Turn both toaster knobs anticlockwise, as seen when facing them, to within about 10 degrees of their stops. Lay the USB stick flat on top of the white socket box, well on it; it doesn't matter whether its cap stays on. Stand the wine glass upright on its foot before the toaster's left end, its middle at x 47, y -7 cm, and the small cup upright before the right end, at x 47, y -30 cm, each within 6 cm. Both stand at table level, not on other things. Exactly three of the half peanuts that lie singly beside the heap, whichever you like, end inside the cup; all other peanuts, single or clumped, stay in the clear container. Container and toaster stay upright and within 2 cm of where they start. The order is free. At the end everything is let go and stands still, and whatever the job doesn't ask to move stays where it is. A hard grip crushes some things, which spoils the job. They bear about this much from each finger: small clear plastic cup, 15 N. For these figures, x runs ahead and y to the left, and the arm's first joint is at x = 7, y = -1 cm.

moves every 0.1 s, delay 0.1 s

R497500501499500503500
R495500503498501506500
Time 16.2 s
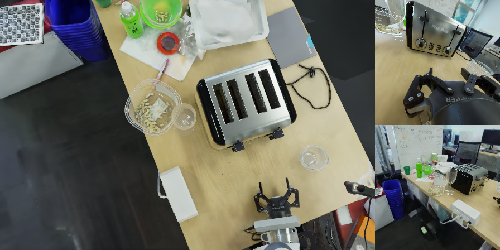C582 R574814251492529595594471517088e477740158

R487499507496501514460
R480498511494502521460
R469496517492503530462
R461494521491504538473e499471502
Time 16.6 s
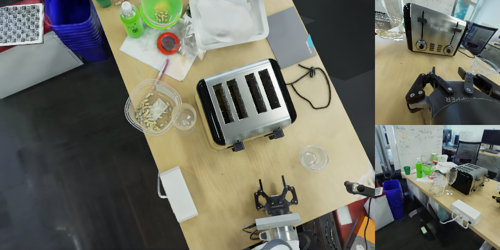C582 R571815254489533594598486516064e477738158

R456493523490505543483e499471502
R454493523489505545493
R453494523488504546500
R454494523488504547500e496512481
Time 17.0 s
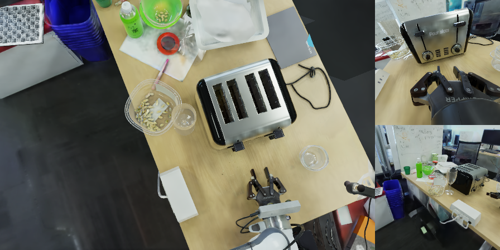C582 R559813261479535591595530511046e476734158

R457495522489503543500e497515485
R460498522490502538500
R469501523494501530500
R476502524497500524500e503516506
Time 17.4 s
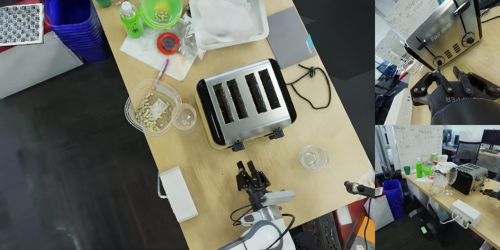C582 R547812266468532589575565504046e476735155

R484502525500500517492e503519508
R491501525503500512492
R496501522504500507495
R499501519504500505500
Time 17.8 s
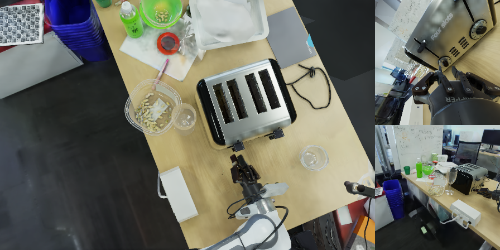C582 R542813272464528589567574504038e476738156

R500500515503501504500
R501500512502501504500e503511505
R501499509502501503500e502509503
R502499507502501503500
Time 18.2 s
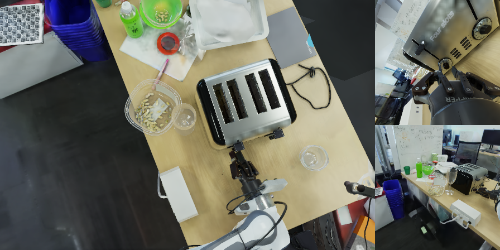C582 R541813274464526589566575505038e476740157

R502499506
R501499505
R501499505
R501500504
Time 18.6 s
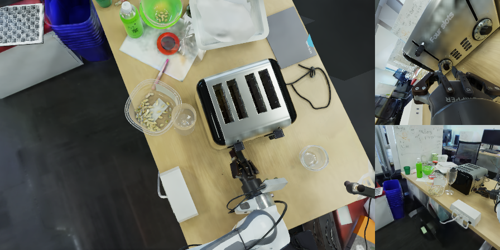C582 R541813275464525590565576505038e477742157

R501500503
R502500502
hold
hold
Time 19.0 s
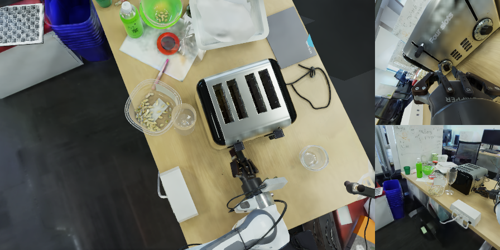C582 R542813276464524590564577505038e477742157

hold
hold
hold
hold
R499499499500500500470
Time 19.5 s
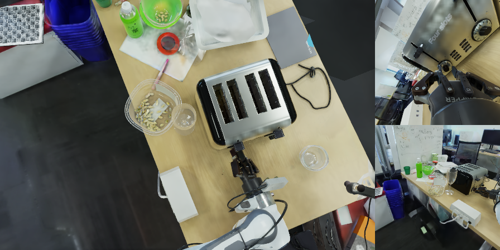C582 R542813276464524590564577505038e477742158

R499499500499500500470
R499499501506496484474
R498499502513492468485
R498499502518488456488
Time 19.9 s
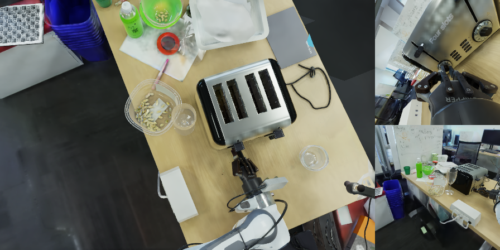C582 R542813276464524590571570510020e477744156

R498499502520487450488e501529476
R499500502520486449489e502526480
R499500502520486450490
R499500502519487453490
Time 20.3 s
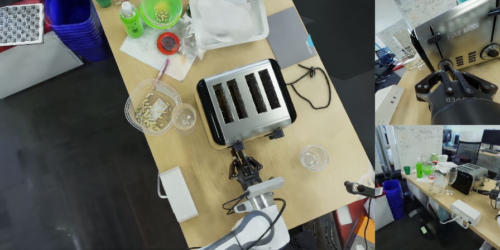C582 R542813276464524590592526530020e477750151

R499500503519488454490e502517487
R499500503518488456490e502514489
R499500502517489458490
R500500502512492470490
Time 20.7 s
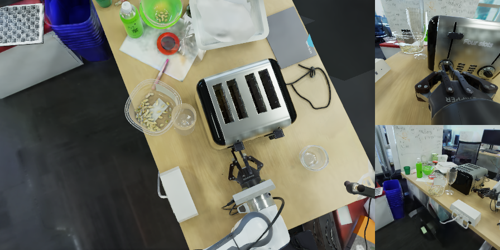C582 R542813276464524590589481541020e477753148

R500500502508495481490e499493506
R500500501495503511522e497467527
R501500500484510537522
R501500500476516558521
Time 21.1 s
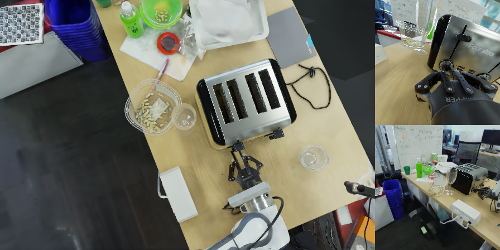C582 R542814275463525590589482541031e478750151

R500496501472519568510
R498492502471521573500e507429549
R497490502470522575500e506447531
R495491500478515554500
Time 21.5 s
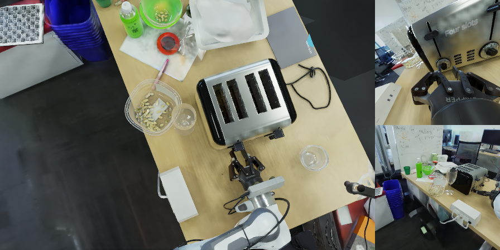C582 R544814277465523591582554518041e478738163

R493495497486508532500
R494498495492503516467e495508484
R496499494495501508467e494516479
R496499495503496487471
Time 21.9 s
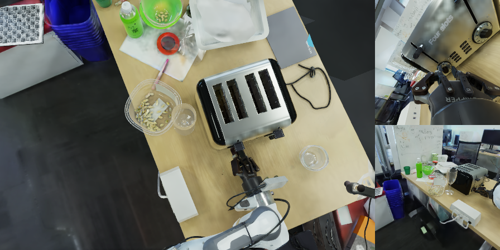C582 R542813277465523591564576506027e479734164

R497499496511491468482
R498501496516488455487
R499501497518486449487
R499501497518485448487e499540467
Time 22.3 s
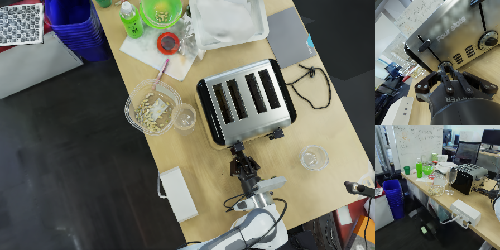C582 R542813277465522591584551520021e477742158

R499501497518485449490e501531476
R500501498517486452490
R500501498517488454490
R500501498517489456490e501514486
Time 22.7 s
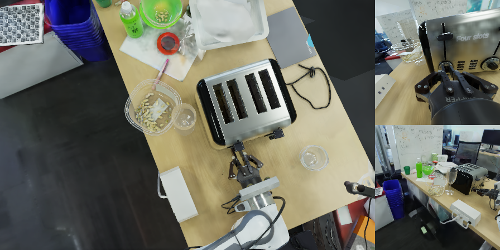C582 R542813277464523590593503536021e477750151

R501501498516489457490e501512489
R501502498511492469490
R502501498507495480490
R502501497495503511520e498468524
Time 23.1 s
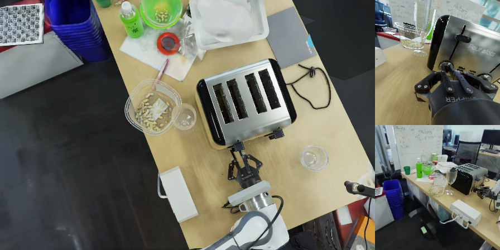C582 R541813277464523590586470542021e477751150

R503501496484510537520e499449539
R503501496475516557520
R502497498471519568510
R499493499470521573500e507433545
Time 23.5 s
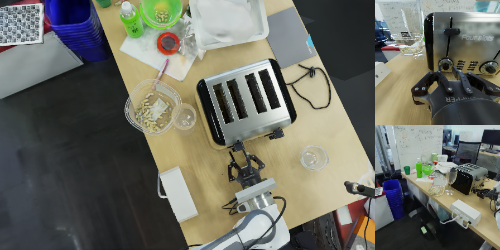C582 R543816276464525590593518533041e478744158

R497489499470521575500e505450527
R495490497479515554500
R493495494486508533500
R494498492491503517467e494508482
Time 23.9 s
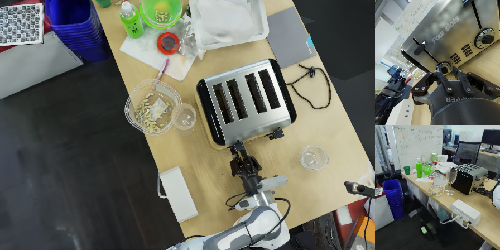C582 R543813278465522591569572509041e479734166

R496499492494501508467e493517478
R497500493503495487471
R498499495511491468482
R499500495516488455486
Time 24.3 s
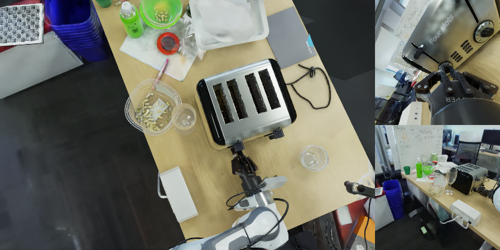C582 R542813278465522591571570510022e478737162

R499501495518486449487
R499501496518486448487e499538466
R500501496518486449490e501529475
R500501497517487451490
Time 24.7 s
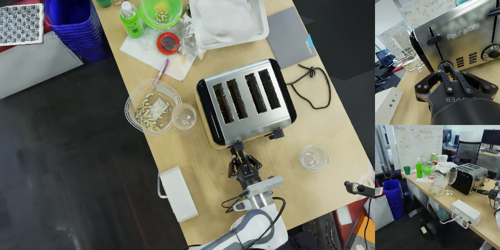C582 R542813277464523591592526530021e477748153

R500501497517488453490
R501501497516489456490e501514486
R501501497516489457490e501512489
R502501497511491469490
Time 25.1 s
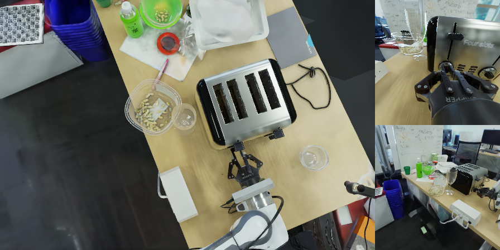C582 R541813277464523590590482540021e477752149

R502501497507494479490
R502501497504497487517e498485511
R502501497503498491517e498479516
R502501497502498493517
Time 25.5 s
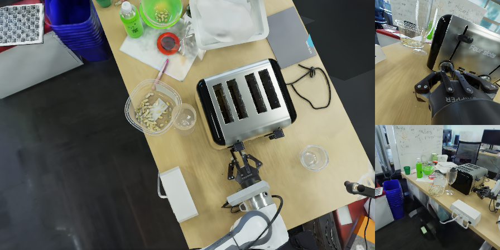C582 R542813277464523590585467542031e477752150

R501500497500499496507
R499500497
R497498497
R497496498
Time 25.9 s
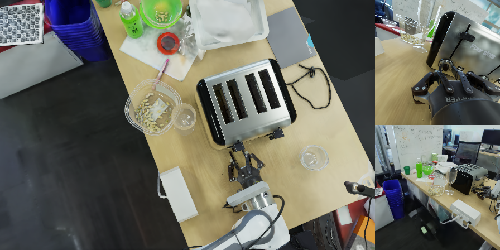C582 R542814276464524590583464543039e477749152

R499496498
R500497499
hold
hold
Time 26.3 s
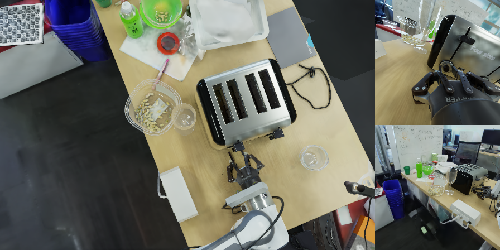C582 R542813276464524590583464542039e476746153

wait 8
R501501499
R502500498
R504499493500500500508
R506498489500500501508e499491504
R513497486499502503505e500488508
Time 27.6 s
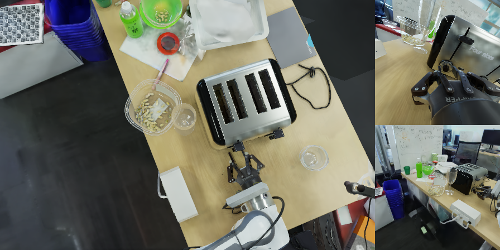C582 R542812275464524590583464543047e477746154

R519496485498504506500
R528496489496508510500
R535496494494511515500
R543497501492514520500
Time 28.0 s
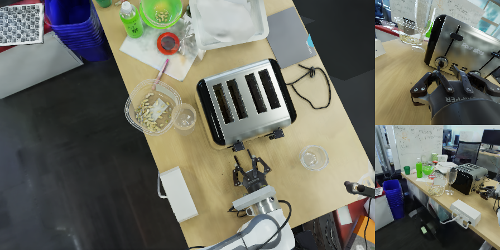C582 R550812273467525591587470539047e478745158

R550498508490516523500
R553497513490517524500
R553497517491518525500e516492542
R543499520493516523500e515498534
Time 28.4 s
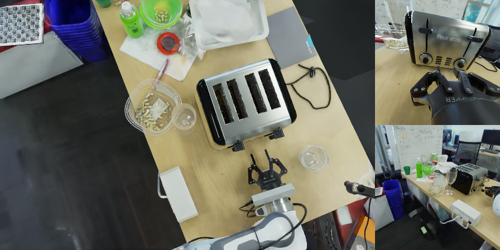C582 R567812275477529593596492527047e481743169

R534502521495514520500
R521506521497510515500
R513510521498507511500
R505511521499505507492
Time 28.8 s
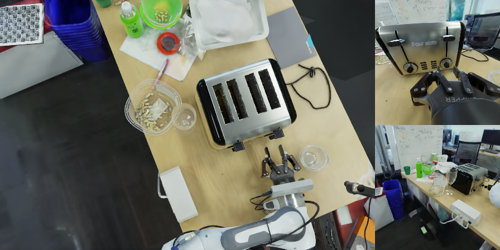C582 R575811280482527595598510516047e485742177

R501511521500503504492
R499508519500503503495
R499507516500503502500
R500505513500503502500
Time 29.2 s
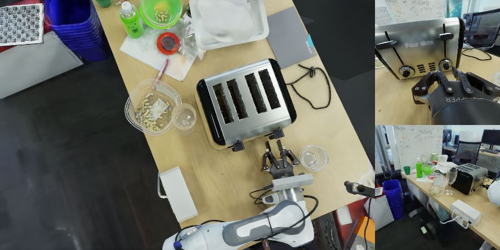C582 R575812284482526595598512515038e487743180

R501504510
R502504507
R503503506
R503503505
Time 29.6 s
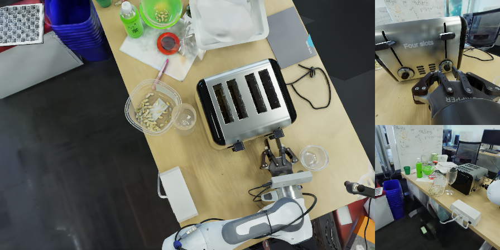C582 R574812285482525595598513515038e487743180

R503503505
R503504505
R502503504
R501502503
hold
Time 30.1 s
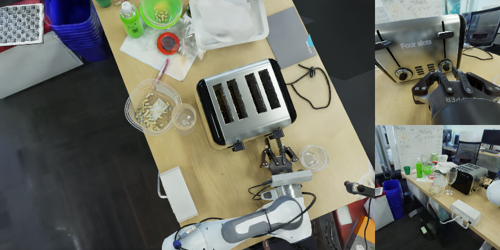C582 R575814286484526595598514513038e487743180

hold
R500498500
R499498499
R499499499
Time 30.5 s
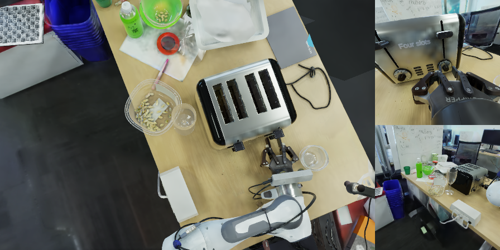C582 R576814287484526595598514513038e487744180

R498499499
R498500498
R498500498
R498500498
R498500498
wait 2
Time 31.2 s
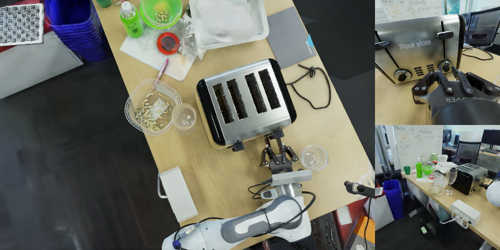C582 R575813287484526595598514513038e487744180

R501500498
R501500498
R501500498
hold
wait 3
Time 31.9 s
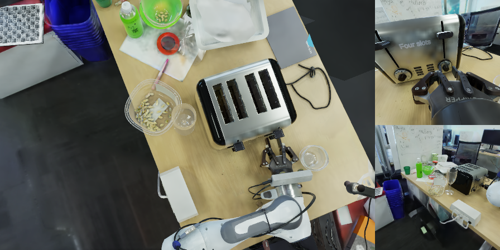C582 R575814286484526595598514513038e487744180

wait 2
R499500500500499500470
R499500501500500500470
R499500502503495483474
R498500503506490466485
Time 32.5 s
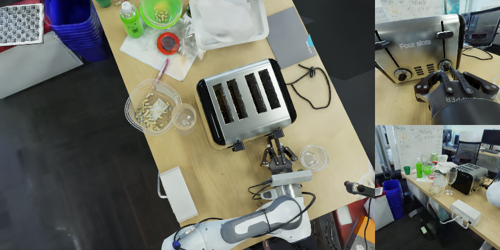C582 R575813286484526595598511513020e487746178

R499500503508487453488
R499501503509485448488e497530481
R499501503508485447489e499525485
R499501503508485448490
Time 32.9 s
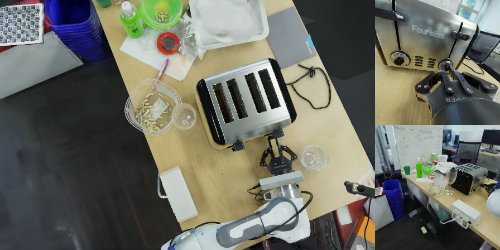C582 R575814286484526595590465525019e486752174

R499501504509486451490
R499501504508487453490e501508497
R499502504508487455490e501503501
R500502503507488457490
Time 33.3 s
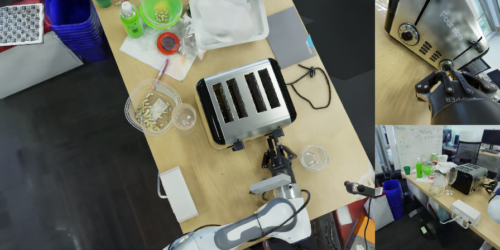C582 R575813286484526595561426530019e485756171

R500503503505492469490
R500503502503495480490e502484514
R501504501497503512522e505460530
R501504500492511541522
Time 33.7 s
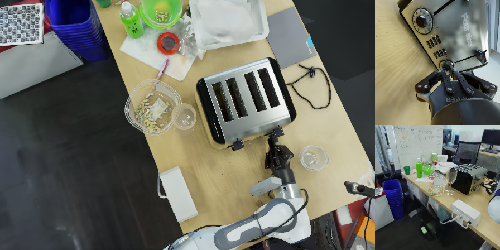C582 R575813286484525595543415530020e486754172

R501503500488516563521
R502498502487520573511
R501495503486522578500
R499496503485522581500
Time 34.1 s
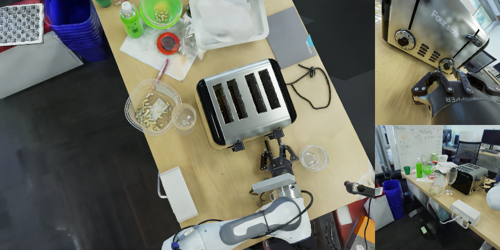C582 R576814286484525596589462525041e487747178

R497498502489515560500
R498499502492509539500
R499499502495505521467e502493504
R499500502496502511467e501494504
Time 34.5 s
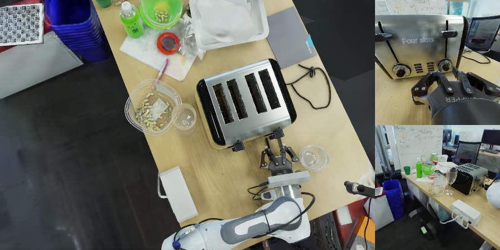C582 R575814286485525596599509514037e487745179

R499500503500496489471
R498500504504491469482
R499500504506487455489
R499500504508485448489e497529482
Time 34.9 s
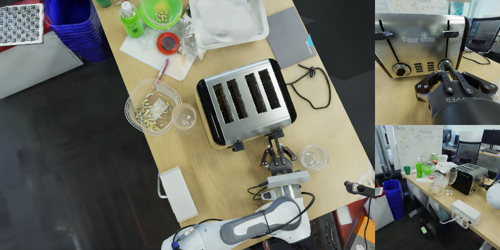C582 R575814286485525596598491518020e486747177

R499500504508485447489e499526484
R499500504509485448490
R499500505509486451490
R499500505508487452490e501511495
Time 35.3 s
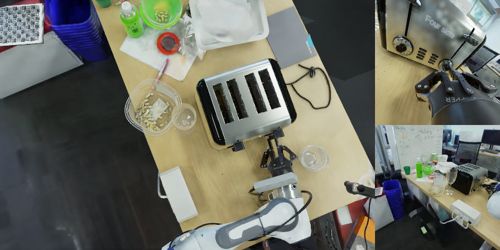C582 R575813286484525595577443528019e485754173

R499502504507487455490e501505499
R499502504507488457490
R499502504505491469490
R500503503503494480490e502485513
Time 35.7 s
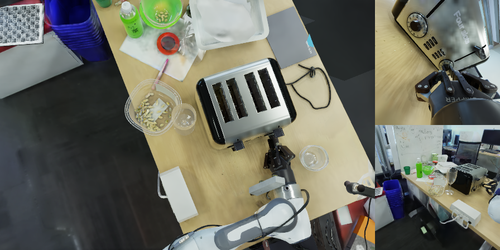C582 R575813286484525595546416530019e485756171

R500504502497503512522e504460530
R500504501492511541522
R500503501488517563521
R501497503487520573511e509450534
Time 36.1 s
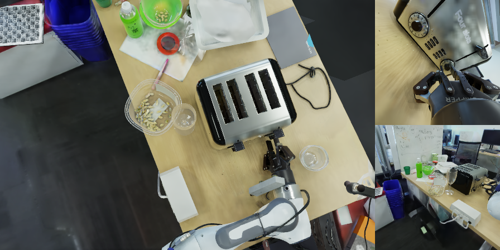C582 R575815285484527595566432531040e486751175

R500494504487522578500
R499496503486521581500
R498498502489515559500
R499499502492509538500
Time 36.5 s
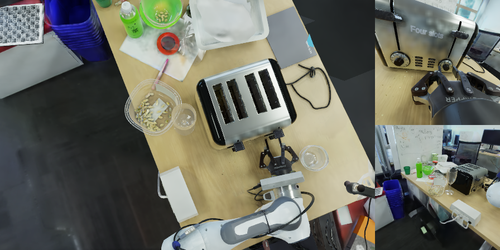C582 R575814286485525596598495517041e487744179

R500500502495504521467e502495505
R500500502496502511467e502496504
R499500503500496489471
R499500504504490469482
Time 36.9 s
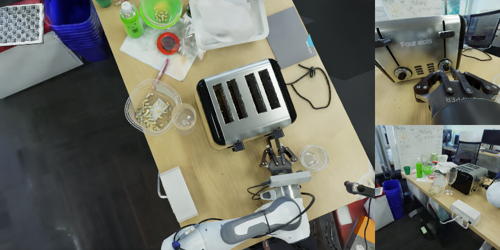C582 R575814286485525596599510513020e487746178

R499500504506487454489
R498500504508485448489e497529482
R499500504508485447489e499526484
R499500505508485448490
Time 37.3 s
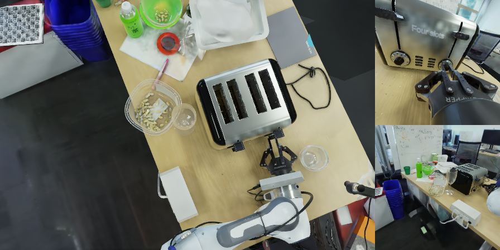C582 R575814286484526595590465524019e486752174

R498500505508486451490
R498500505508486452490e501511495
R499501505508487455490e502505500
R499502504507488457490
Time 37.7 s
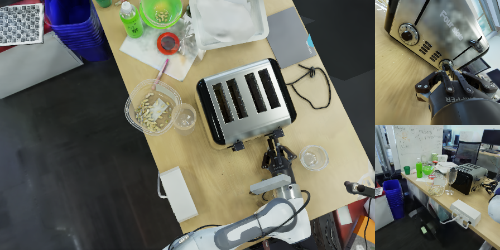C582 R575813286484526595561427530019e485756171

R499501504505491469490
R499501504504494479490e502485514
R499501504502496487519e503477519
R499500504501497492520
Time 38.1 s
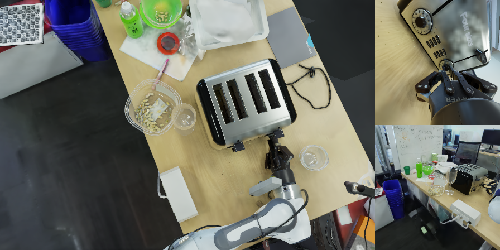C582 R575814285484526595540414530019e485756171

R499500505501498496519
R500501504500499498509e503474522
R501500504e503477519
R502499504
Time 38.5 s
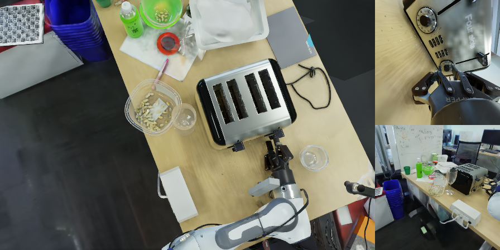C582 R575814286483526595536412531039e486752174

R501499503
R499501502
R498503500
R498504499
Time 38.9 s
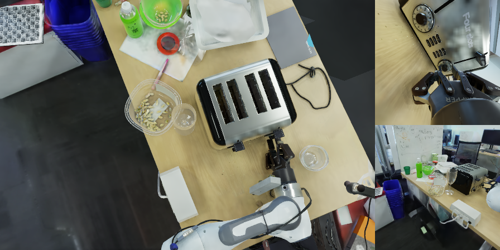C582 R575813287484525595537412530039e486748177

R499504499
R500504498
R500504498
R500503498
R500502499
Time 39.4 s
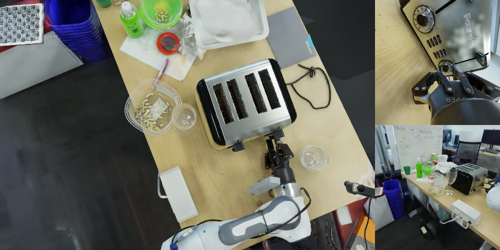C582 R575813287484526595537412530039e486748177

hold
hold
hold
hold
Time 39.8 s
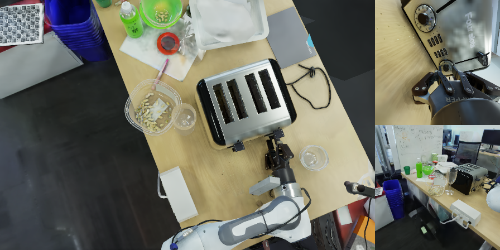C582 R575814287484526595536412530039e486749177

hold
hold
hold
hold
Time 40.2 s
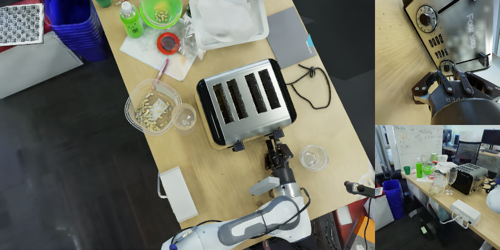C582 R575814287483527595536412531039e486749176

hold
R502498499500501503500
R502498498500502505500
R503497494498504511508e501482509
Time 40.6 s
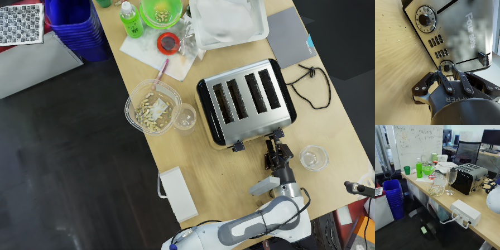C582 R575814287483527595538413531039e486749176

R504496490497505516508e501476511
R505494483495508524505
R505493478494510530500
R504491474495514535500
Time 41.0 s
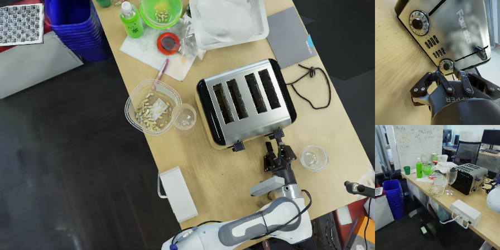C582 R576814284484528595556423532047e486747177

R503490471496516537500
R501490469498520537500e495446501
R501489469499522537500e493445495
R501488468500525536500
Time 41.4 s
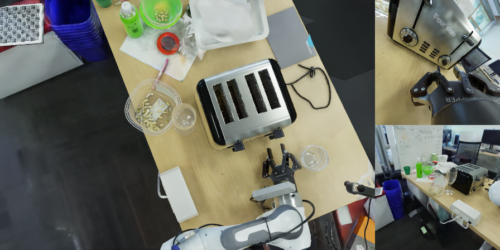C582 R578813277491527596583449522047e485737177

R499488467500527536500
R502490466500528534500e496436486
R505490466500529532500e500435487
R515494465500529527540
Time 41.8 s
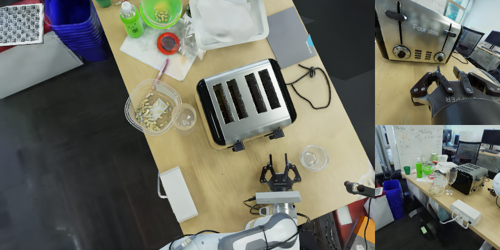C582 R580811270508528596598480497047e483726175

R524497465499530523540
R537502468498530517538
R546505471497530512528e521461522
R549508478497527508518e524472530
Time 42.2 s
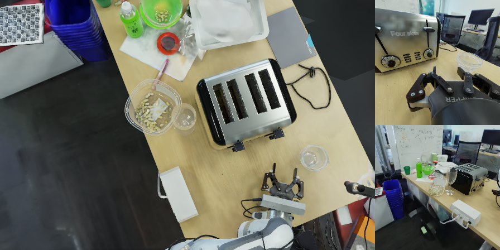C582 R589813260530534589595496470080e484717174

R548512485497524506509
R539515496498519505500
R530518503499514504500
R520518508500509503500
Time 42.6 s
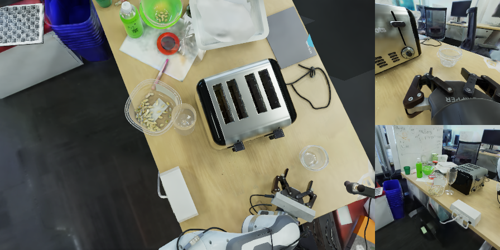C582 R602816256545538581587499452088e489714181

R512518509500505502500
R508515508
R506512506
R505508504
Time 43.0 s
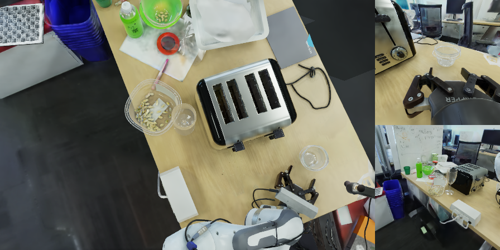C582 R604820258547539579586501449088e492715186

R504505502
R503504501
R503503501
R503502501
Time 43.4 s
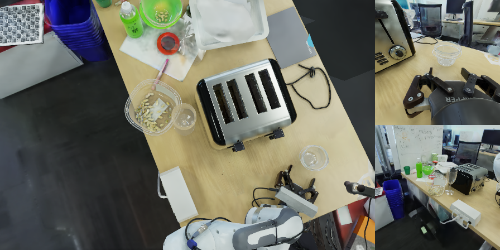C582 R604821258547539579586501448088e492716187

R503501501
R502500501
hold
hold
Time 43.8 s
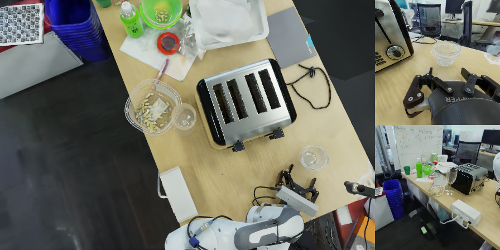C582 R606822259548539579585500448088e493716188

R497499499
R497499499
R498499499
R498499499
R498498499
R499498499
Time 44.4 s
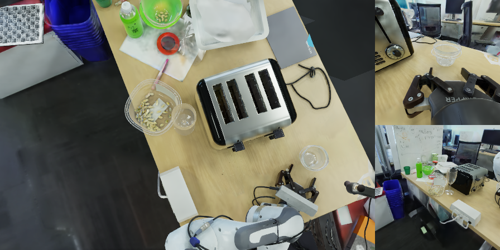C582 R605822259548539579585500448088e493716188

hold
hold
R501499498
R501499498
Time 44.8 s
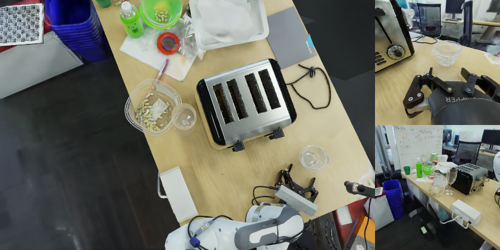C582 R605822259548539579585501448088e493716188

hold
hold
hold
hold
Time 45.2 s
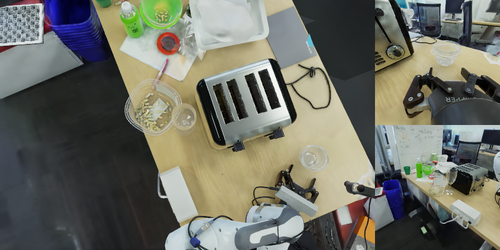C582 R605822258548539578585500447088e494716188

R501499503
R503499505
R506499510
R510499515500500499500
R513500520
R515502524
R516504525
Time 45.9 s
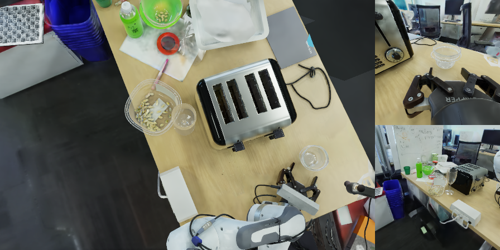C582 R607820261549537579585501447088e495715190

R516506525
R515507524497499500500
R514508523497499500500
R511509519497499500500
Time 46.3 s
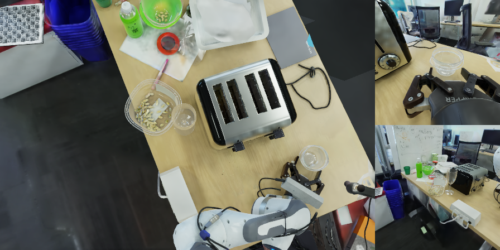C582 R611819267549537579584501447088e499715193

R509509515497499499500
R506510511497498499500e506510508
R504510508497498499500e504510506
R503510506497498500491
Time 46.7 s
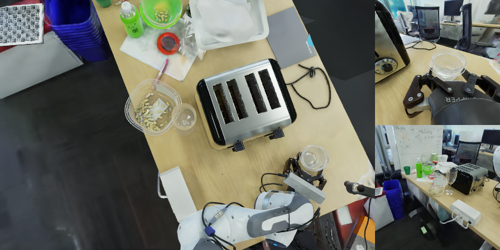C582 R612819269550537579584501446088e501715195

R502510505497498500491
R501510505497498500493
R501510505497498500500
R502509504
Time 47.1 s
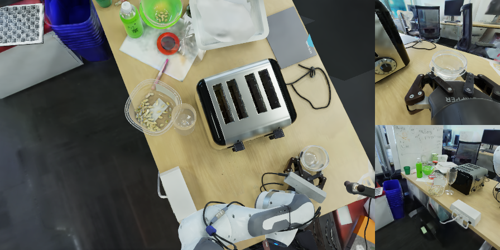C582 R613820270549538579585500447079e501715196

R502508503
R501506501
R500504500
hold
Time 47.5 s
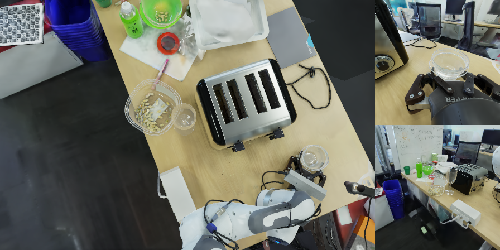C582 R613822271549539578585498448079e502717197

hold
R499496499502500500500
R499493500503500499500
R499486500507500497500
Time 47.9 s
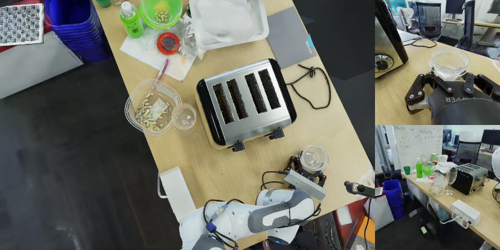C582 R613822271549539578585499448079e502718197

R499479500511500495500
R498472500514500492500
R497469498515499490500
R497471497512498490500
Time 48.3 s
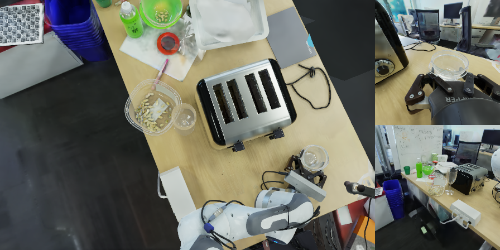C582 R614819272551530580584502446079e500720195

R497474496510498490500
R499479496507498492500
R500482497505499493500
R500484497504499495500
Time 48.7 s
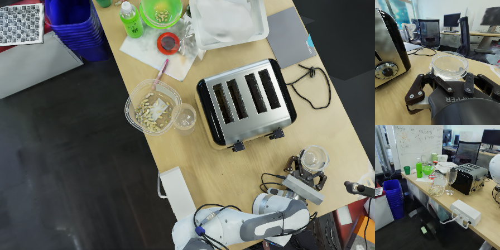C582 R613816272551524582585502447079e497723193

R499484497504499495500
R499484497504499495500
R499485497504499495500
R498487496503499496500
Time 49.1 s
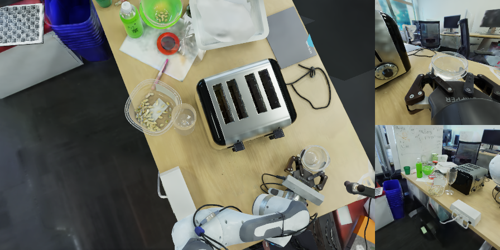C582 R614814272551521583585501447079e496723193

R498491497
R498495498
R499497500
hold
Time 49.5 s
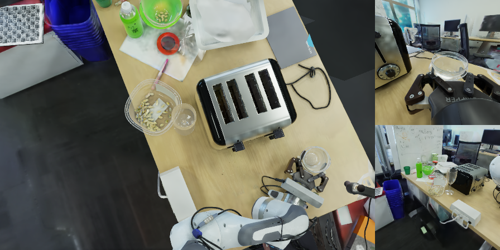C582 R613812271551519584586499448079e495723192

hold
hold
hold
hold
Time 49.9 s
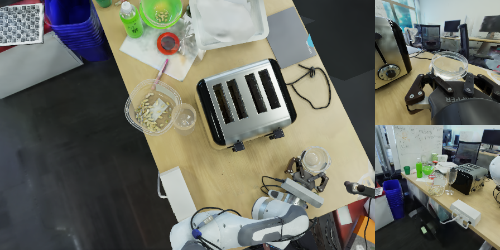C582 R613812271551518584586499448079e495723191

hold
R497501498499501501500
R494501495499502501500
R485501488498504502500
R477501480497506502500
R466502471496508503500
R458502464495509504500
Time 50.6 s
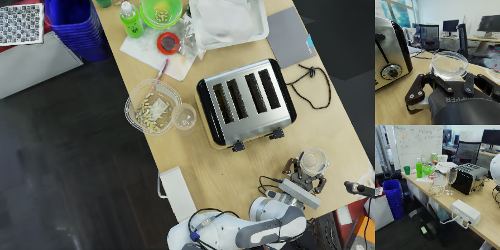C582 R609812268555519581583500444079e493720187

R459505464494509505500
R463507466493508505500
R475510474493506505500
R485513481493505505500
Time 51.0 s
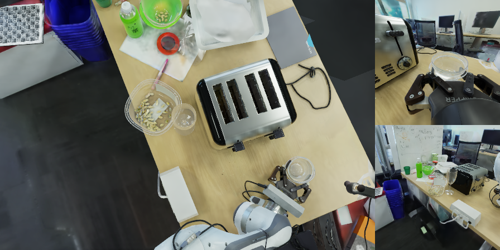C582 R597814259559526576579500439079e488713179

R495516487493504506500
R499519492492503506500
R501520495492502506500
R502520497492501506500
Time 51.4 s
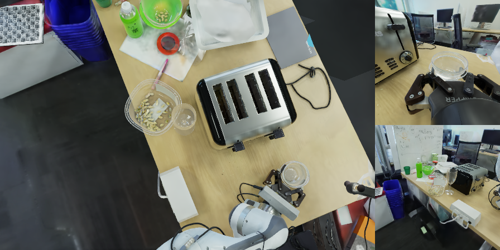C582 R595817256560532574578499437079e488710179

R501517500494501505500
R500515501495501505500
R499512502496501504500
R498511501497501504500
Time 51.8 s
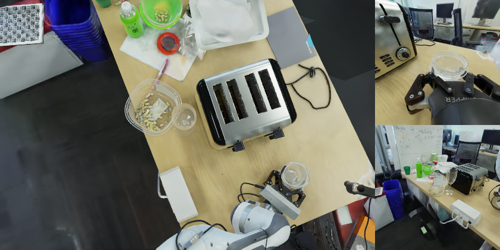C582 R596819256560535572577499437079e490709181

R498510501497501503500
R499509501497500503500
R499509501497500503500
R499509501497501503500
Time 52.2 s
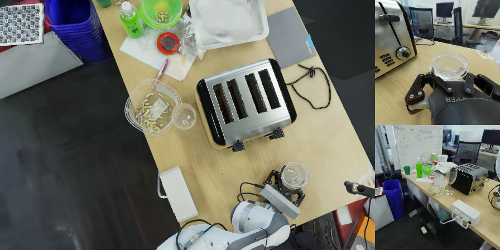C582 R596820256559536572578499437079e491709181

R500507501498501503500
R500505501
R500503500
hold
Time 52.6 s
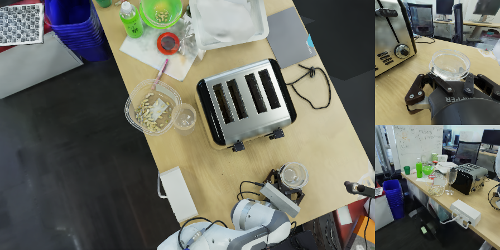C582 R596821256559539571577499436079e492708182

hold
hold
hold
hold
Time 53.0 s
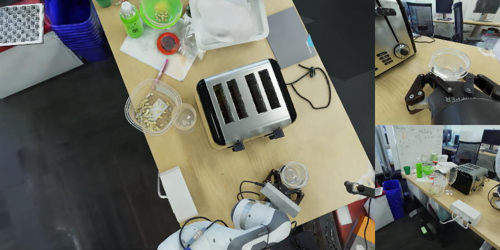C582 R596822256559539571577500436079e492708183

hold
R500499500500500500510
R500498500500500500510
R499498499500500499507
R498498497
R495496494
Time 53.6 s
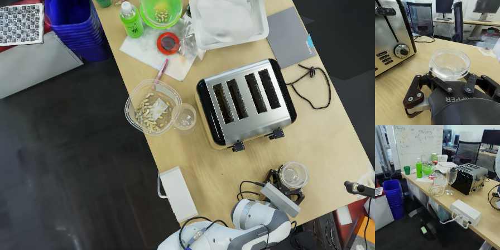C582 R596822256559539570577500436088e492708182

R492495490
R488493484
R485491479
R481486475505502501500
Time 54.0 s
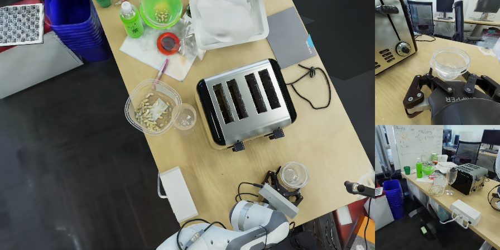C582 R593822254558541570577499437088e490707179

R478481472508503502500
R474473470514507505500
R472466469519509507500
R470459470524513510500
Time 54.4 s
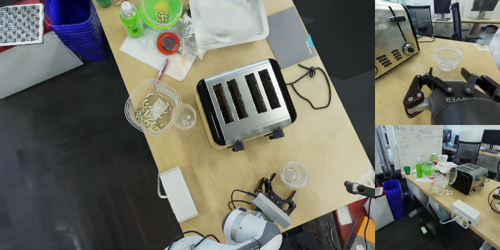C582 R585819247560537571573509433088e486703170

R470454471528516511500
R474456473526521513460
R478459474523524514460
R486467478515529514460
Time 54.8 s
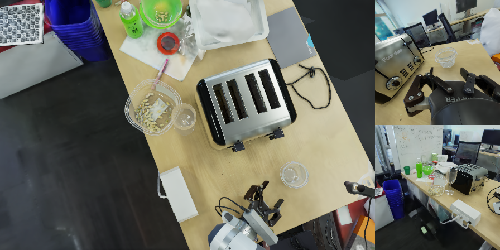C582 R574809241568528568557538427074e486693157

R492475479508533515460
R498484482500537517467
R501491483494539519477
R501496485491540521487
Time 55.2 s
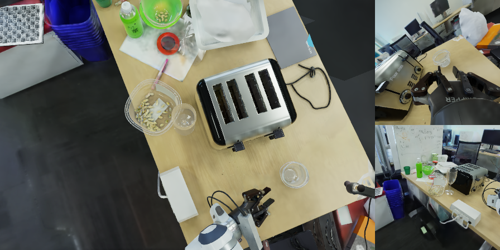C582 R570805236581537546524551417033e496680156

R501498488489540522500
R498501488488539524500
R494503487488538525500
R491504485488535528500
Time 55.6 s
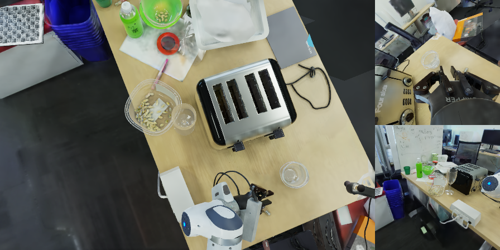C582 R570807234580560509477544413030e513668165

R488505484488533531500
R486506483489528533500
R484506483491525534500
R484506484492520531500
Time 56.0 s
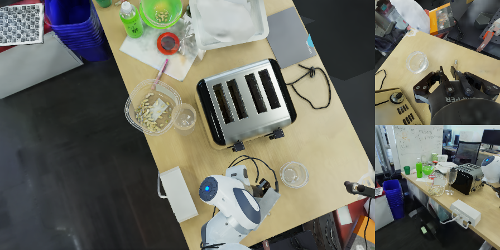C582 R568809231555581482440523424030e528662171

R483506485494516528500
R485505488496511521500
R487506490497507516500
R488506491497503510500
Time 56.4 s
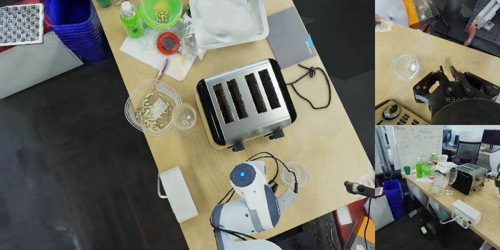C582 R566810230532591473426506433030e537659171

R490506491497501507500
R491506491497500504500
R493505492498500503500
R494505492498501503500
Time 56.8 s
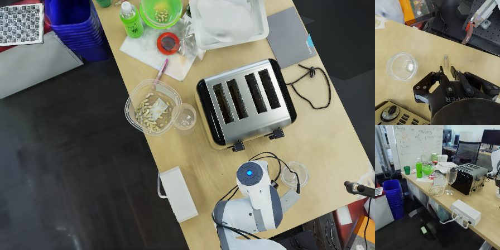C582 R565810230529592472425503433030e539659171

R494505492498501503500
R496504492498500503500
R498503494
R500502496
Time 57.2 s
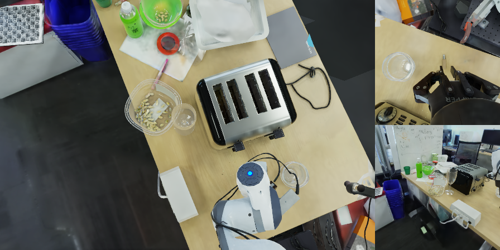C582 R563811228526592471425501434030e539659171

hold
hold
hold
hold
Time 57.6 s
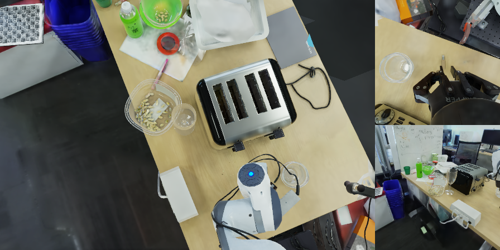C582 R563811227526592470425500434030e539659171

R501503500
R502507499
R505515497500499499500
R508522495
R511527494500498498500
R512529493
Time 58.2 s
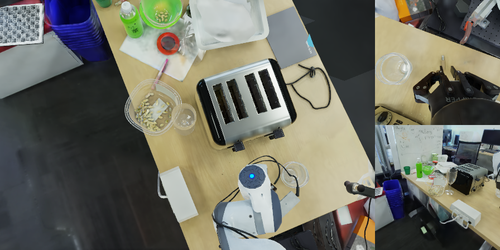C582 R564815226525592471425499433030e538661173

R512528494
R510525495
R508521498
R506518500
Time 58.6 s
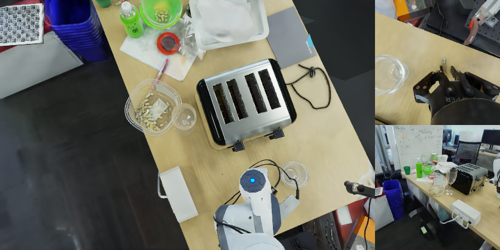C582 R567822223526592471426500433030e535664178

R504514501
R504510502
R503507503
R503505504
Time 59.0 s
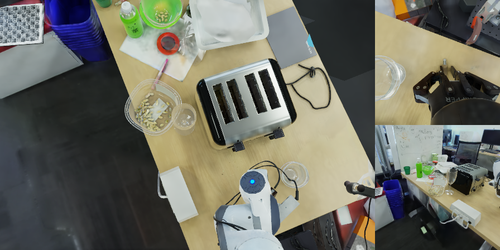C582 R567825223526592471426500433030e534666180

R502504504
R502503504
R502503504500499499470
R502503504500499499470
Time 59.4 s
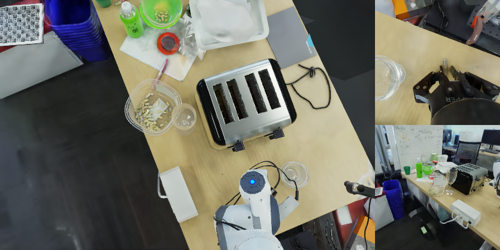C582 R567825223526592471426500433026e534666181

R502502503500500499474
R502502503500500500484
R502502502499500500490
R502502502499500500490
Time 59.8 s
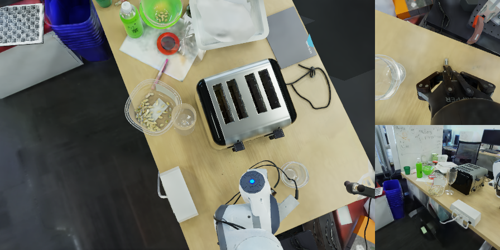C582 R567825223526592471426500432011e534666181

R502502502500500499490
R502502501
R502502500
R502502500
R502502500
R502502500
R502502500
R502502500
R502502500
R502502500
R502502500
R502502500
R502502500
R502502500
R502502500
R502502500
R502502500
R502502500
R501499501
R500497501
R496489501
R492481501
R481471501
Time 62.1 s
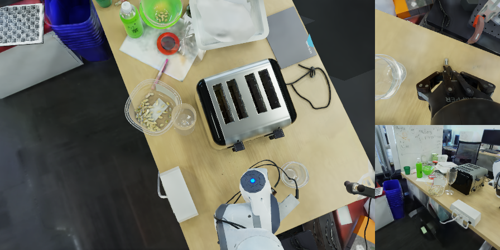C582 R567825224526592472427500432011e534665180

R470461499
R455455499
R445452498
R439453498
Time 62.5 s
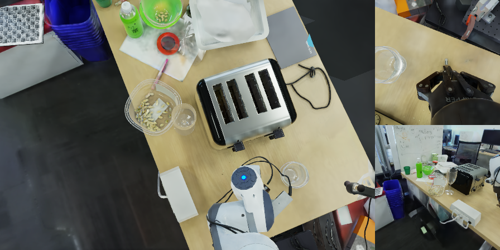C582 R556817227526592472427500432011e535662175

R437455497500502499490
R436461497499505498490
R435466497499507498490
R433474498499512498490
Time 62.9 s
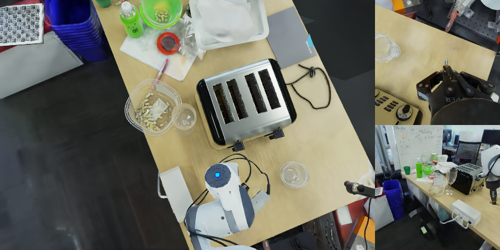C582 R536807228525592471426499433011e534659168

R431481498499516498490
R431487499499519498490
R432493500499520497490
R437499501499519496490
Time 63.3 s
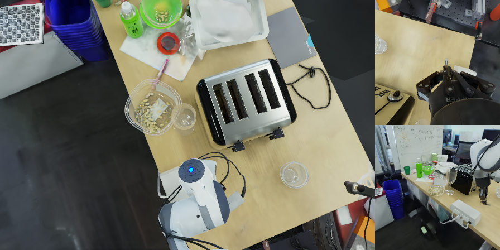C582 R514803229518593468416498445011e530660167

R442502502498517496490
R454506501498514495490
R464509501498511496490
R477511500499508496490
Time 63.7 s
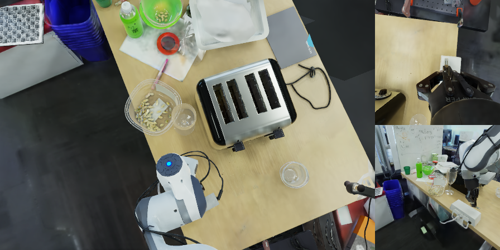C582 R498806230514593466410498457011e523664170

R486511499499505496490
R493508498499504496490
R496505498499503497490
R497501498500503497490
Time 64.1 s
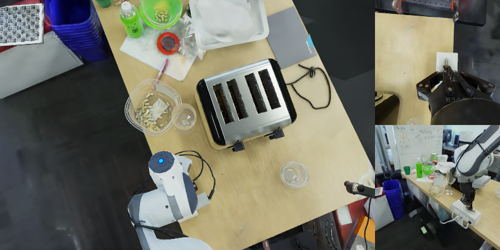C582 R495810230514592464409498459011e520667173

R498499499500502497490
R498497498500502498490
R499497498500502498490
R499497497500502498490
R499497497500502498490
R499497497500502498490
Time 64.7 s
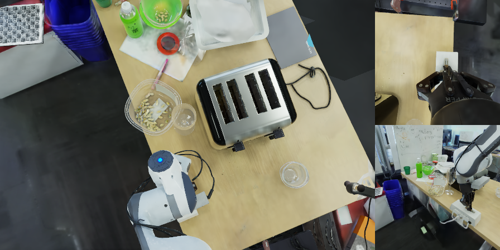C582 R495811230515592464408499460011e519668173

R499497497
R500497498
R501497498
R502497500
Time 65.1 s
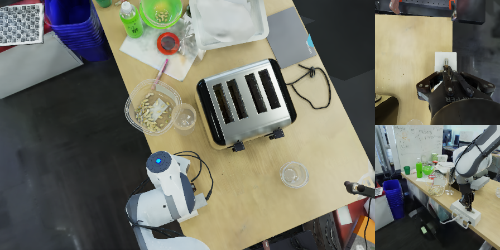C582 R494811230515592464408500461011e518668173

R503498501
R503498501
R502499501
hold
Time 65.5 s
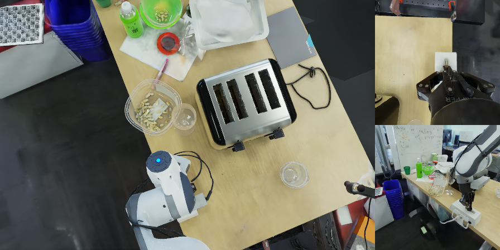C582 R494810230515592463408500462011e518668173

hold
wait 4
R501499500500500500520
R501499500500500500520
R501497500500500500519
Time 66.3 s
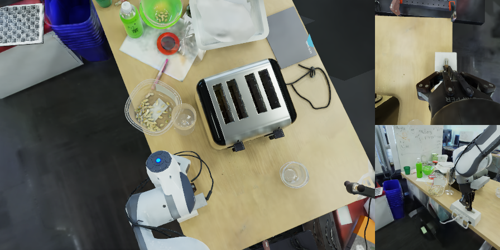C582 R494810230515592463408500461022e518668173

R501494500500500500509
R500487502
R499481503501501500500
R498470507503506500500
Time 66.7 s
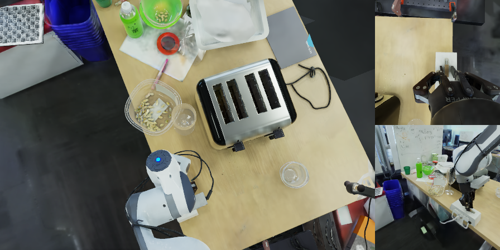C582 R495808231516592463408500461031e519667172

R497461511504512500500
R496453517507520500500
R496448522509526500500
R496445527511533500500
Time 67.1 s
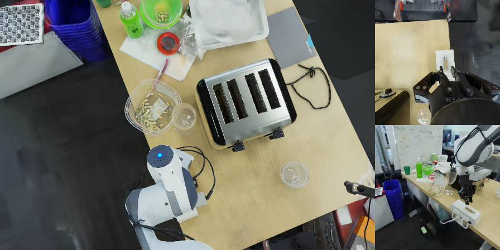C582 R493797237511594467403503476031e524663169

R496443529512538500500
R496445531512541500500
R495447533512541500500
R496455539511540499500
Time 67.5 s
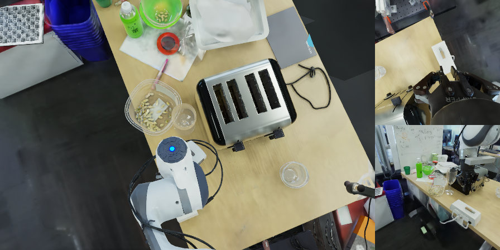C582 R493780247500597477401504516031e531659165

R496462546511540498500
R496475556510538497500
R497485564509537496500
R497495572507535496500
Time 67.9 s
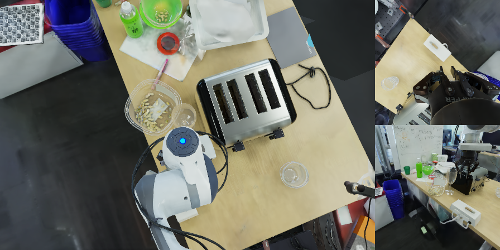C582 R493768261495599487415502553031e533658165

R497504579506534495500
R496509581504534496500
R496511581503533496500
R495510578502531497500
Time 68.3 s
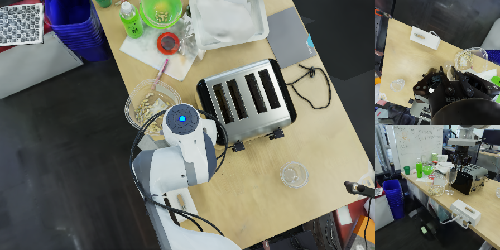C582 R494766282497600496438502578031e526665173

R494509575502530497500
R494508567502526498500
R494508561502523499500
R494508547501518500500
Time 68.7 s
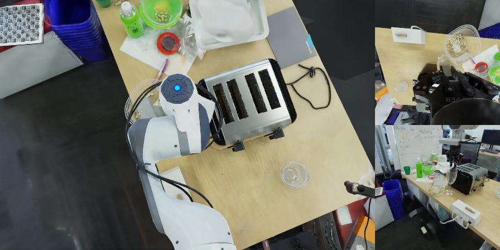C582 R495767300501600500461501592031e520676185

R494508537500513501500
R494507524500509502500
R494506516499505502500
R494506510499503503500
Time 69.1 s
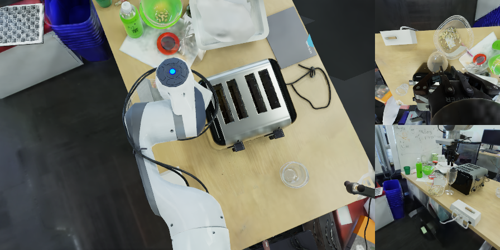C582 R495767307503600500470501595031e518683191

R495505507499503503500
R496506506499503504500
R497506505499502504500
R498506505499502503500
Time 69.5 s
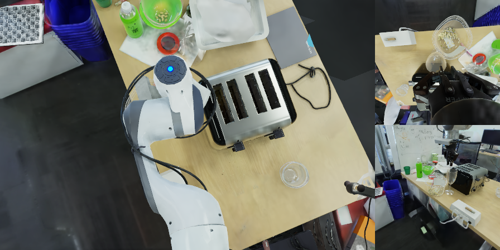C582 R494767308502600500471501596031e518684192

R499504504
R497503502
R497501500
R498499499
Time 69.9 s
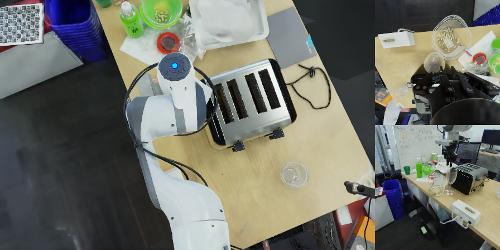C582 R494769310501600499472501596031e518686193

R499499499
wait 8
R500502498
R500504498
R501510497
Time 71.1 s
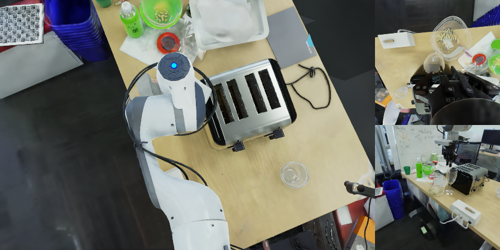C582 R493769310500600499472501596031e518686194

R502516497
R502522498
R502526500
R501525502
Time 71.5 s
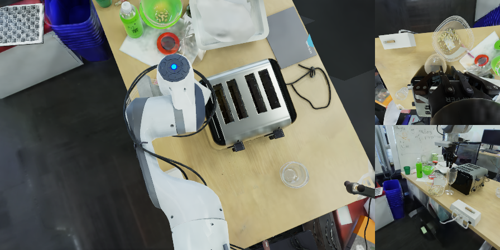C582 R493773308501600497472503596031e518686194

R501524503
R501518503503499501500
R501513503503499501500
R501509503
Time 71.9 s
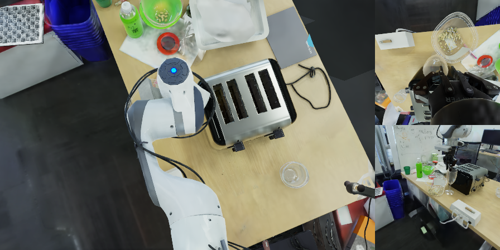C582 R493778308501600498473502596031e517688194

R501506503
R501504503
R500504503
R500504503502499501470
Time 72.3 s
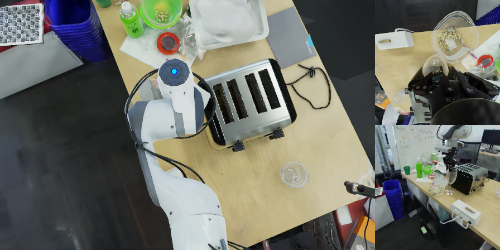C582 R493778308501600498473502596031e517688194

R500504503502499501470
R501504501502499501474
R501503500501499500484
R500501499500498500495
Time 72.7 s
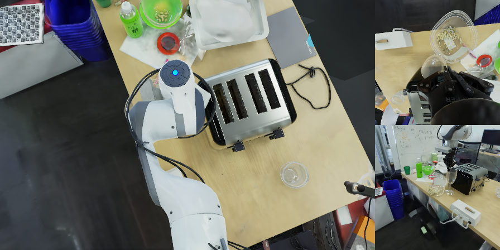C582 R493779309500600500473500596005e517688194

R500501498
R500501498
R500501498
R500501498
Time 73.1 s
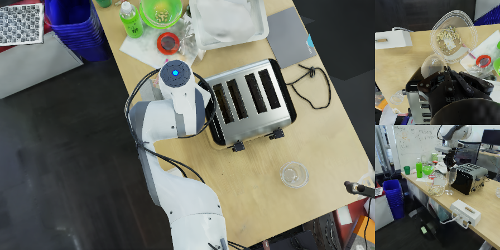C582 R493779309500600500472500596005e517688194

R500501498
R500501498
R500501498
R500501498
R500501498
R500501498
R500501498
R500501498
R500501498
R500501498
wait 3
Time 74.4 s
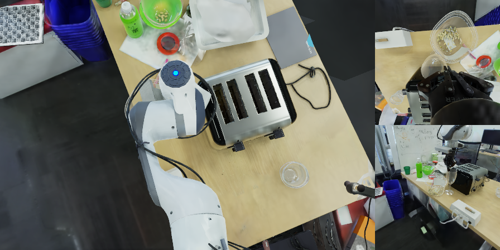C582 R493779309500600500471500596005e517687194

hold
R500498500
R500496500
R501489497
R502483495
R506474487
R509466480
R515460468
R520458458
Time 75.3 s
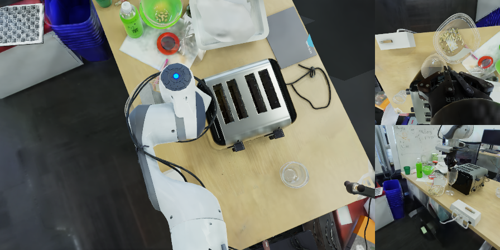C582 R494776303500600498472502596005e518682189

R524459449
R526462444
R527464441503500500496
R527464439504501500496
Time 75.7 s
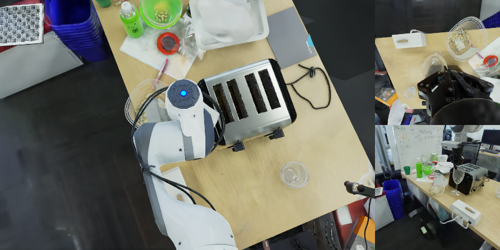C582 R500769288500600496470504595005e524669177

R528467440504502500496
R529469441504502501496
R532477446504502501496
R536483450505502501496
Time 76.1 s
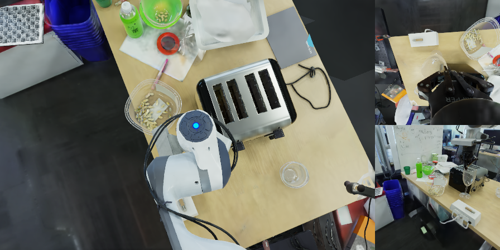C582 R508764269501600495470505595005e536657164

R541492456505502501496
R544499461505503502496
R545503466506503502496
R545505470506503502496
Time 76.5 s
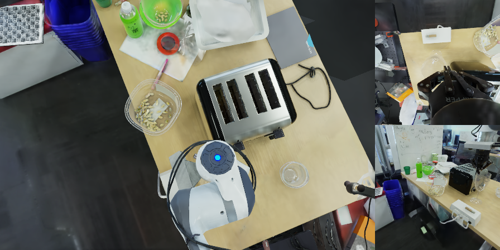C582 R520769253501600494469506595005e551652154

R541505476506503501496
R538505482506503501496
R531503493507504501496
R525503501507504501496
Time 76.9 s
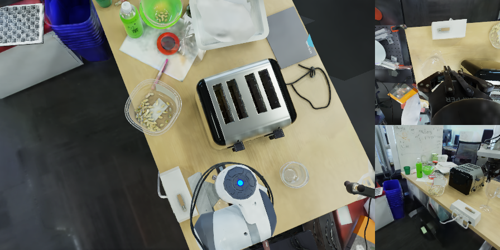C582 R530776241500600494469506595005e561651148

R518501509507504500496
R514499515507504499496
R512496520506503499496
R512497520506503498496
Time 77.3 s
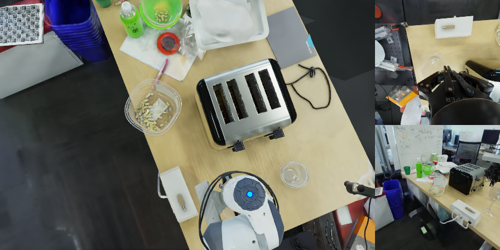C582 R532779238498600495469504595005e564651146

R512498520505503498496
R512499520505503498496
R512499520505503498496
R512499520505503498496
R512499520505503498496
R512499520505503498496
R512499519505503498496
R512499519505503498496
R512499519505503497496
R512499519505503497496
R512499519505503497496
R512499519505503497496
R512499519505503497496
R512499519505503497496
R512499519505503497496
R500500500500500500495
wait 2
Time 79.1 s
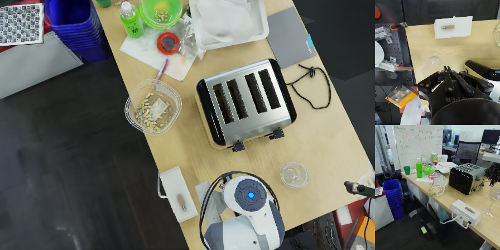C582 R531779238498600496469503595005e565651145

R502500502
R503500504
R504500505
R504500506
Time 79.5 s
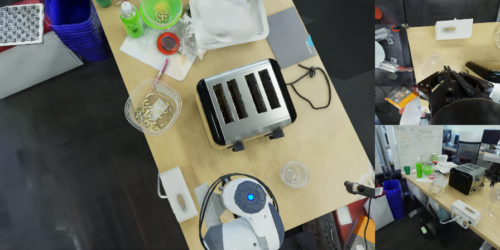C582 R531779237497600495468504595005e566651145

R504500506
R504498506
R504496506
R505493507
R506489509
R509488513502502498496
R511487517503503497496
R514487522504504497496
R517487526505504496496
R517487527505505496496
R519488530505505495496
R520489532506505495496
R520490532506505495496
R519492532506505495496
R519494531506505495496
R518496530505504495496
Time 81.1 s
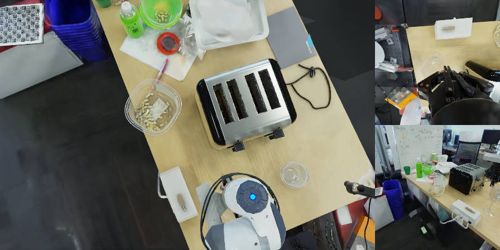C582 R531779237496600496469503595005e566651145

R518499530505504495496
R517499529505504495496
R517500529505504495496
R517500528505504495496
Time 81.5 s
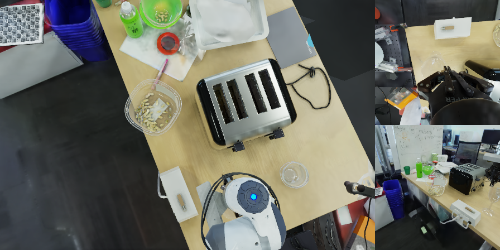C582 R532779238496600496470502595005e566651145

R517500528505504495496
R517500528505504495496
R517500528505504495496
R517500528505504495495
R517500528505504495496
R517500528505504495496
R517500528505504495496
R517500527505504495496
R517500527504504495496
R517500527504504495496
R517500527504504495496
R517500527504504494496
R500500500500500500495
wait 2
R501500502
R502500503
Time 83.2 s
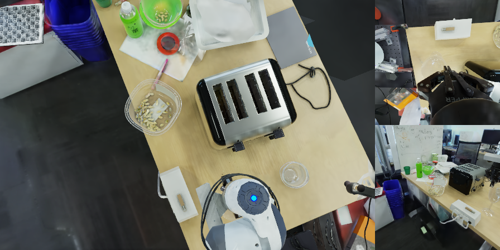C582 R531779237495600496469502595005e567651144

R503500504
R503500505
R503500505
R503500505500501499526
R503500505500501499526
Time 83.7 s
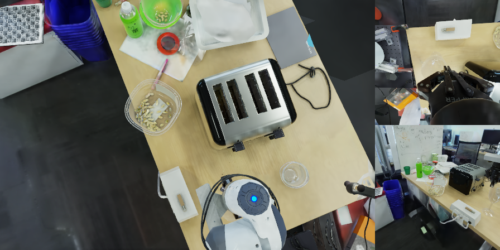C582 R531780236495600496469502595008e567651144

R503499506501501499523
R503493514502502499513
R503491517503502499500
R503491516503502499500
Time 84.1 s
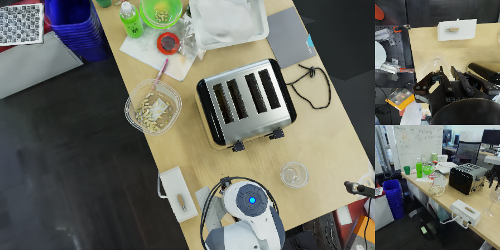C582 R531781235496600495468504595031e567651144

R503492513
R503493508
R503491504
R503488501
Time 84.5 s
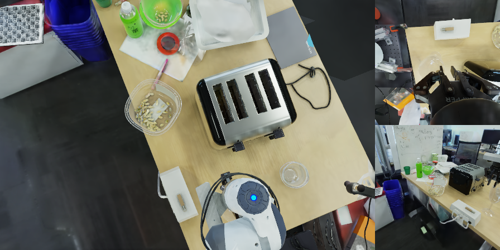C582 R531779238495600497469501595031e566651144

R503481499500502498500
R504475496500502497500
R504471495502502496500
R505469495503503495500
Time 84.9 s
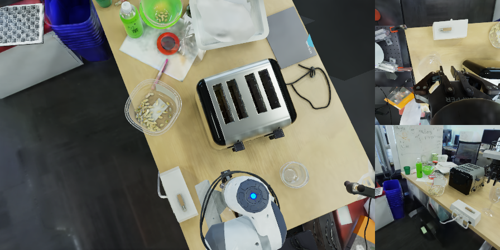C582 R530775239497600498470501595031e568651143

R505474494503503496500
R506479494502503496500
R507486494501502496500
R507491494500501497500
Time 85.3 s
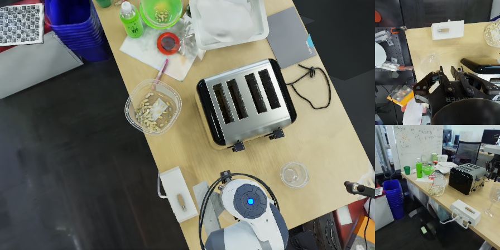C582 R530769239498600500472499596031e570651140

R507494495500501497500
R507495495500501497500
R507495495500501497500
R507495495500501497500
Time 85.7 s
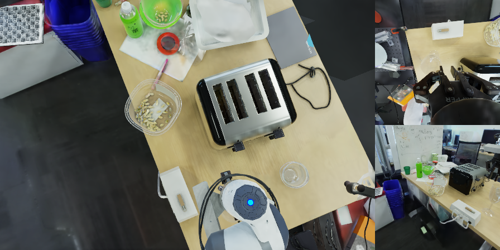C582 R530769239499600500473500596031e571651139

R506495496
R504496497
R502498498
hold
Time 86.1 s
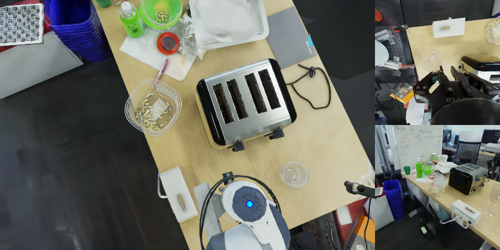C582 R532767238501600500473500596031e572651138

hold
R499502499
R499502499
R499502499
R499502499
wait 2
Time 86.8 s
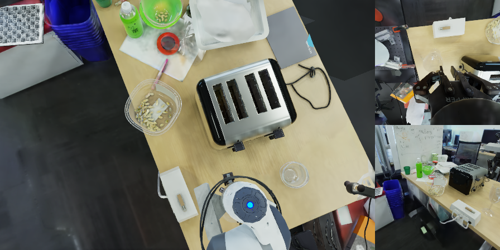C582 R532767238501600500473500596031e572651138

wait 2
R496501505
R493501509
R483502522500501500485
R473503534500501500485
R460504549500502501490
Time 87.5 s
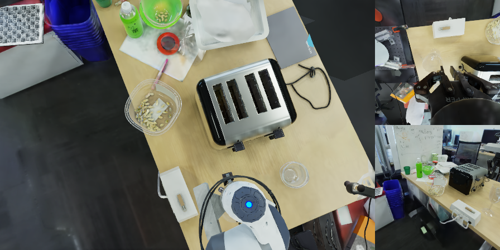C582 R530767240501600500474500596017e569651140

R453506561
R450508570500502499500
R449510575
R449510577501501497500
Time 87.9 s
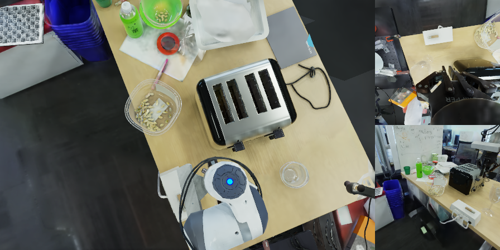C582 R516767254498600500478500598016e553652152

R450511577
R450510574500500498500
R450509570
R452511568499499499500
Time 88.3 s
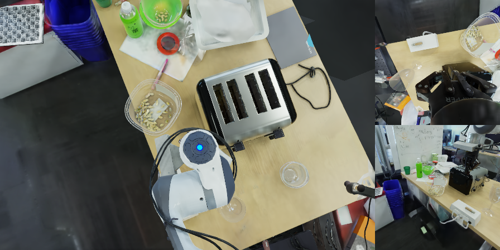C582 R502769272499600502481498598016e533658165

R454514566498499499500
R456520564
R456526562498499500500
R457534559
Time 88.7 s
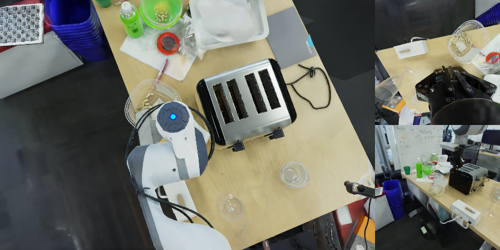C582 R490773288501600501483499599016e520670177

R458540556
R460547553
R461551550499499501500
R465554545
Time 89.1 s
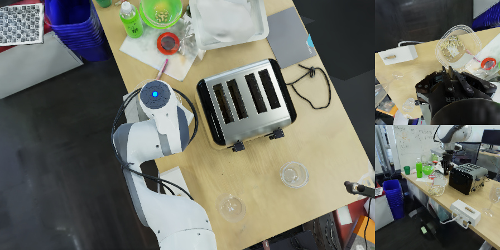C582 R481784301501600501483500598016e514686190

R468556540
R475555532
R481554525
R487549517
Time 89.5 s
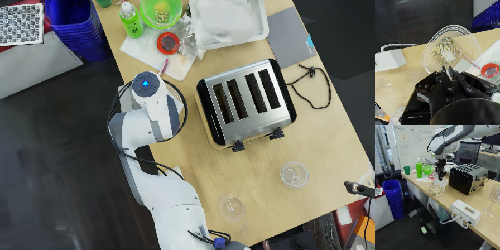C582 R476800310502600500483500599016e511702199

R490544512
R491538510500500503500
R490533509501500504500
R489527508501500504500
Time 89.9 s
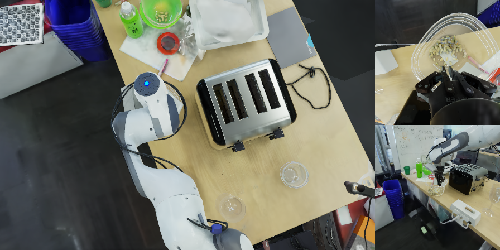C582 R476812311503600499483502599016e512711203

R489522508501500504500
R489516507501500504500
R489512508502500504500
R489509507502500504500
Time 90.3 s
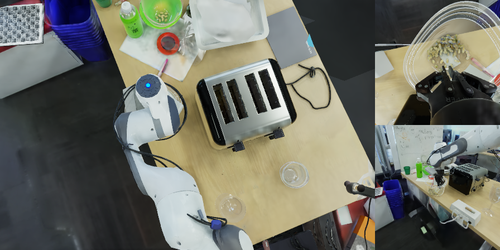C582 R476817311503600499483501599016e512714204

R490506506501500503500
R490505505501500503500
R490505505501499503500
R491505505501499503500
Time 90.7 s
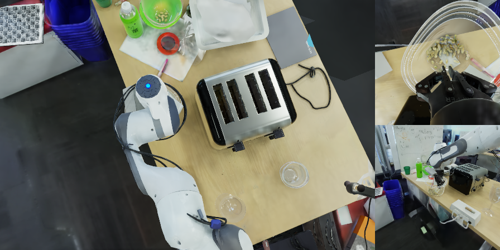C582 R476817312502600500484501599016e512715204

R492505505
R495505504
R498503503
R499501502
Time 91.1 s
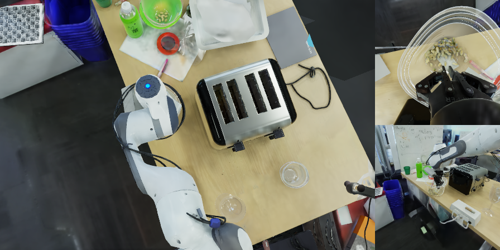C582 R474819313501600500484500599016e512717204

hold
hold
hold
R501499498
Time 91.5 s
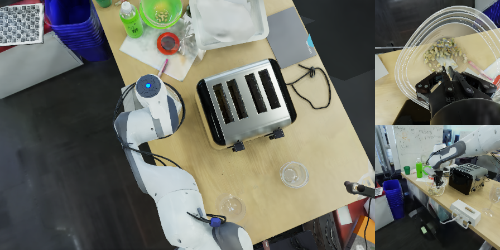C582 R474819313500600501483499599016e512718204

R501499498
R501499498
R501499498
R501499498
R501499498
R500500498
R500501498
R498504497
R497506497
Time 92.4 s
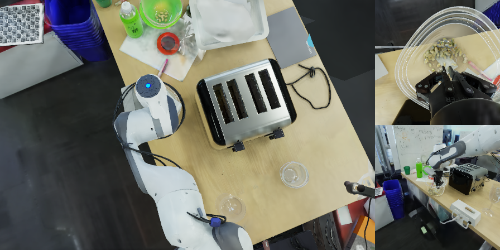C582 R473819313500600501483499598016e512718204

R497509497499501500500
R497512497
R498514499
R499515500
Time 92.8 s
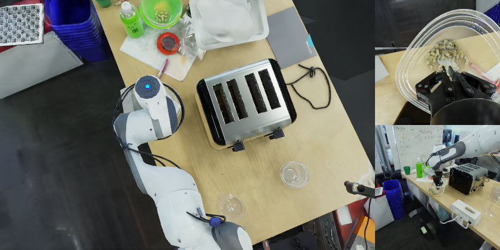C582 R472821312500600499482501598016e512718204

R499514502
R499512504
R498510505
R498507505
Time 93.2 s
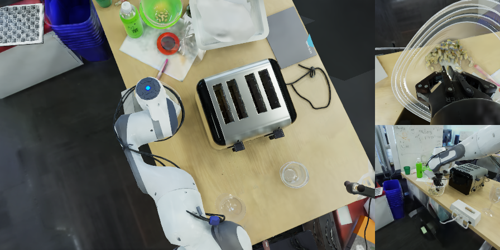C582 R473824311500600499482501598016e512720205

R497506505
R498506505
R498506505
R498505505
R498505505501501500484
R498505504501501500484
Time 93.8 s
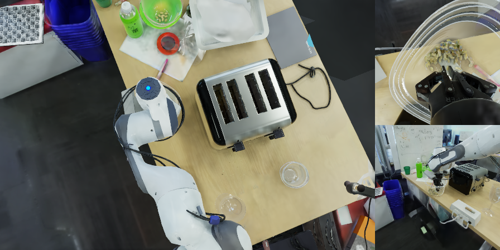C582 R472824311500600499482501598013e512721205

R498505503501502500488
R499504502500502499495
R500504501500501499494
R501504499500500499494
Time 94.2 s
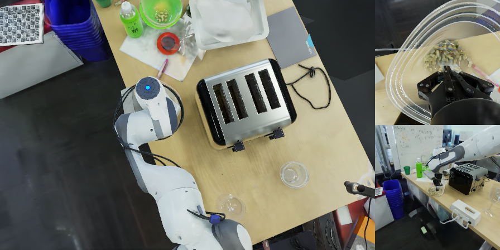C582 R472824313499600500483500599006e512722205

R502504498
R502503497
R502503497
R502503497
R502503497
R502503497
R502503497
R502503497
R502503497
R502503497
R502503497
R502503497
R502503497
R502503497
R502503497
R502503497
R502503497
R502501497
R502499497
R502491497
R502482497
R502466497
R502450497
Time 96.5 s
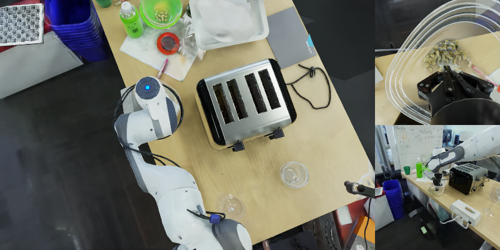C582 R471824313499600500483499599006e512721205

R507430494
R512417490498501498495
R525411481498502497495
R535410473497503497495
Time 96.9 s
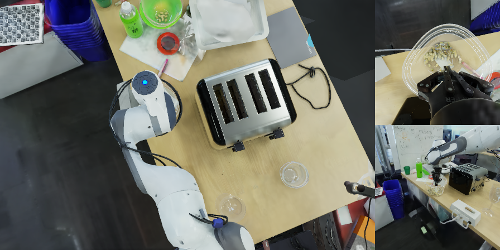C582 R471807315498600503484497599006e513712204

R549412462497504496495
R557415452496505496495
R567425443496506496495
R572434436495507496495
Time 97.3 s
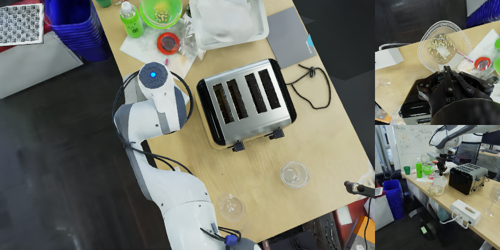C582 R484784313501600503489497599006e517694197

R580451430495508496495
R584464428496508496495
R588479426496509497495
R590489426498509497495
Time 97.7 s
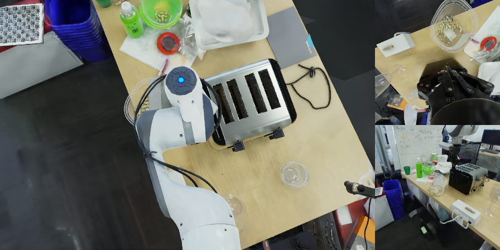C582 R508772301507600500498500600006e524676187

R590494426498509498495
R588496426499509498495
R584498427499509499495
R581500428499509500495
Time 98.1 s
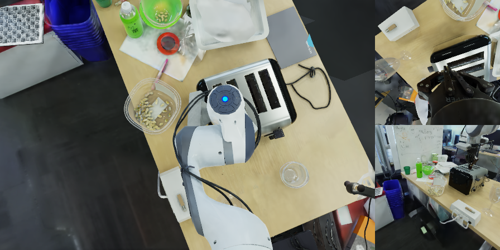C582 R537771288513599499510500599006e534664177

R576508430499507500495
R572515433499506501495
R566527437500504502495
R563536440500503502495
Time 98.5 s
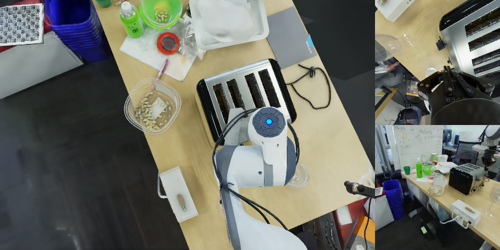C582 R563774275516599497520500598006e543658170

R560544443500502502495
R557548445
R549549451499499503495
R543551457499498503495
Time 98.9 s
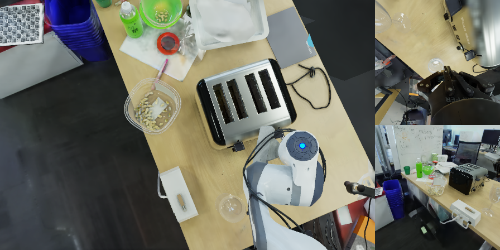C582 R584787263517598497525499597006e547657170

R531552466499498503495
R521554473499498502495
R510552480499497502495
R504550484499497502495
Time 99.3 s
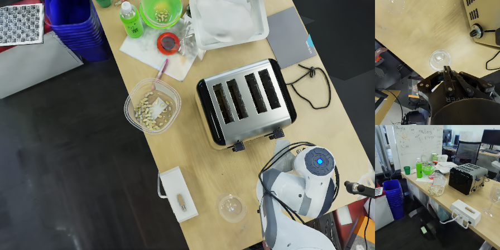C582 R594801257517598496527499596006e547661177

R500542486499496502495
R500535487499497502495
R499524489499497503495
R499516491500497503495
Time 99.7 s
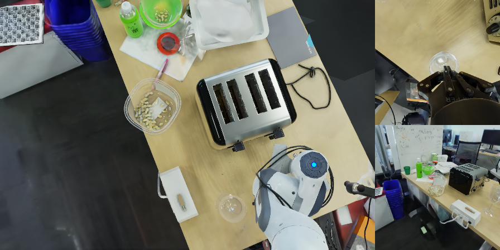C582 R596814255517598495526500597006e546667186

R498508493500497503495
R497504494500497503495
R496500494500497503495
R495499494500497503495
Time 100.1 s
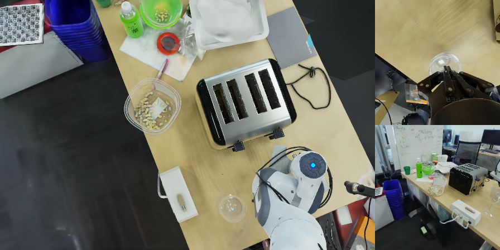C582 R596817255517598495526500597006e546669188

R496498493500497502495
R496498493500497502495
R496497492500497502495
R495497492500497502495
R495497492500498502495
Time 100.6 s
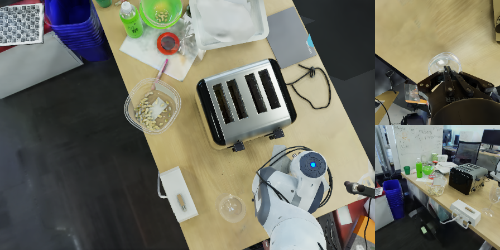C582 R596817255517598495525500597006e546669189

R496497492
R496497493
R496496495
R496496497
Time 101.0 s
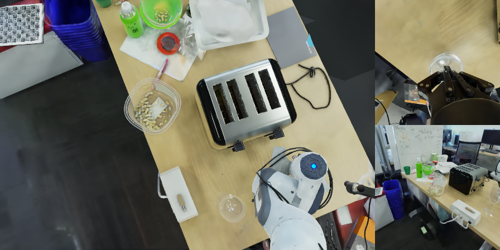C582 R596817253516599495524501597006e546669188

R497497498
R498498499
hold
hold
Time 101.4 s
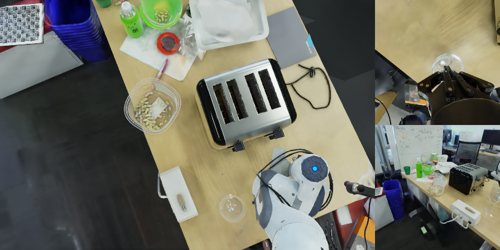C582 R595816253515599496524501597006e547667187

hold
R501501501
R501501501
R501501501
R501501501
R501501501
R501501501
R501501501500500500514
R501501501500500500513
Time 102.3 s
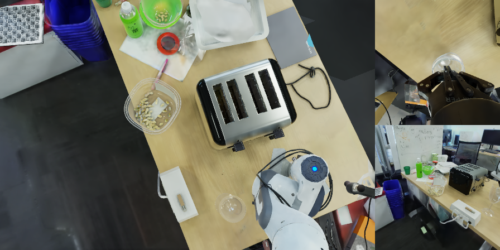C582 R595816253515599496524501597007e547667187

R501501501500500500511
R501501501
R501498501
R500494501
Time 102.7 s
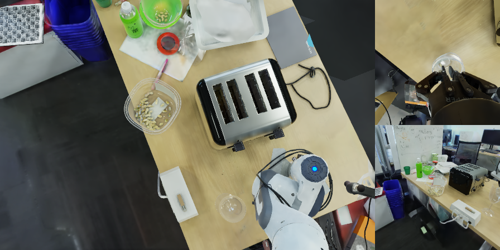C582 R595816253515599496524501597018e547667186

R499484501
R497474502
R493459502
R488448501
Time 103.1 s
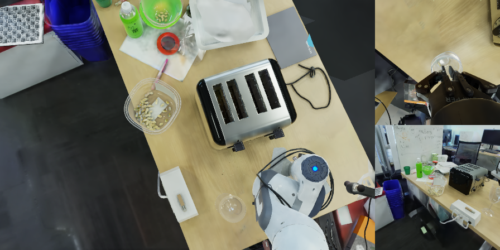C582 R595812254516599497522499598018e546665183

R478440502
R470437504499503502500
R458438509499503502500
R451440513499504502500
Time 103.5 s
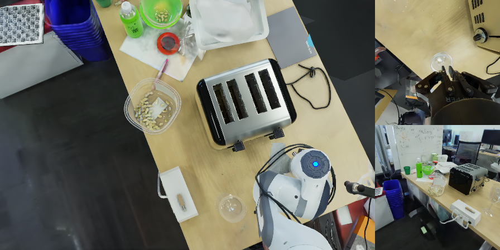C582 R588796258516599497522499598018e547659174

R443443518498504502500
R440445521498504501500
R438450524498504501500
R436454527498505500500
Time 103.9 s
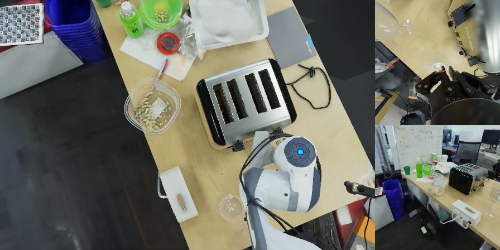C582 R569781265512599498523500597018e548655166

R433463529498506500500
R430471531498507501500
R426482535497508502500
R423491538497509502500
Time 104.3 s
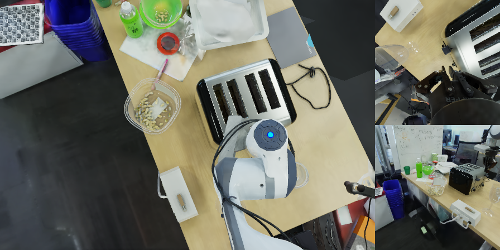C582 R546771274508600498526500597018e543657167

R422499542497509501500
R420502543496509501500
R421504544496509501500
R422503545497509501500
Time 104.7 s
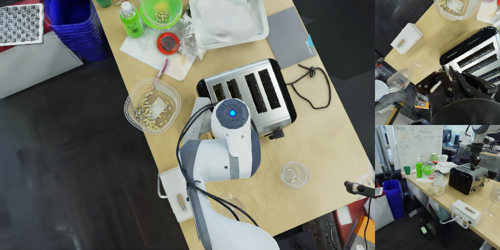C582 R521770285504600497532502595018e533663175

R425507544497509501500
R428511542497508501500
R433523540497508501500
R437533540497507501500
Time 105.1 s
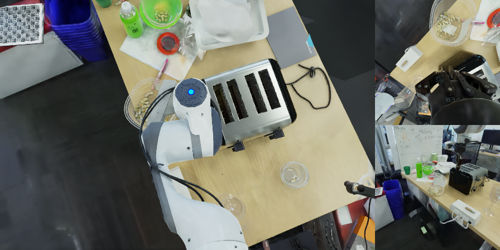C582 R498772295501600496536503593018e522675185

R444547537497507501500
R449556535497507501500
R459561529497506501500
R466561524497505501500
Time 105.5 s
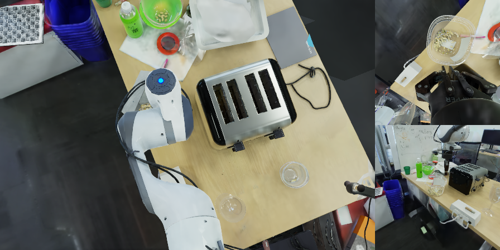C582 R481787303500600495540505592018e516690194

R478556518498505501500
R486551513498504501500
R493544509499504501500
R497539506500504501500
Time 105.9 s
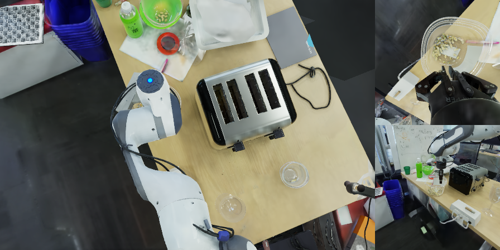C582 R476805305500600493540506591018e513703201

R499533505500504502500
R499529503500504502500
R499523503500504502500
R499518503500504502500
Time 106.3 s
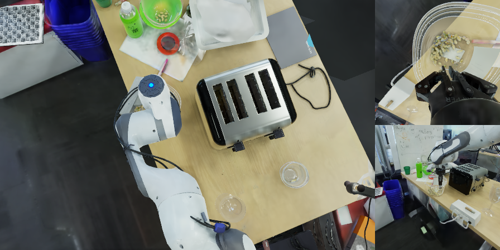C582 R477815305501600493541506591018e512709202

R499512503500504502500
R498508503499504502500
R498504503499504502500
R498501504499504502500
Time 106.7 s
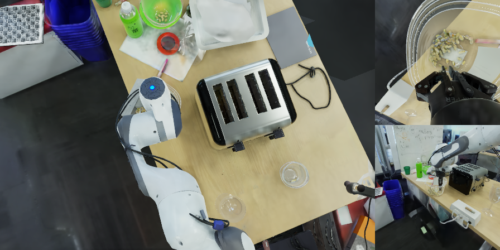C582 R477819305500600493541506591018e512710203

R498500504500503502500
R498500504500503502500
R498500504500503502500
R499500504500503501500
R499500503
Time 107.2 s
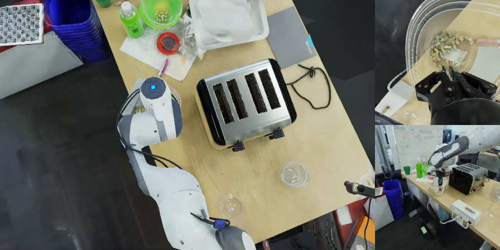C582 R476818306499600494542506590018e513711203

hold
hold
hold
hold
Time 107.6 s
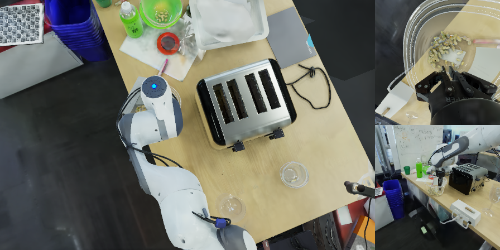C582 R476819306499600494544506590018e513711204

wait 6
R500500500
R499501500
R497503502
R494505505
R493507506
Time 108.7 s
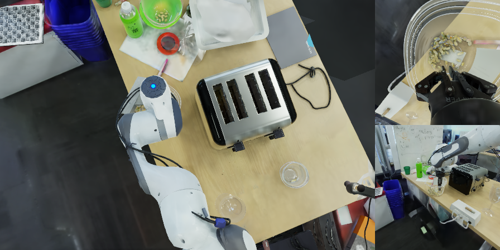C582 R475819306499600494543506590018e513713204

R492509508
R495511507
R497512506
R499513504
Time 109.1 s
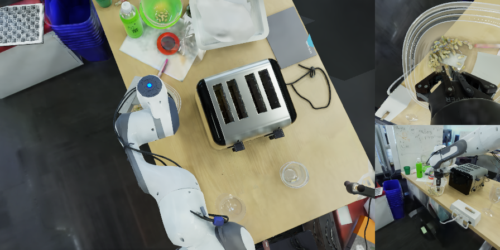C582 R473821308499600494543506590018e513717205

R499512503
R500509503
R500506503
R500504503
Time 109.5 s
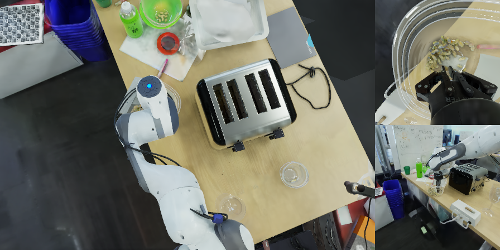C582 R473825308499600493543506590018e513720205

R500502502
R500501502
hold
R500501502499500501482
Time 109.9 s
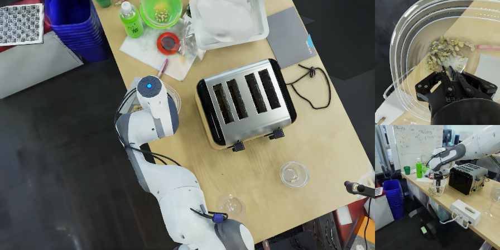C582 R473825308499600494543506590018e513720206

R501501501499500500482
R501501501499500500486
R501501501500500500494
R501501500500500499494
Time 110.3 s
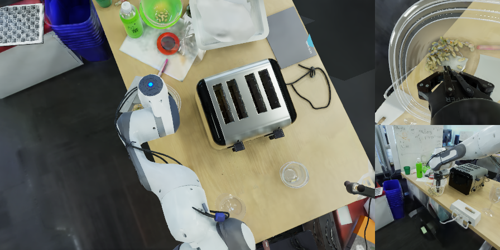C582 R473825308498600493544508590007e514721206

R501501500500500499494
hold
hold
hold
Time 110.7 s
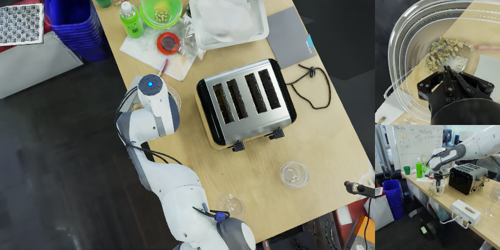C582 R473825308498600493544507590007e514722206

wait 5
R501499499
R501496500
R501488500
R501480501
R500463501
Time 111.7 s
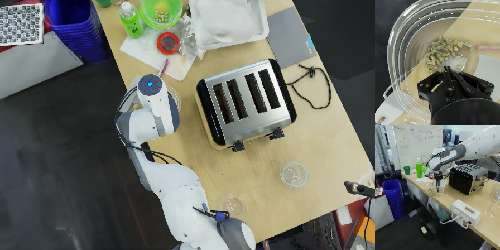C582 R473824309499600493544507590007e514721206

R500448502
R503432499
R508422497
R518417490499499500494
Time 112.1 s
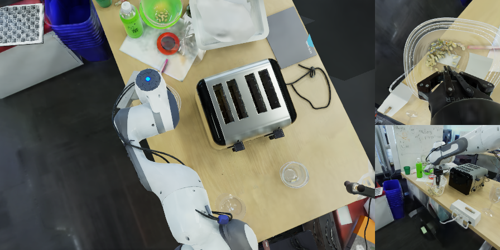C582 R473810311499600494543506590007e515715206

R528416483
R541418473498498499494
R550420465498496499494
R560431456498494499494
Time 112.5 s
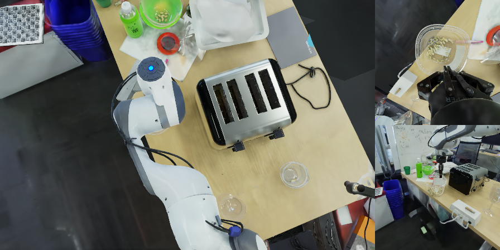C582 R483787312502600496544503590007e519699202

R566441448497493499494
R571459441497493499494
R573472438498493499494
R576486437499492500494
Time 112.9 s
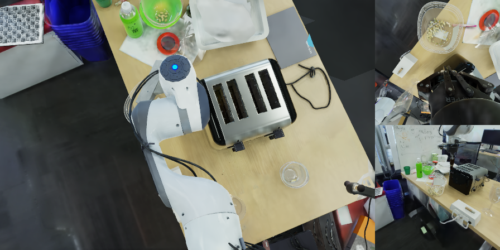C582 R504772303507600494541503591007e525681193

R578494436499491500494
R581499434500491500494
R582499433500491501494
R581501433500491501494
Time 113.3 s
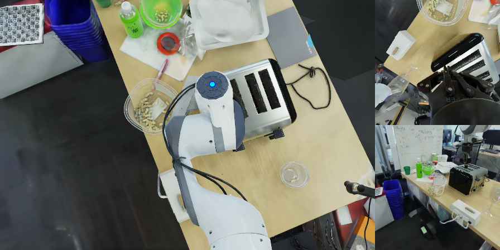C582 R530770291513599493536502593007e534667182

R579502433501491502494
R576509436501491503494
R572516438501491503494
R568527441501492504494
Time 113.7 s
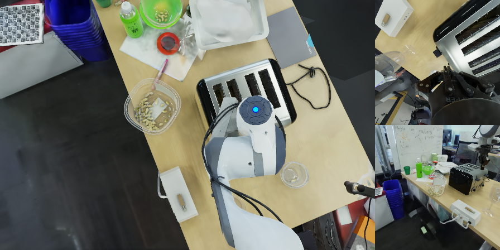C582 R557772277517598493531501595007e543659173

R563536444501493504494
R559544447502493504494
R557548450502494504494
R550550455502494503494
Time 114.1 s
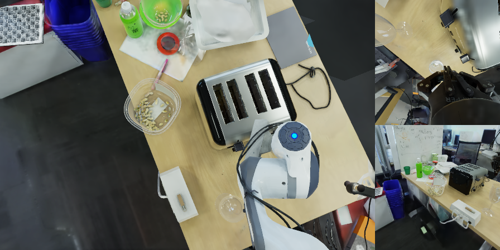C582 R579783265517598494528501596007e549657170

R544550461501495503494
R532552470501495503494
R522553477501496503494
R511552484501497503494
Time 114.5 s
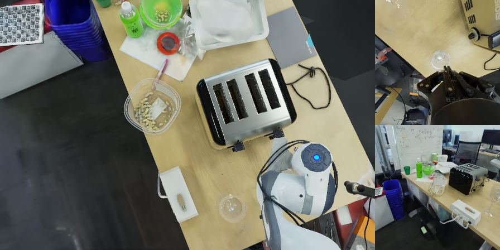C582 R593797256517598494525501597007e551659174

R505550489501498503494
R501543491502498503494
R501536493502499503494
R502526493502499502494
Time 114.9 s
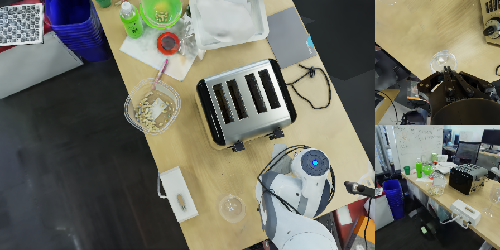C582 R595811255517598494524502597007e550664183

R502518495502499502494
R501510496502499502494
R500506497502499503494
R499502498502499503494
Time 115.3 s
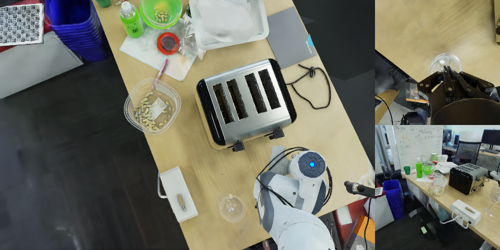C582 R595816254517598494524502597007e550667187

R499500498502499502494
R499500497502499502494
R499500496502499502494
R499500496502499502494
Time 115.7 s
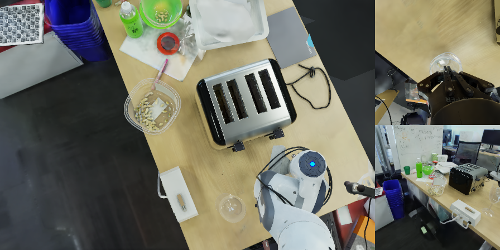C582 R595816254517598494524502597007e550668187

R499500496
R499500495
R499499494
R498499496
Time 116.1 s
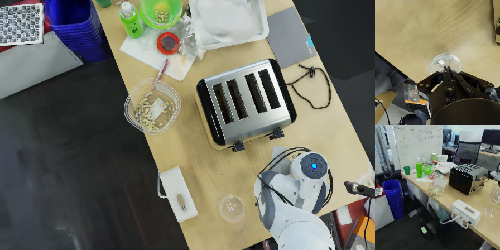C582 R596817254516599495523501597006e550668187

R498498497
R498497499
R498496499
R498496500
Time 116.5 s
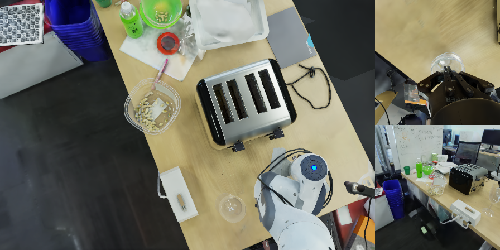C582 R596817253516599496523501597006e550667187

R498497500
R499498499
hold
hold
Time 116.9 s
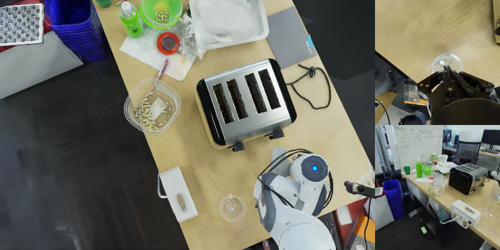C582 R595816253515599496523500597006e550667186

hold
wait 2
R500501500500500500514
R500501500500500500510
R500501500500500500509
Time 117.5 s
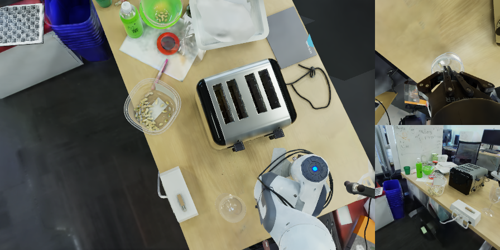C582 R595816253515599496523500597017e550667186

hold
R500497501
R499493501
R497483501
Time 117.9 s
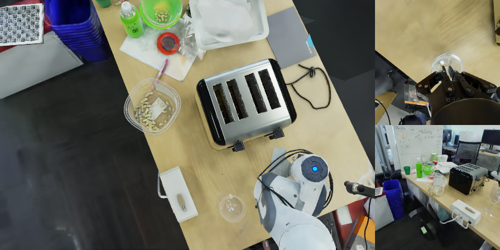C582 R595816253515599496523500597016e550666185

R496473501
R493458501
R489448501
R479442504499500499500
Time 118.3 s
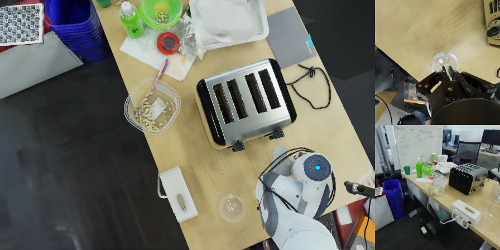C582 R594807255515599497522500598016e551662180

R471440507
R459441513500499499500
R452443519500498499500
R445445525500497498500
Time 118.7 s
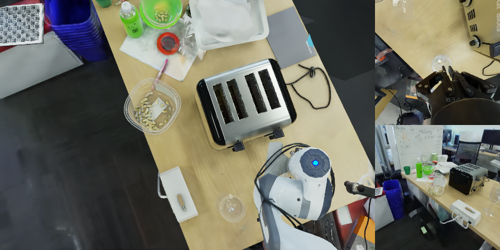C582 R583791258513599497518500598016e552656169

R441447529499497497500
R437453533499495496500
R434459536500493496500
R432469539500490495500
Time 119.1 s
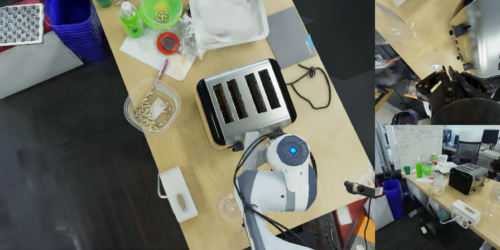C582 R562776267512599499510500600016e550654163

R429477540500488495500
R426488544499485494500
R423497547499483494500
R419504550499480494500
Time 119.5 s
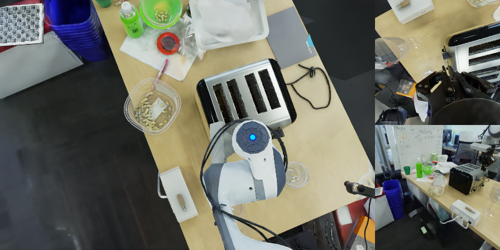C582 R539768276514599503493498600016e544656166

R417508552499479495500
R416509553499478495500
R416509553499478496500
R419515553499479496500
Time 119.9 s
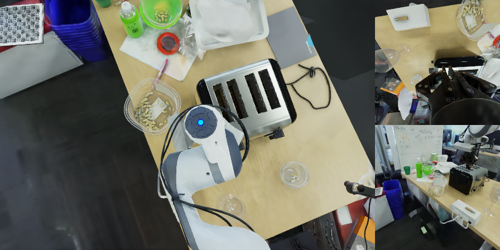C582 R514768288515599507470498595016e533663175

R421521552499481496500
R426533550498484496500
R430544549498486496500
R437555547499489497500
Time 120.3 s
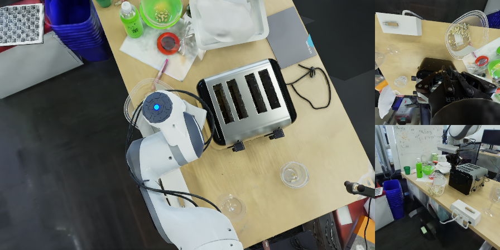C582 R492773300516598510452498588016e523675185

R443562546499491498500
R453565542499493498500
R461566540499494498500
R472564535499496499500
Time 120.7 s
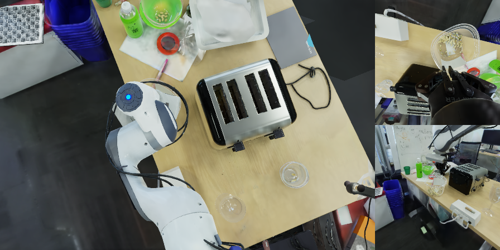C582 R478789310517598511445500583016e515693196

R480562530500497500500
R490557524
R496553519
R498546515
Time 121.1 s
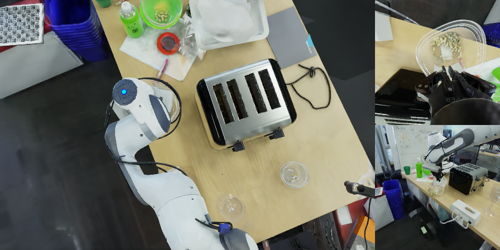C582 R476805315518598511443501582016e514708203

R498541513
R496534511
R495529509
R493523508
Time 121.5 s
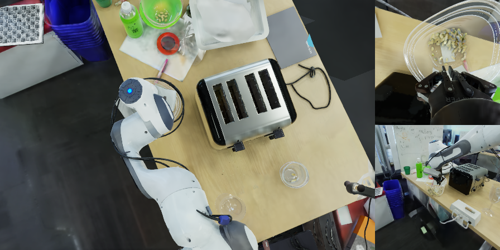C582 R478813317518598511443501582016e514715205

R493519507
R493515506
R493513505
R493512504
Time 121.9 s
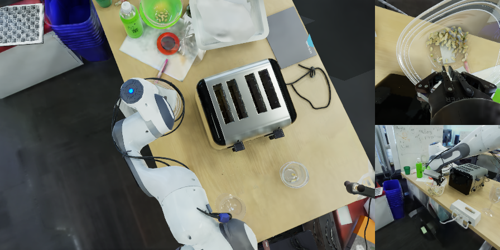C582 R478815318518598511443501582016e514718206

R493512503
R493512503
R494511503
R496508503
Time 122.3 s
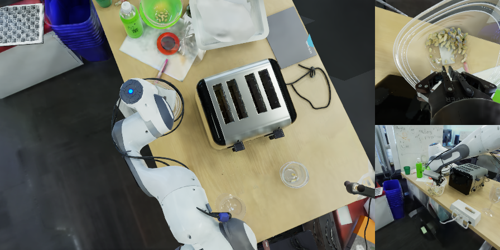C582 R477817318517598511442501582016e514719206

R498504502
hold
hold
R500498500
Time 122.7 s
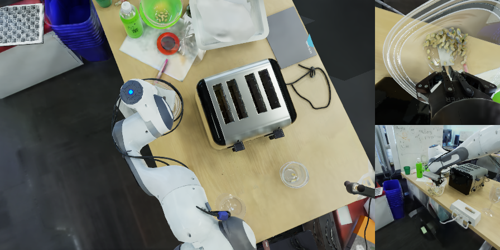C582 R476818319516598512442500582016e514721207

R500498499
R501499498
R501500498
R501500498
R501500498
R501500498
R501500498
R501501497
R501502497
R500505496
R499507495
R499510494
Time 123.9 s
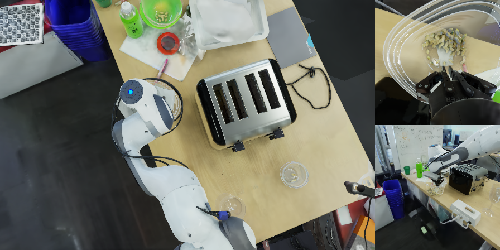C582 R476819319516598512442500582016e514722207

R500512495
R500513497
R501513499
R501512501
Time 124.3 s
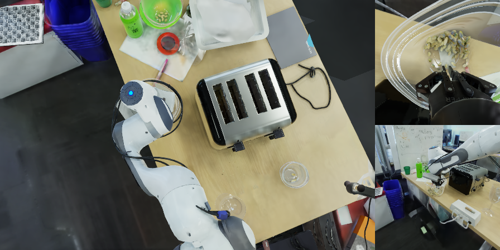C582 R476822317516598510442501582016e514723207

R501511503
R500508503
R500506504
R499504504
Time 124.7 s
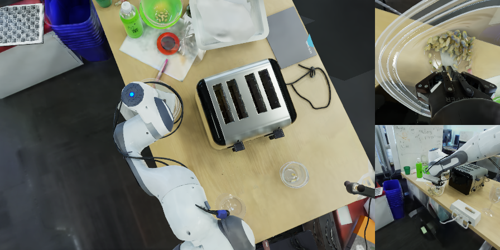C582 R476824317517598510442502581016e514724207

R499504504
R499504504
R499504504
R499504504501501500484
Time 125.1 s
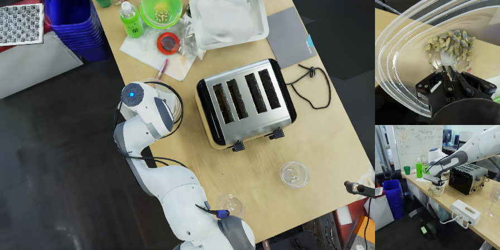C582 R476824317516598510442501581016e514724207

R500503504501501500484
R500502503501500500488
R500502502501500499494
R500502501500500499494
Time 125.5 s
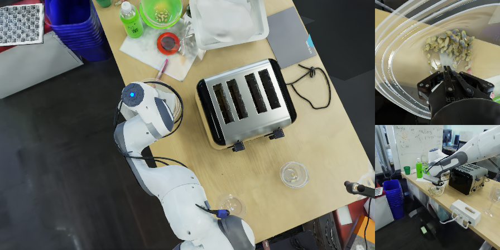C582 R476825318516598511443501582006e514725207

R500502501500500499494
hold
R502502499
R502502498
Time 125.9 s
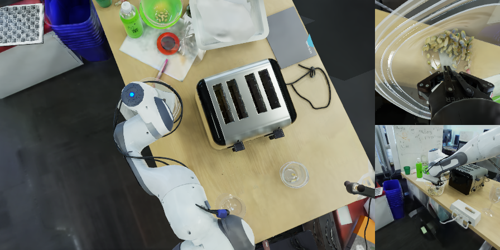C582 R476825319516598512443500582007e514726207

R502502498
R503502497
R503501497
R503501497
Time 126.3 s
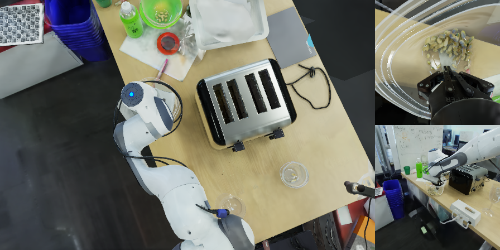C582 R475825319516598512443500582007e515726207

R503501497
R503501497
R502501498
R502501498
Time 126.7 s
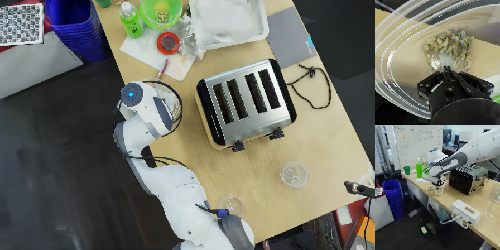C582 R476825319517598511442500582007e514726207

R501502498
R501501499
R501501499
R501501499
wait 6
R500500499
R500498499
R499490498
R497483497
R495468495
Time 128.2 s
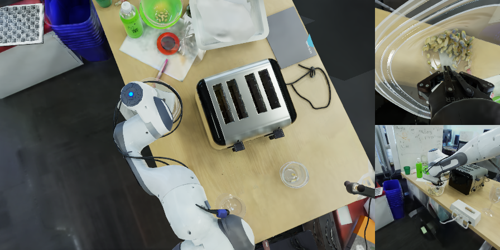C582 R476825318517598511443501582007e514725207

R492453494
R492435491
R493422487501501501494
R503416480500503501494
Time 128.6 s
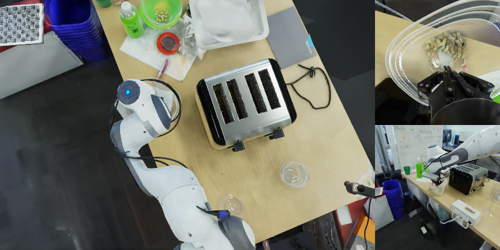C582 R475814318517598511443501582007e515719206

R512414472500504501494
R526416464499506501494
R536419458499508500494
R548424452499510500494
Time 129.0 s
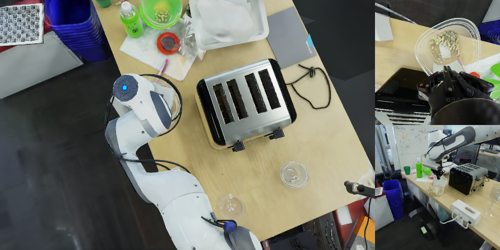C582 R479793315517598511447500585007e517701201

R556429448499512501494
R566440444499514501494
R572449441500516502494
R578464439500518502494
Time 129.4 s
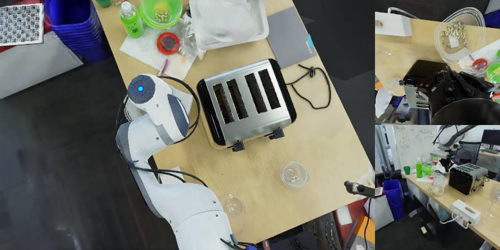C582 R496777305520598506459502591007e523681192

R581475439501519503494
R582484441502520504494
R583489442503521505494
R583491443504521505494
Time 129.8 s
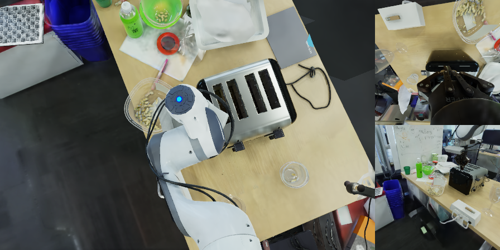C582 R521773291522598500480504598007e533667181

R582491444504522506494
R578494445504520506494
R575497447504519506494
R571506450505517505494
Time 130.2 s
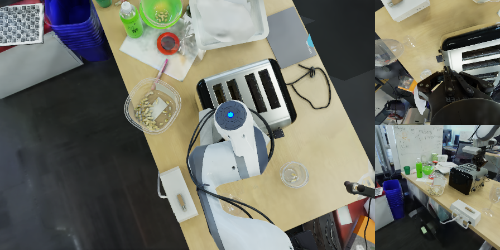C582 R548773278521598495502504600007e542659173

R567514453505515505494
R563524455505512505494
R560532458505509505494
R556537461505507504494
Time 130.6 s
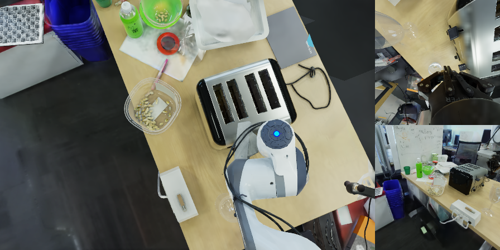C582 R571780266519598493517504599007e549656168

R554539464505505504494
R546540470504503504494
R541542476504502503494
R529544484504501503494
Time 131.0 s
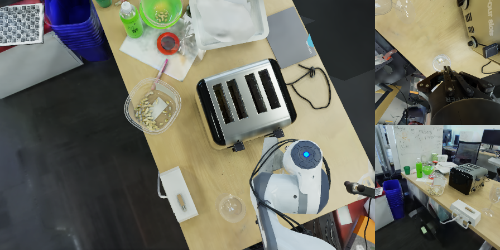C582 R588793256518598492523503597007e552657171

R519545490504501503494
R511543496504500503494
R506539500504500503494
R504532502504500503494
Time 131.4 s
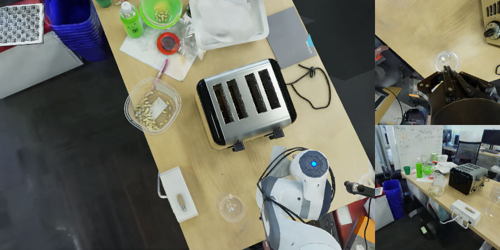C582 R593807252517598492524504597007e552662179

R504526503504500503494
R504517505505499502494
R504510507505499502494
R504503507505499502494
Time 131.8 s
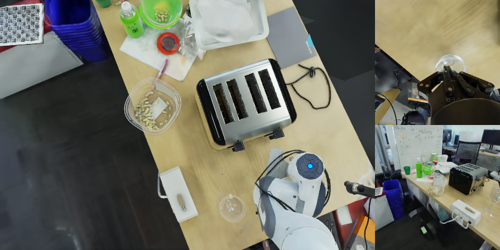C582 R594816251517598492524504597007e551666185

R503499508505500502494
R503496508505500502494
R502494508505500502494
R502494507504500502494
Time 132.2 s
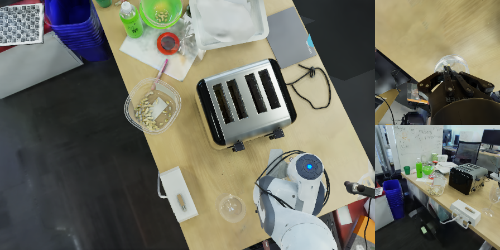C582 R594818251517598492524504597007e551667187

R502493507504500502494
R502494507504500502494
R502494506504499502494
R501495503503499501494
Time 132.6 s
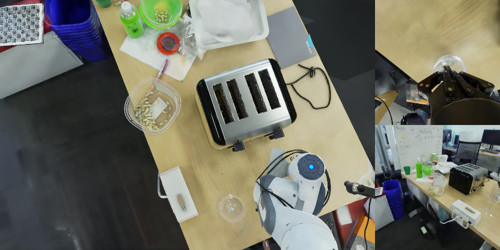C582 R595817252516599494524502597007e552667187

R499496500
R498496499
R497497498
R497497497
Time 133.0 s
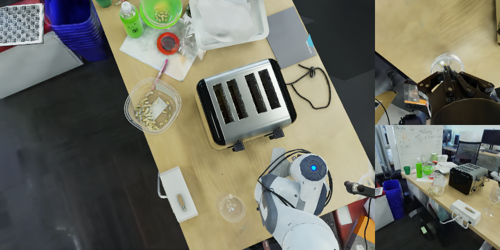C582 R595817254516599496523500597007e552667186

R497498496
R498499496
R499500497
R499500498
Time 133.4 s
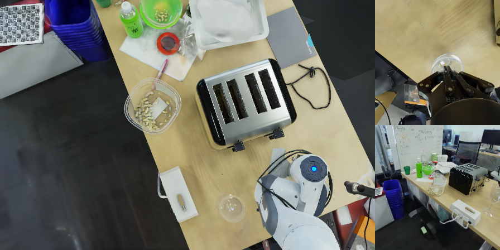C582 R595816253515599496523500597007e552666186

hold
hold
hold
hold
R500500501500500500514
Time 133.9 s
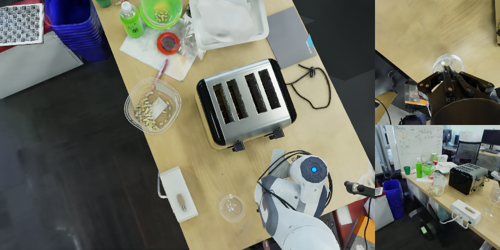C582 R594816252515599496523500597007e552666185

R500500501500500500512
R500500501500500500511
hold
R500496501
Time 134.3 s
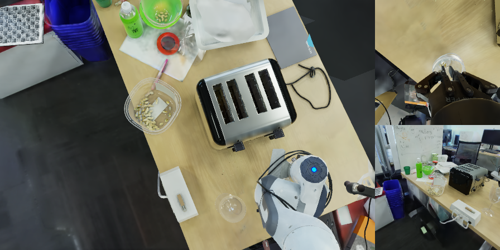C582 R594816252515599496523500597018e552666185

R499492501
R497481501
R496472500
R494461498
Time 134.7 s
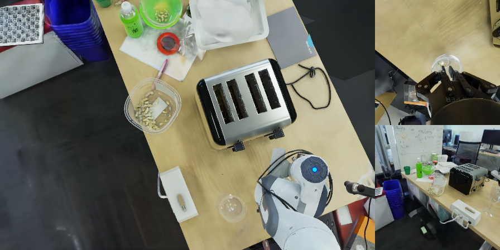C582 R594813254515599498523499597018e552664183

R491454496
R485452495498502499500
R480454494498502499500
R476460494498503499500
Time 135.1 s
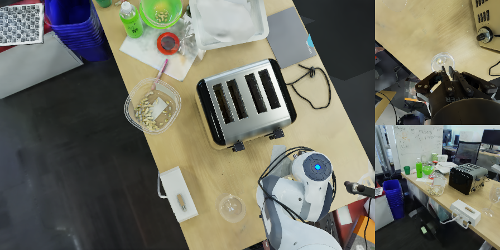C582 R590800256514599498521499598018e553659174

R475466494498503499500
R481475494498503499540
R488482494498503498540
R496490493498503498538
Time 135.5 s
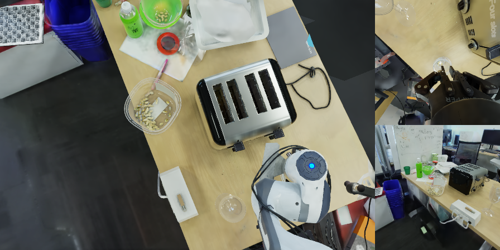C582 R582792256513599498521499598032e554655167

R502495493498503497528
R504497494498502497518
R505498494497502497509
R504498495498502497500
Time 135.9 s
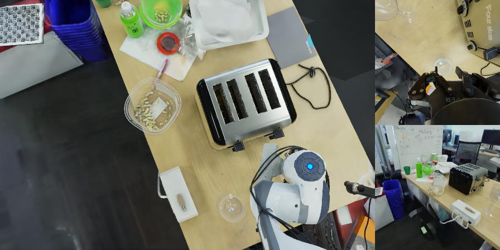C582 R582791256513599498521499598060e554655165

R504498495498503497500
R503498497498502498500
R502498498
R501498500
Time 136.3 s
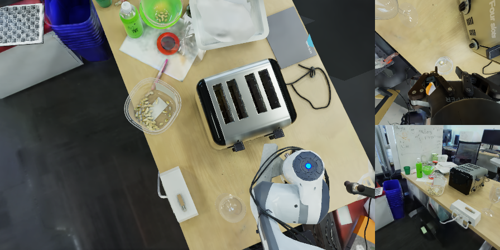C582 R582791254515599496523501597060e554655165

R501498502
R501499502
R501499503
R501500502
R501500502
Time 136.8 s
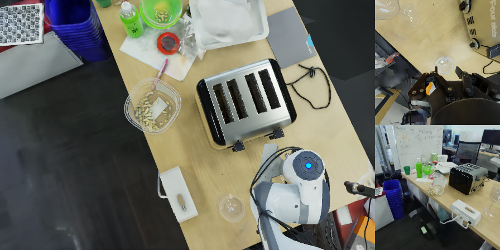C582 R582790254515599496523501597060e554654164

hold
hold
hold
hold
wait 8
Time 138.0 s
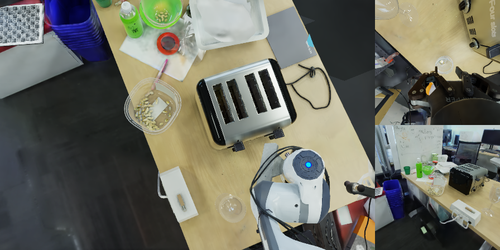C582 R583790254515599495523501597060e554655165

hold
hold
hold
hold
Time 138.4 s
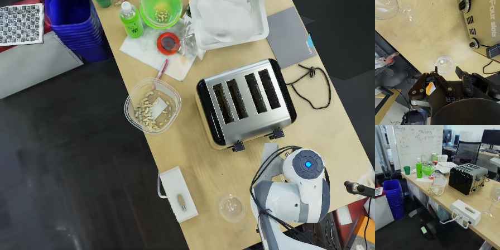C582 R583790254515599495523501597060e554655165

done
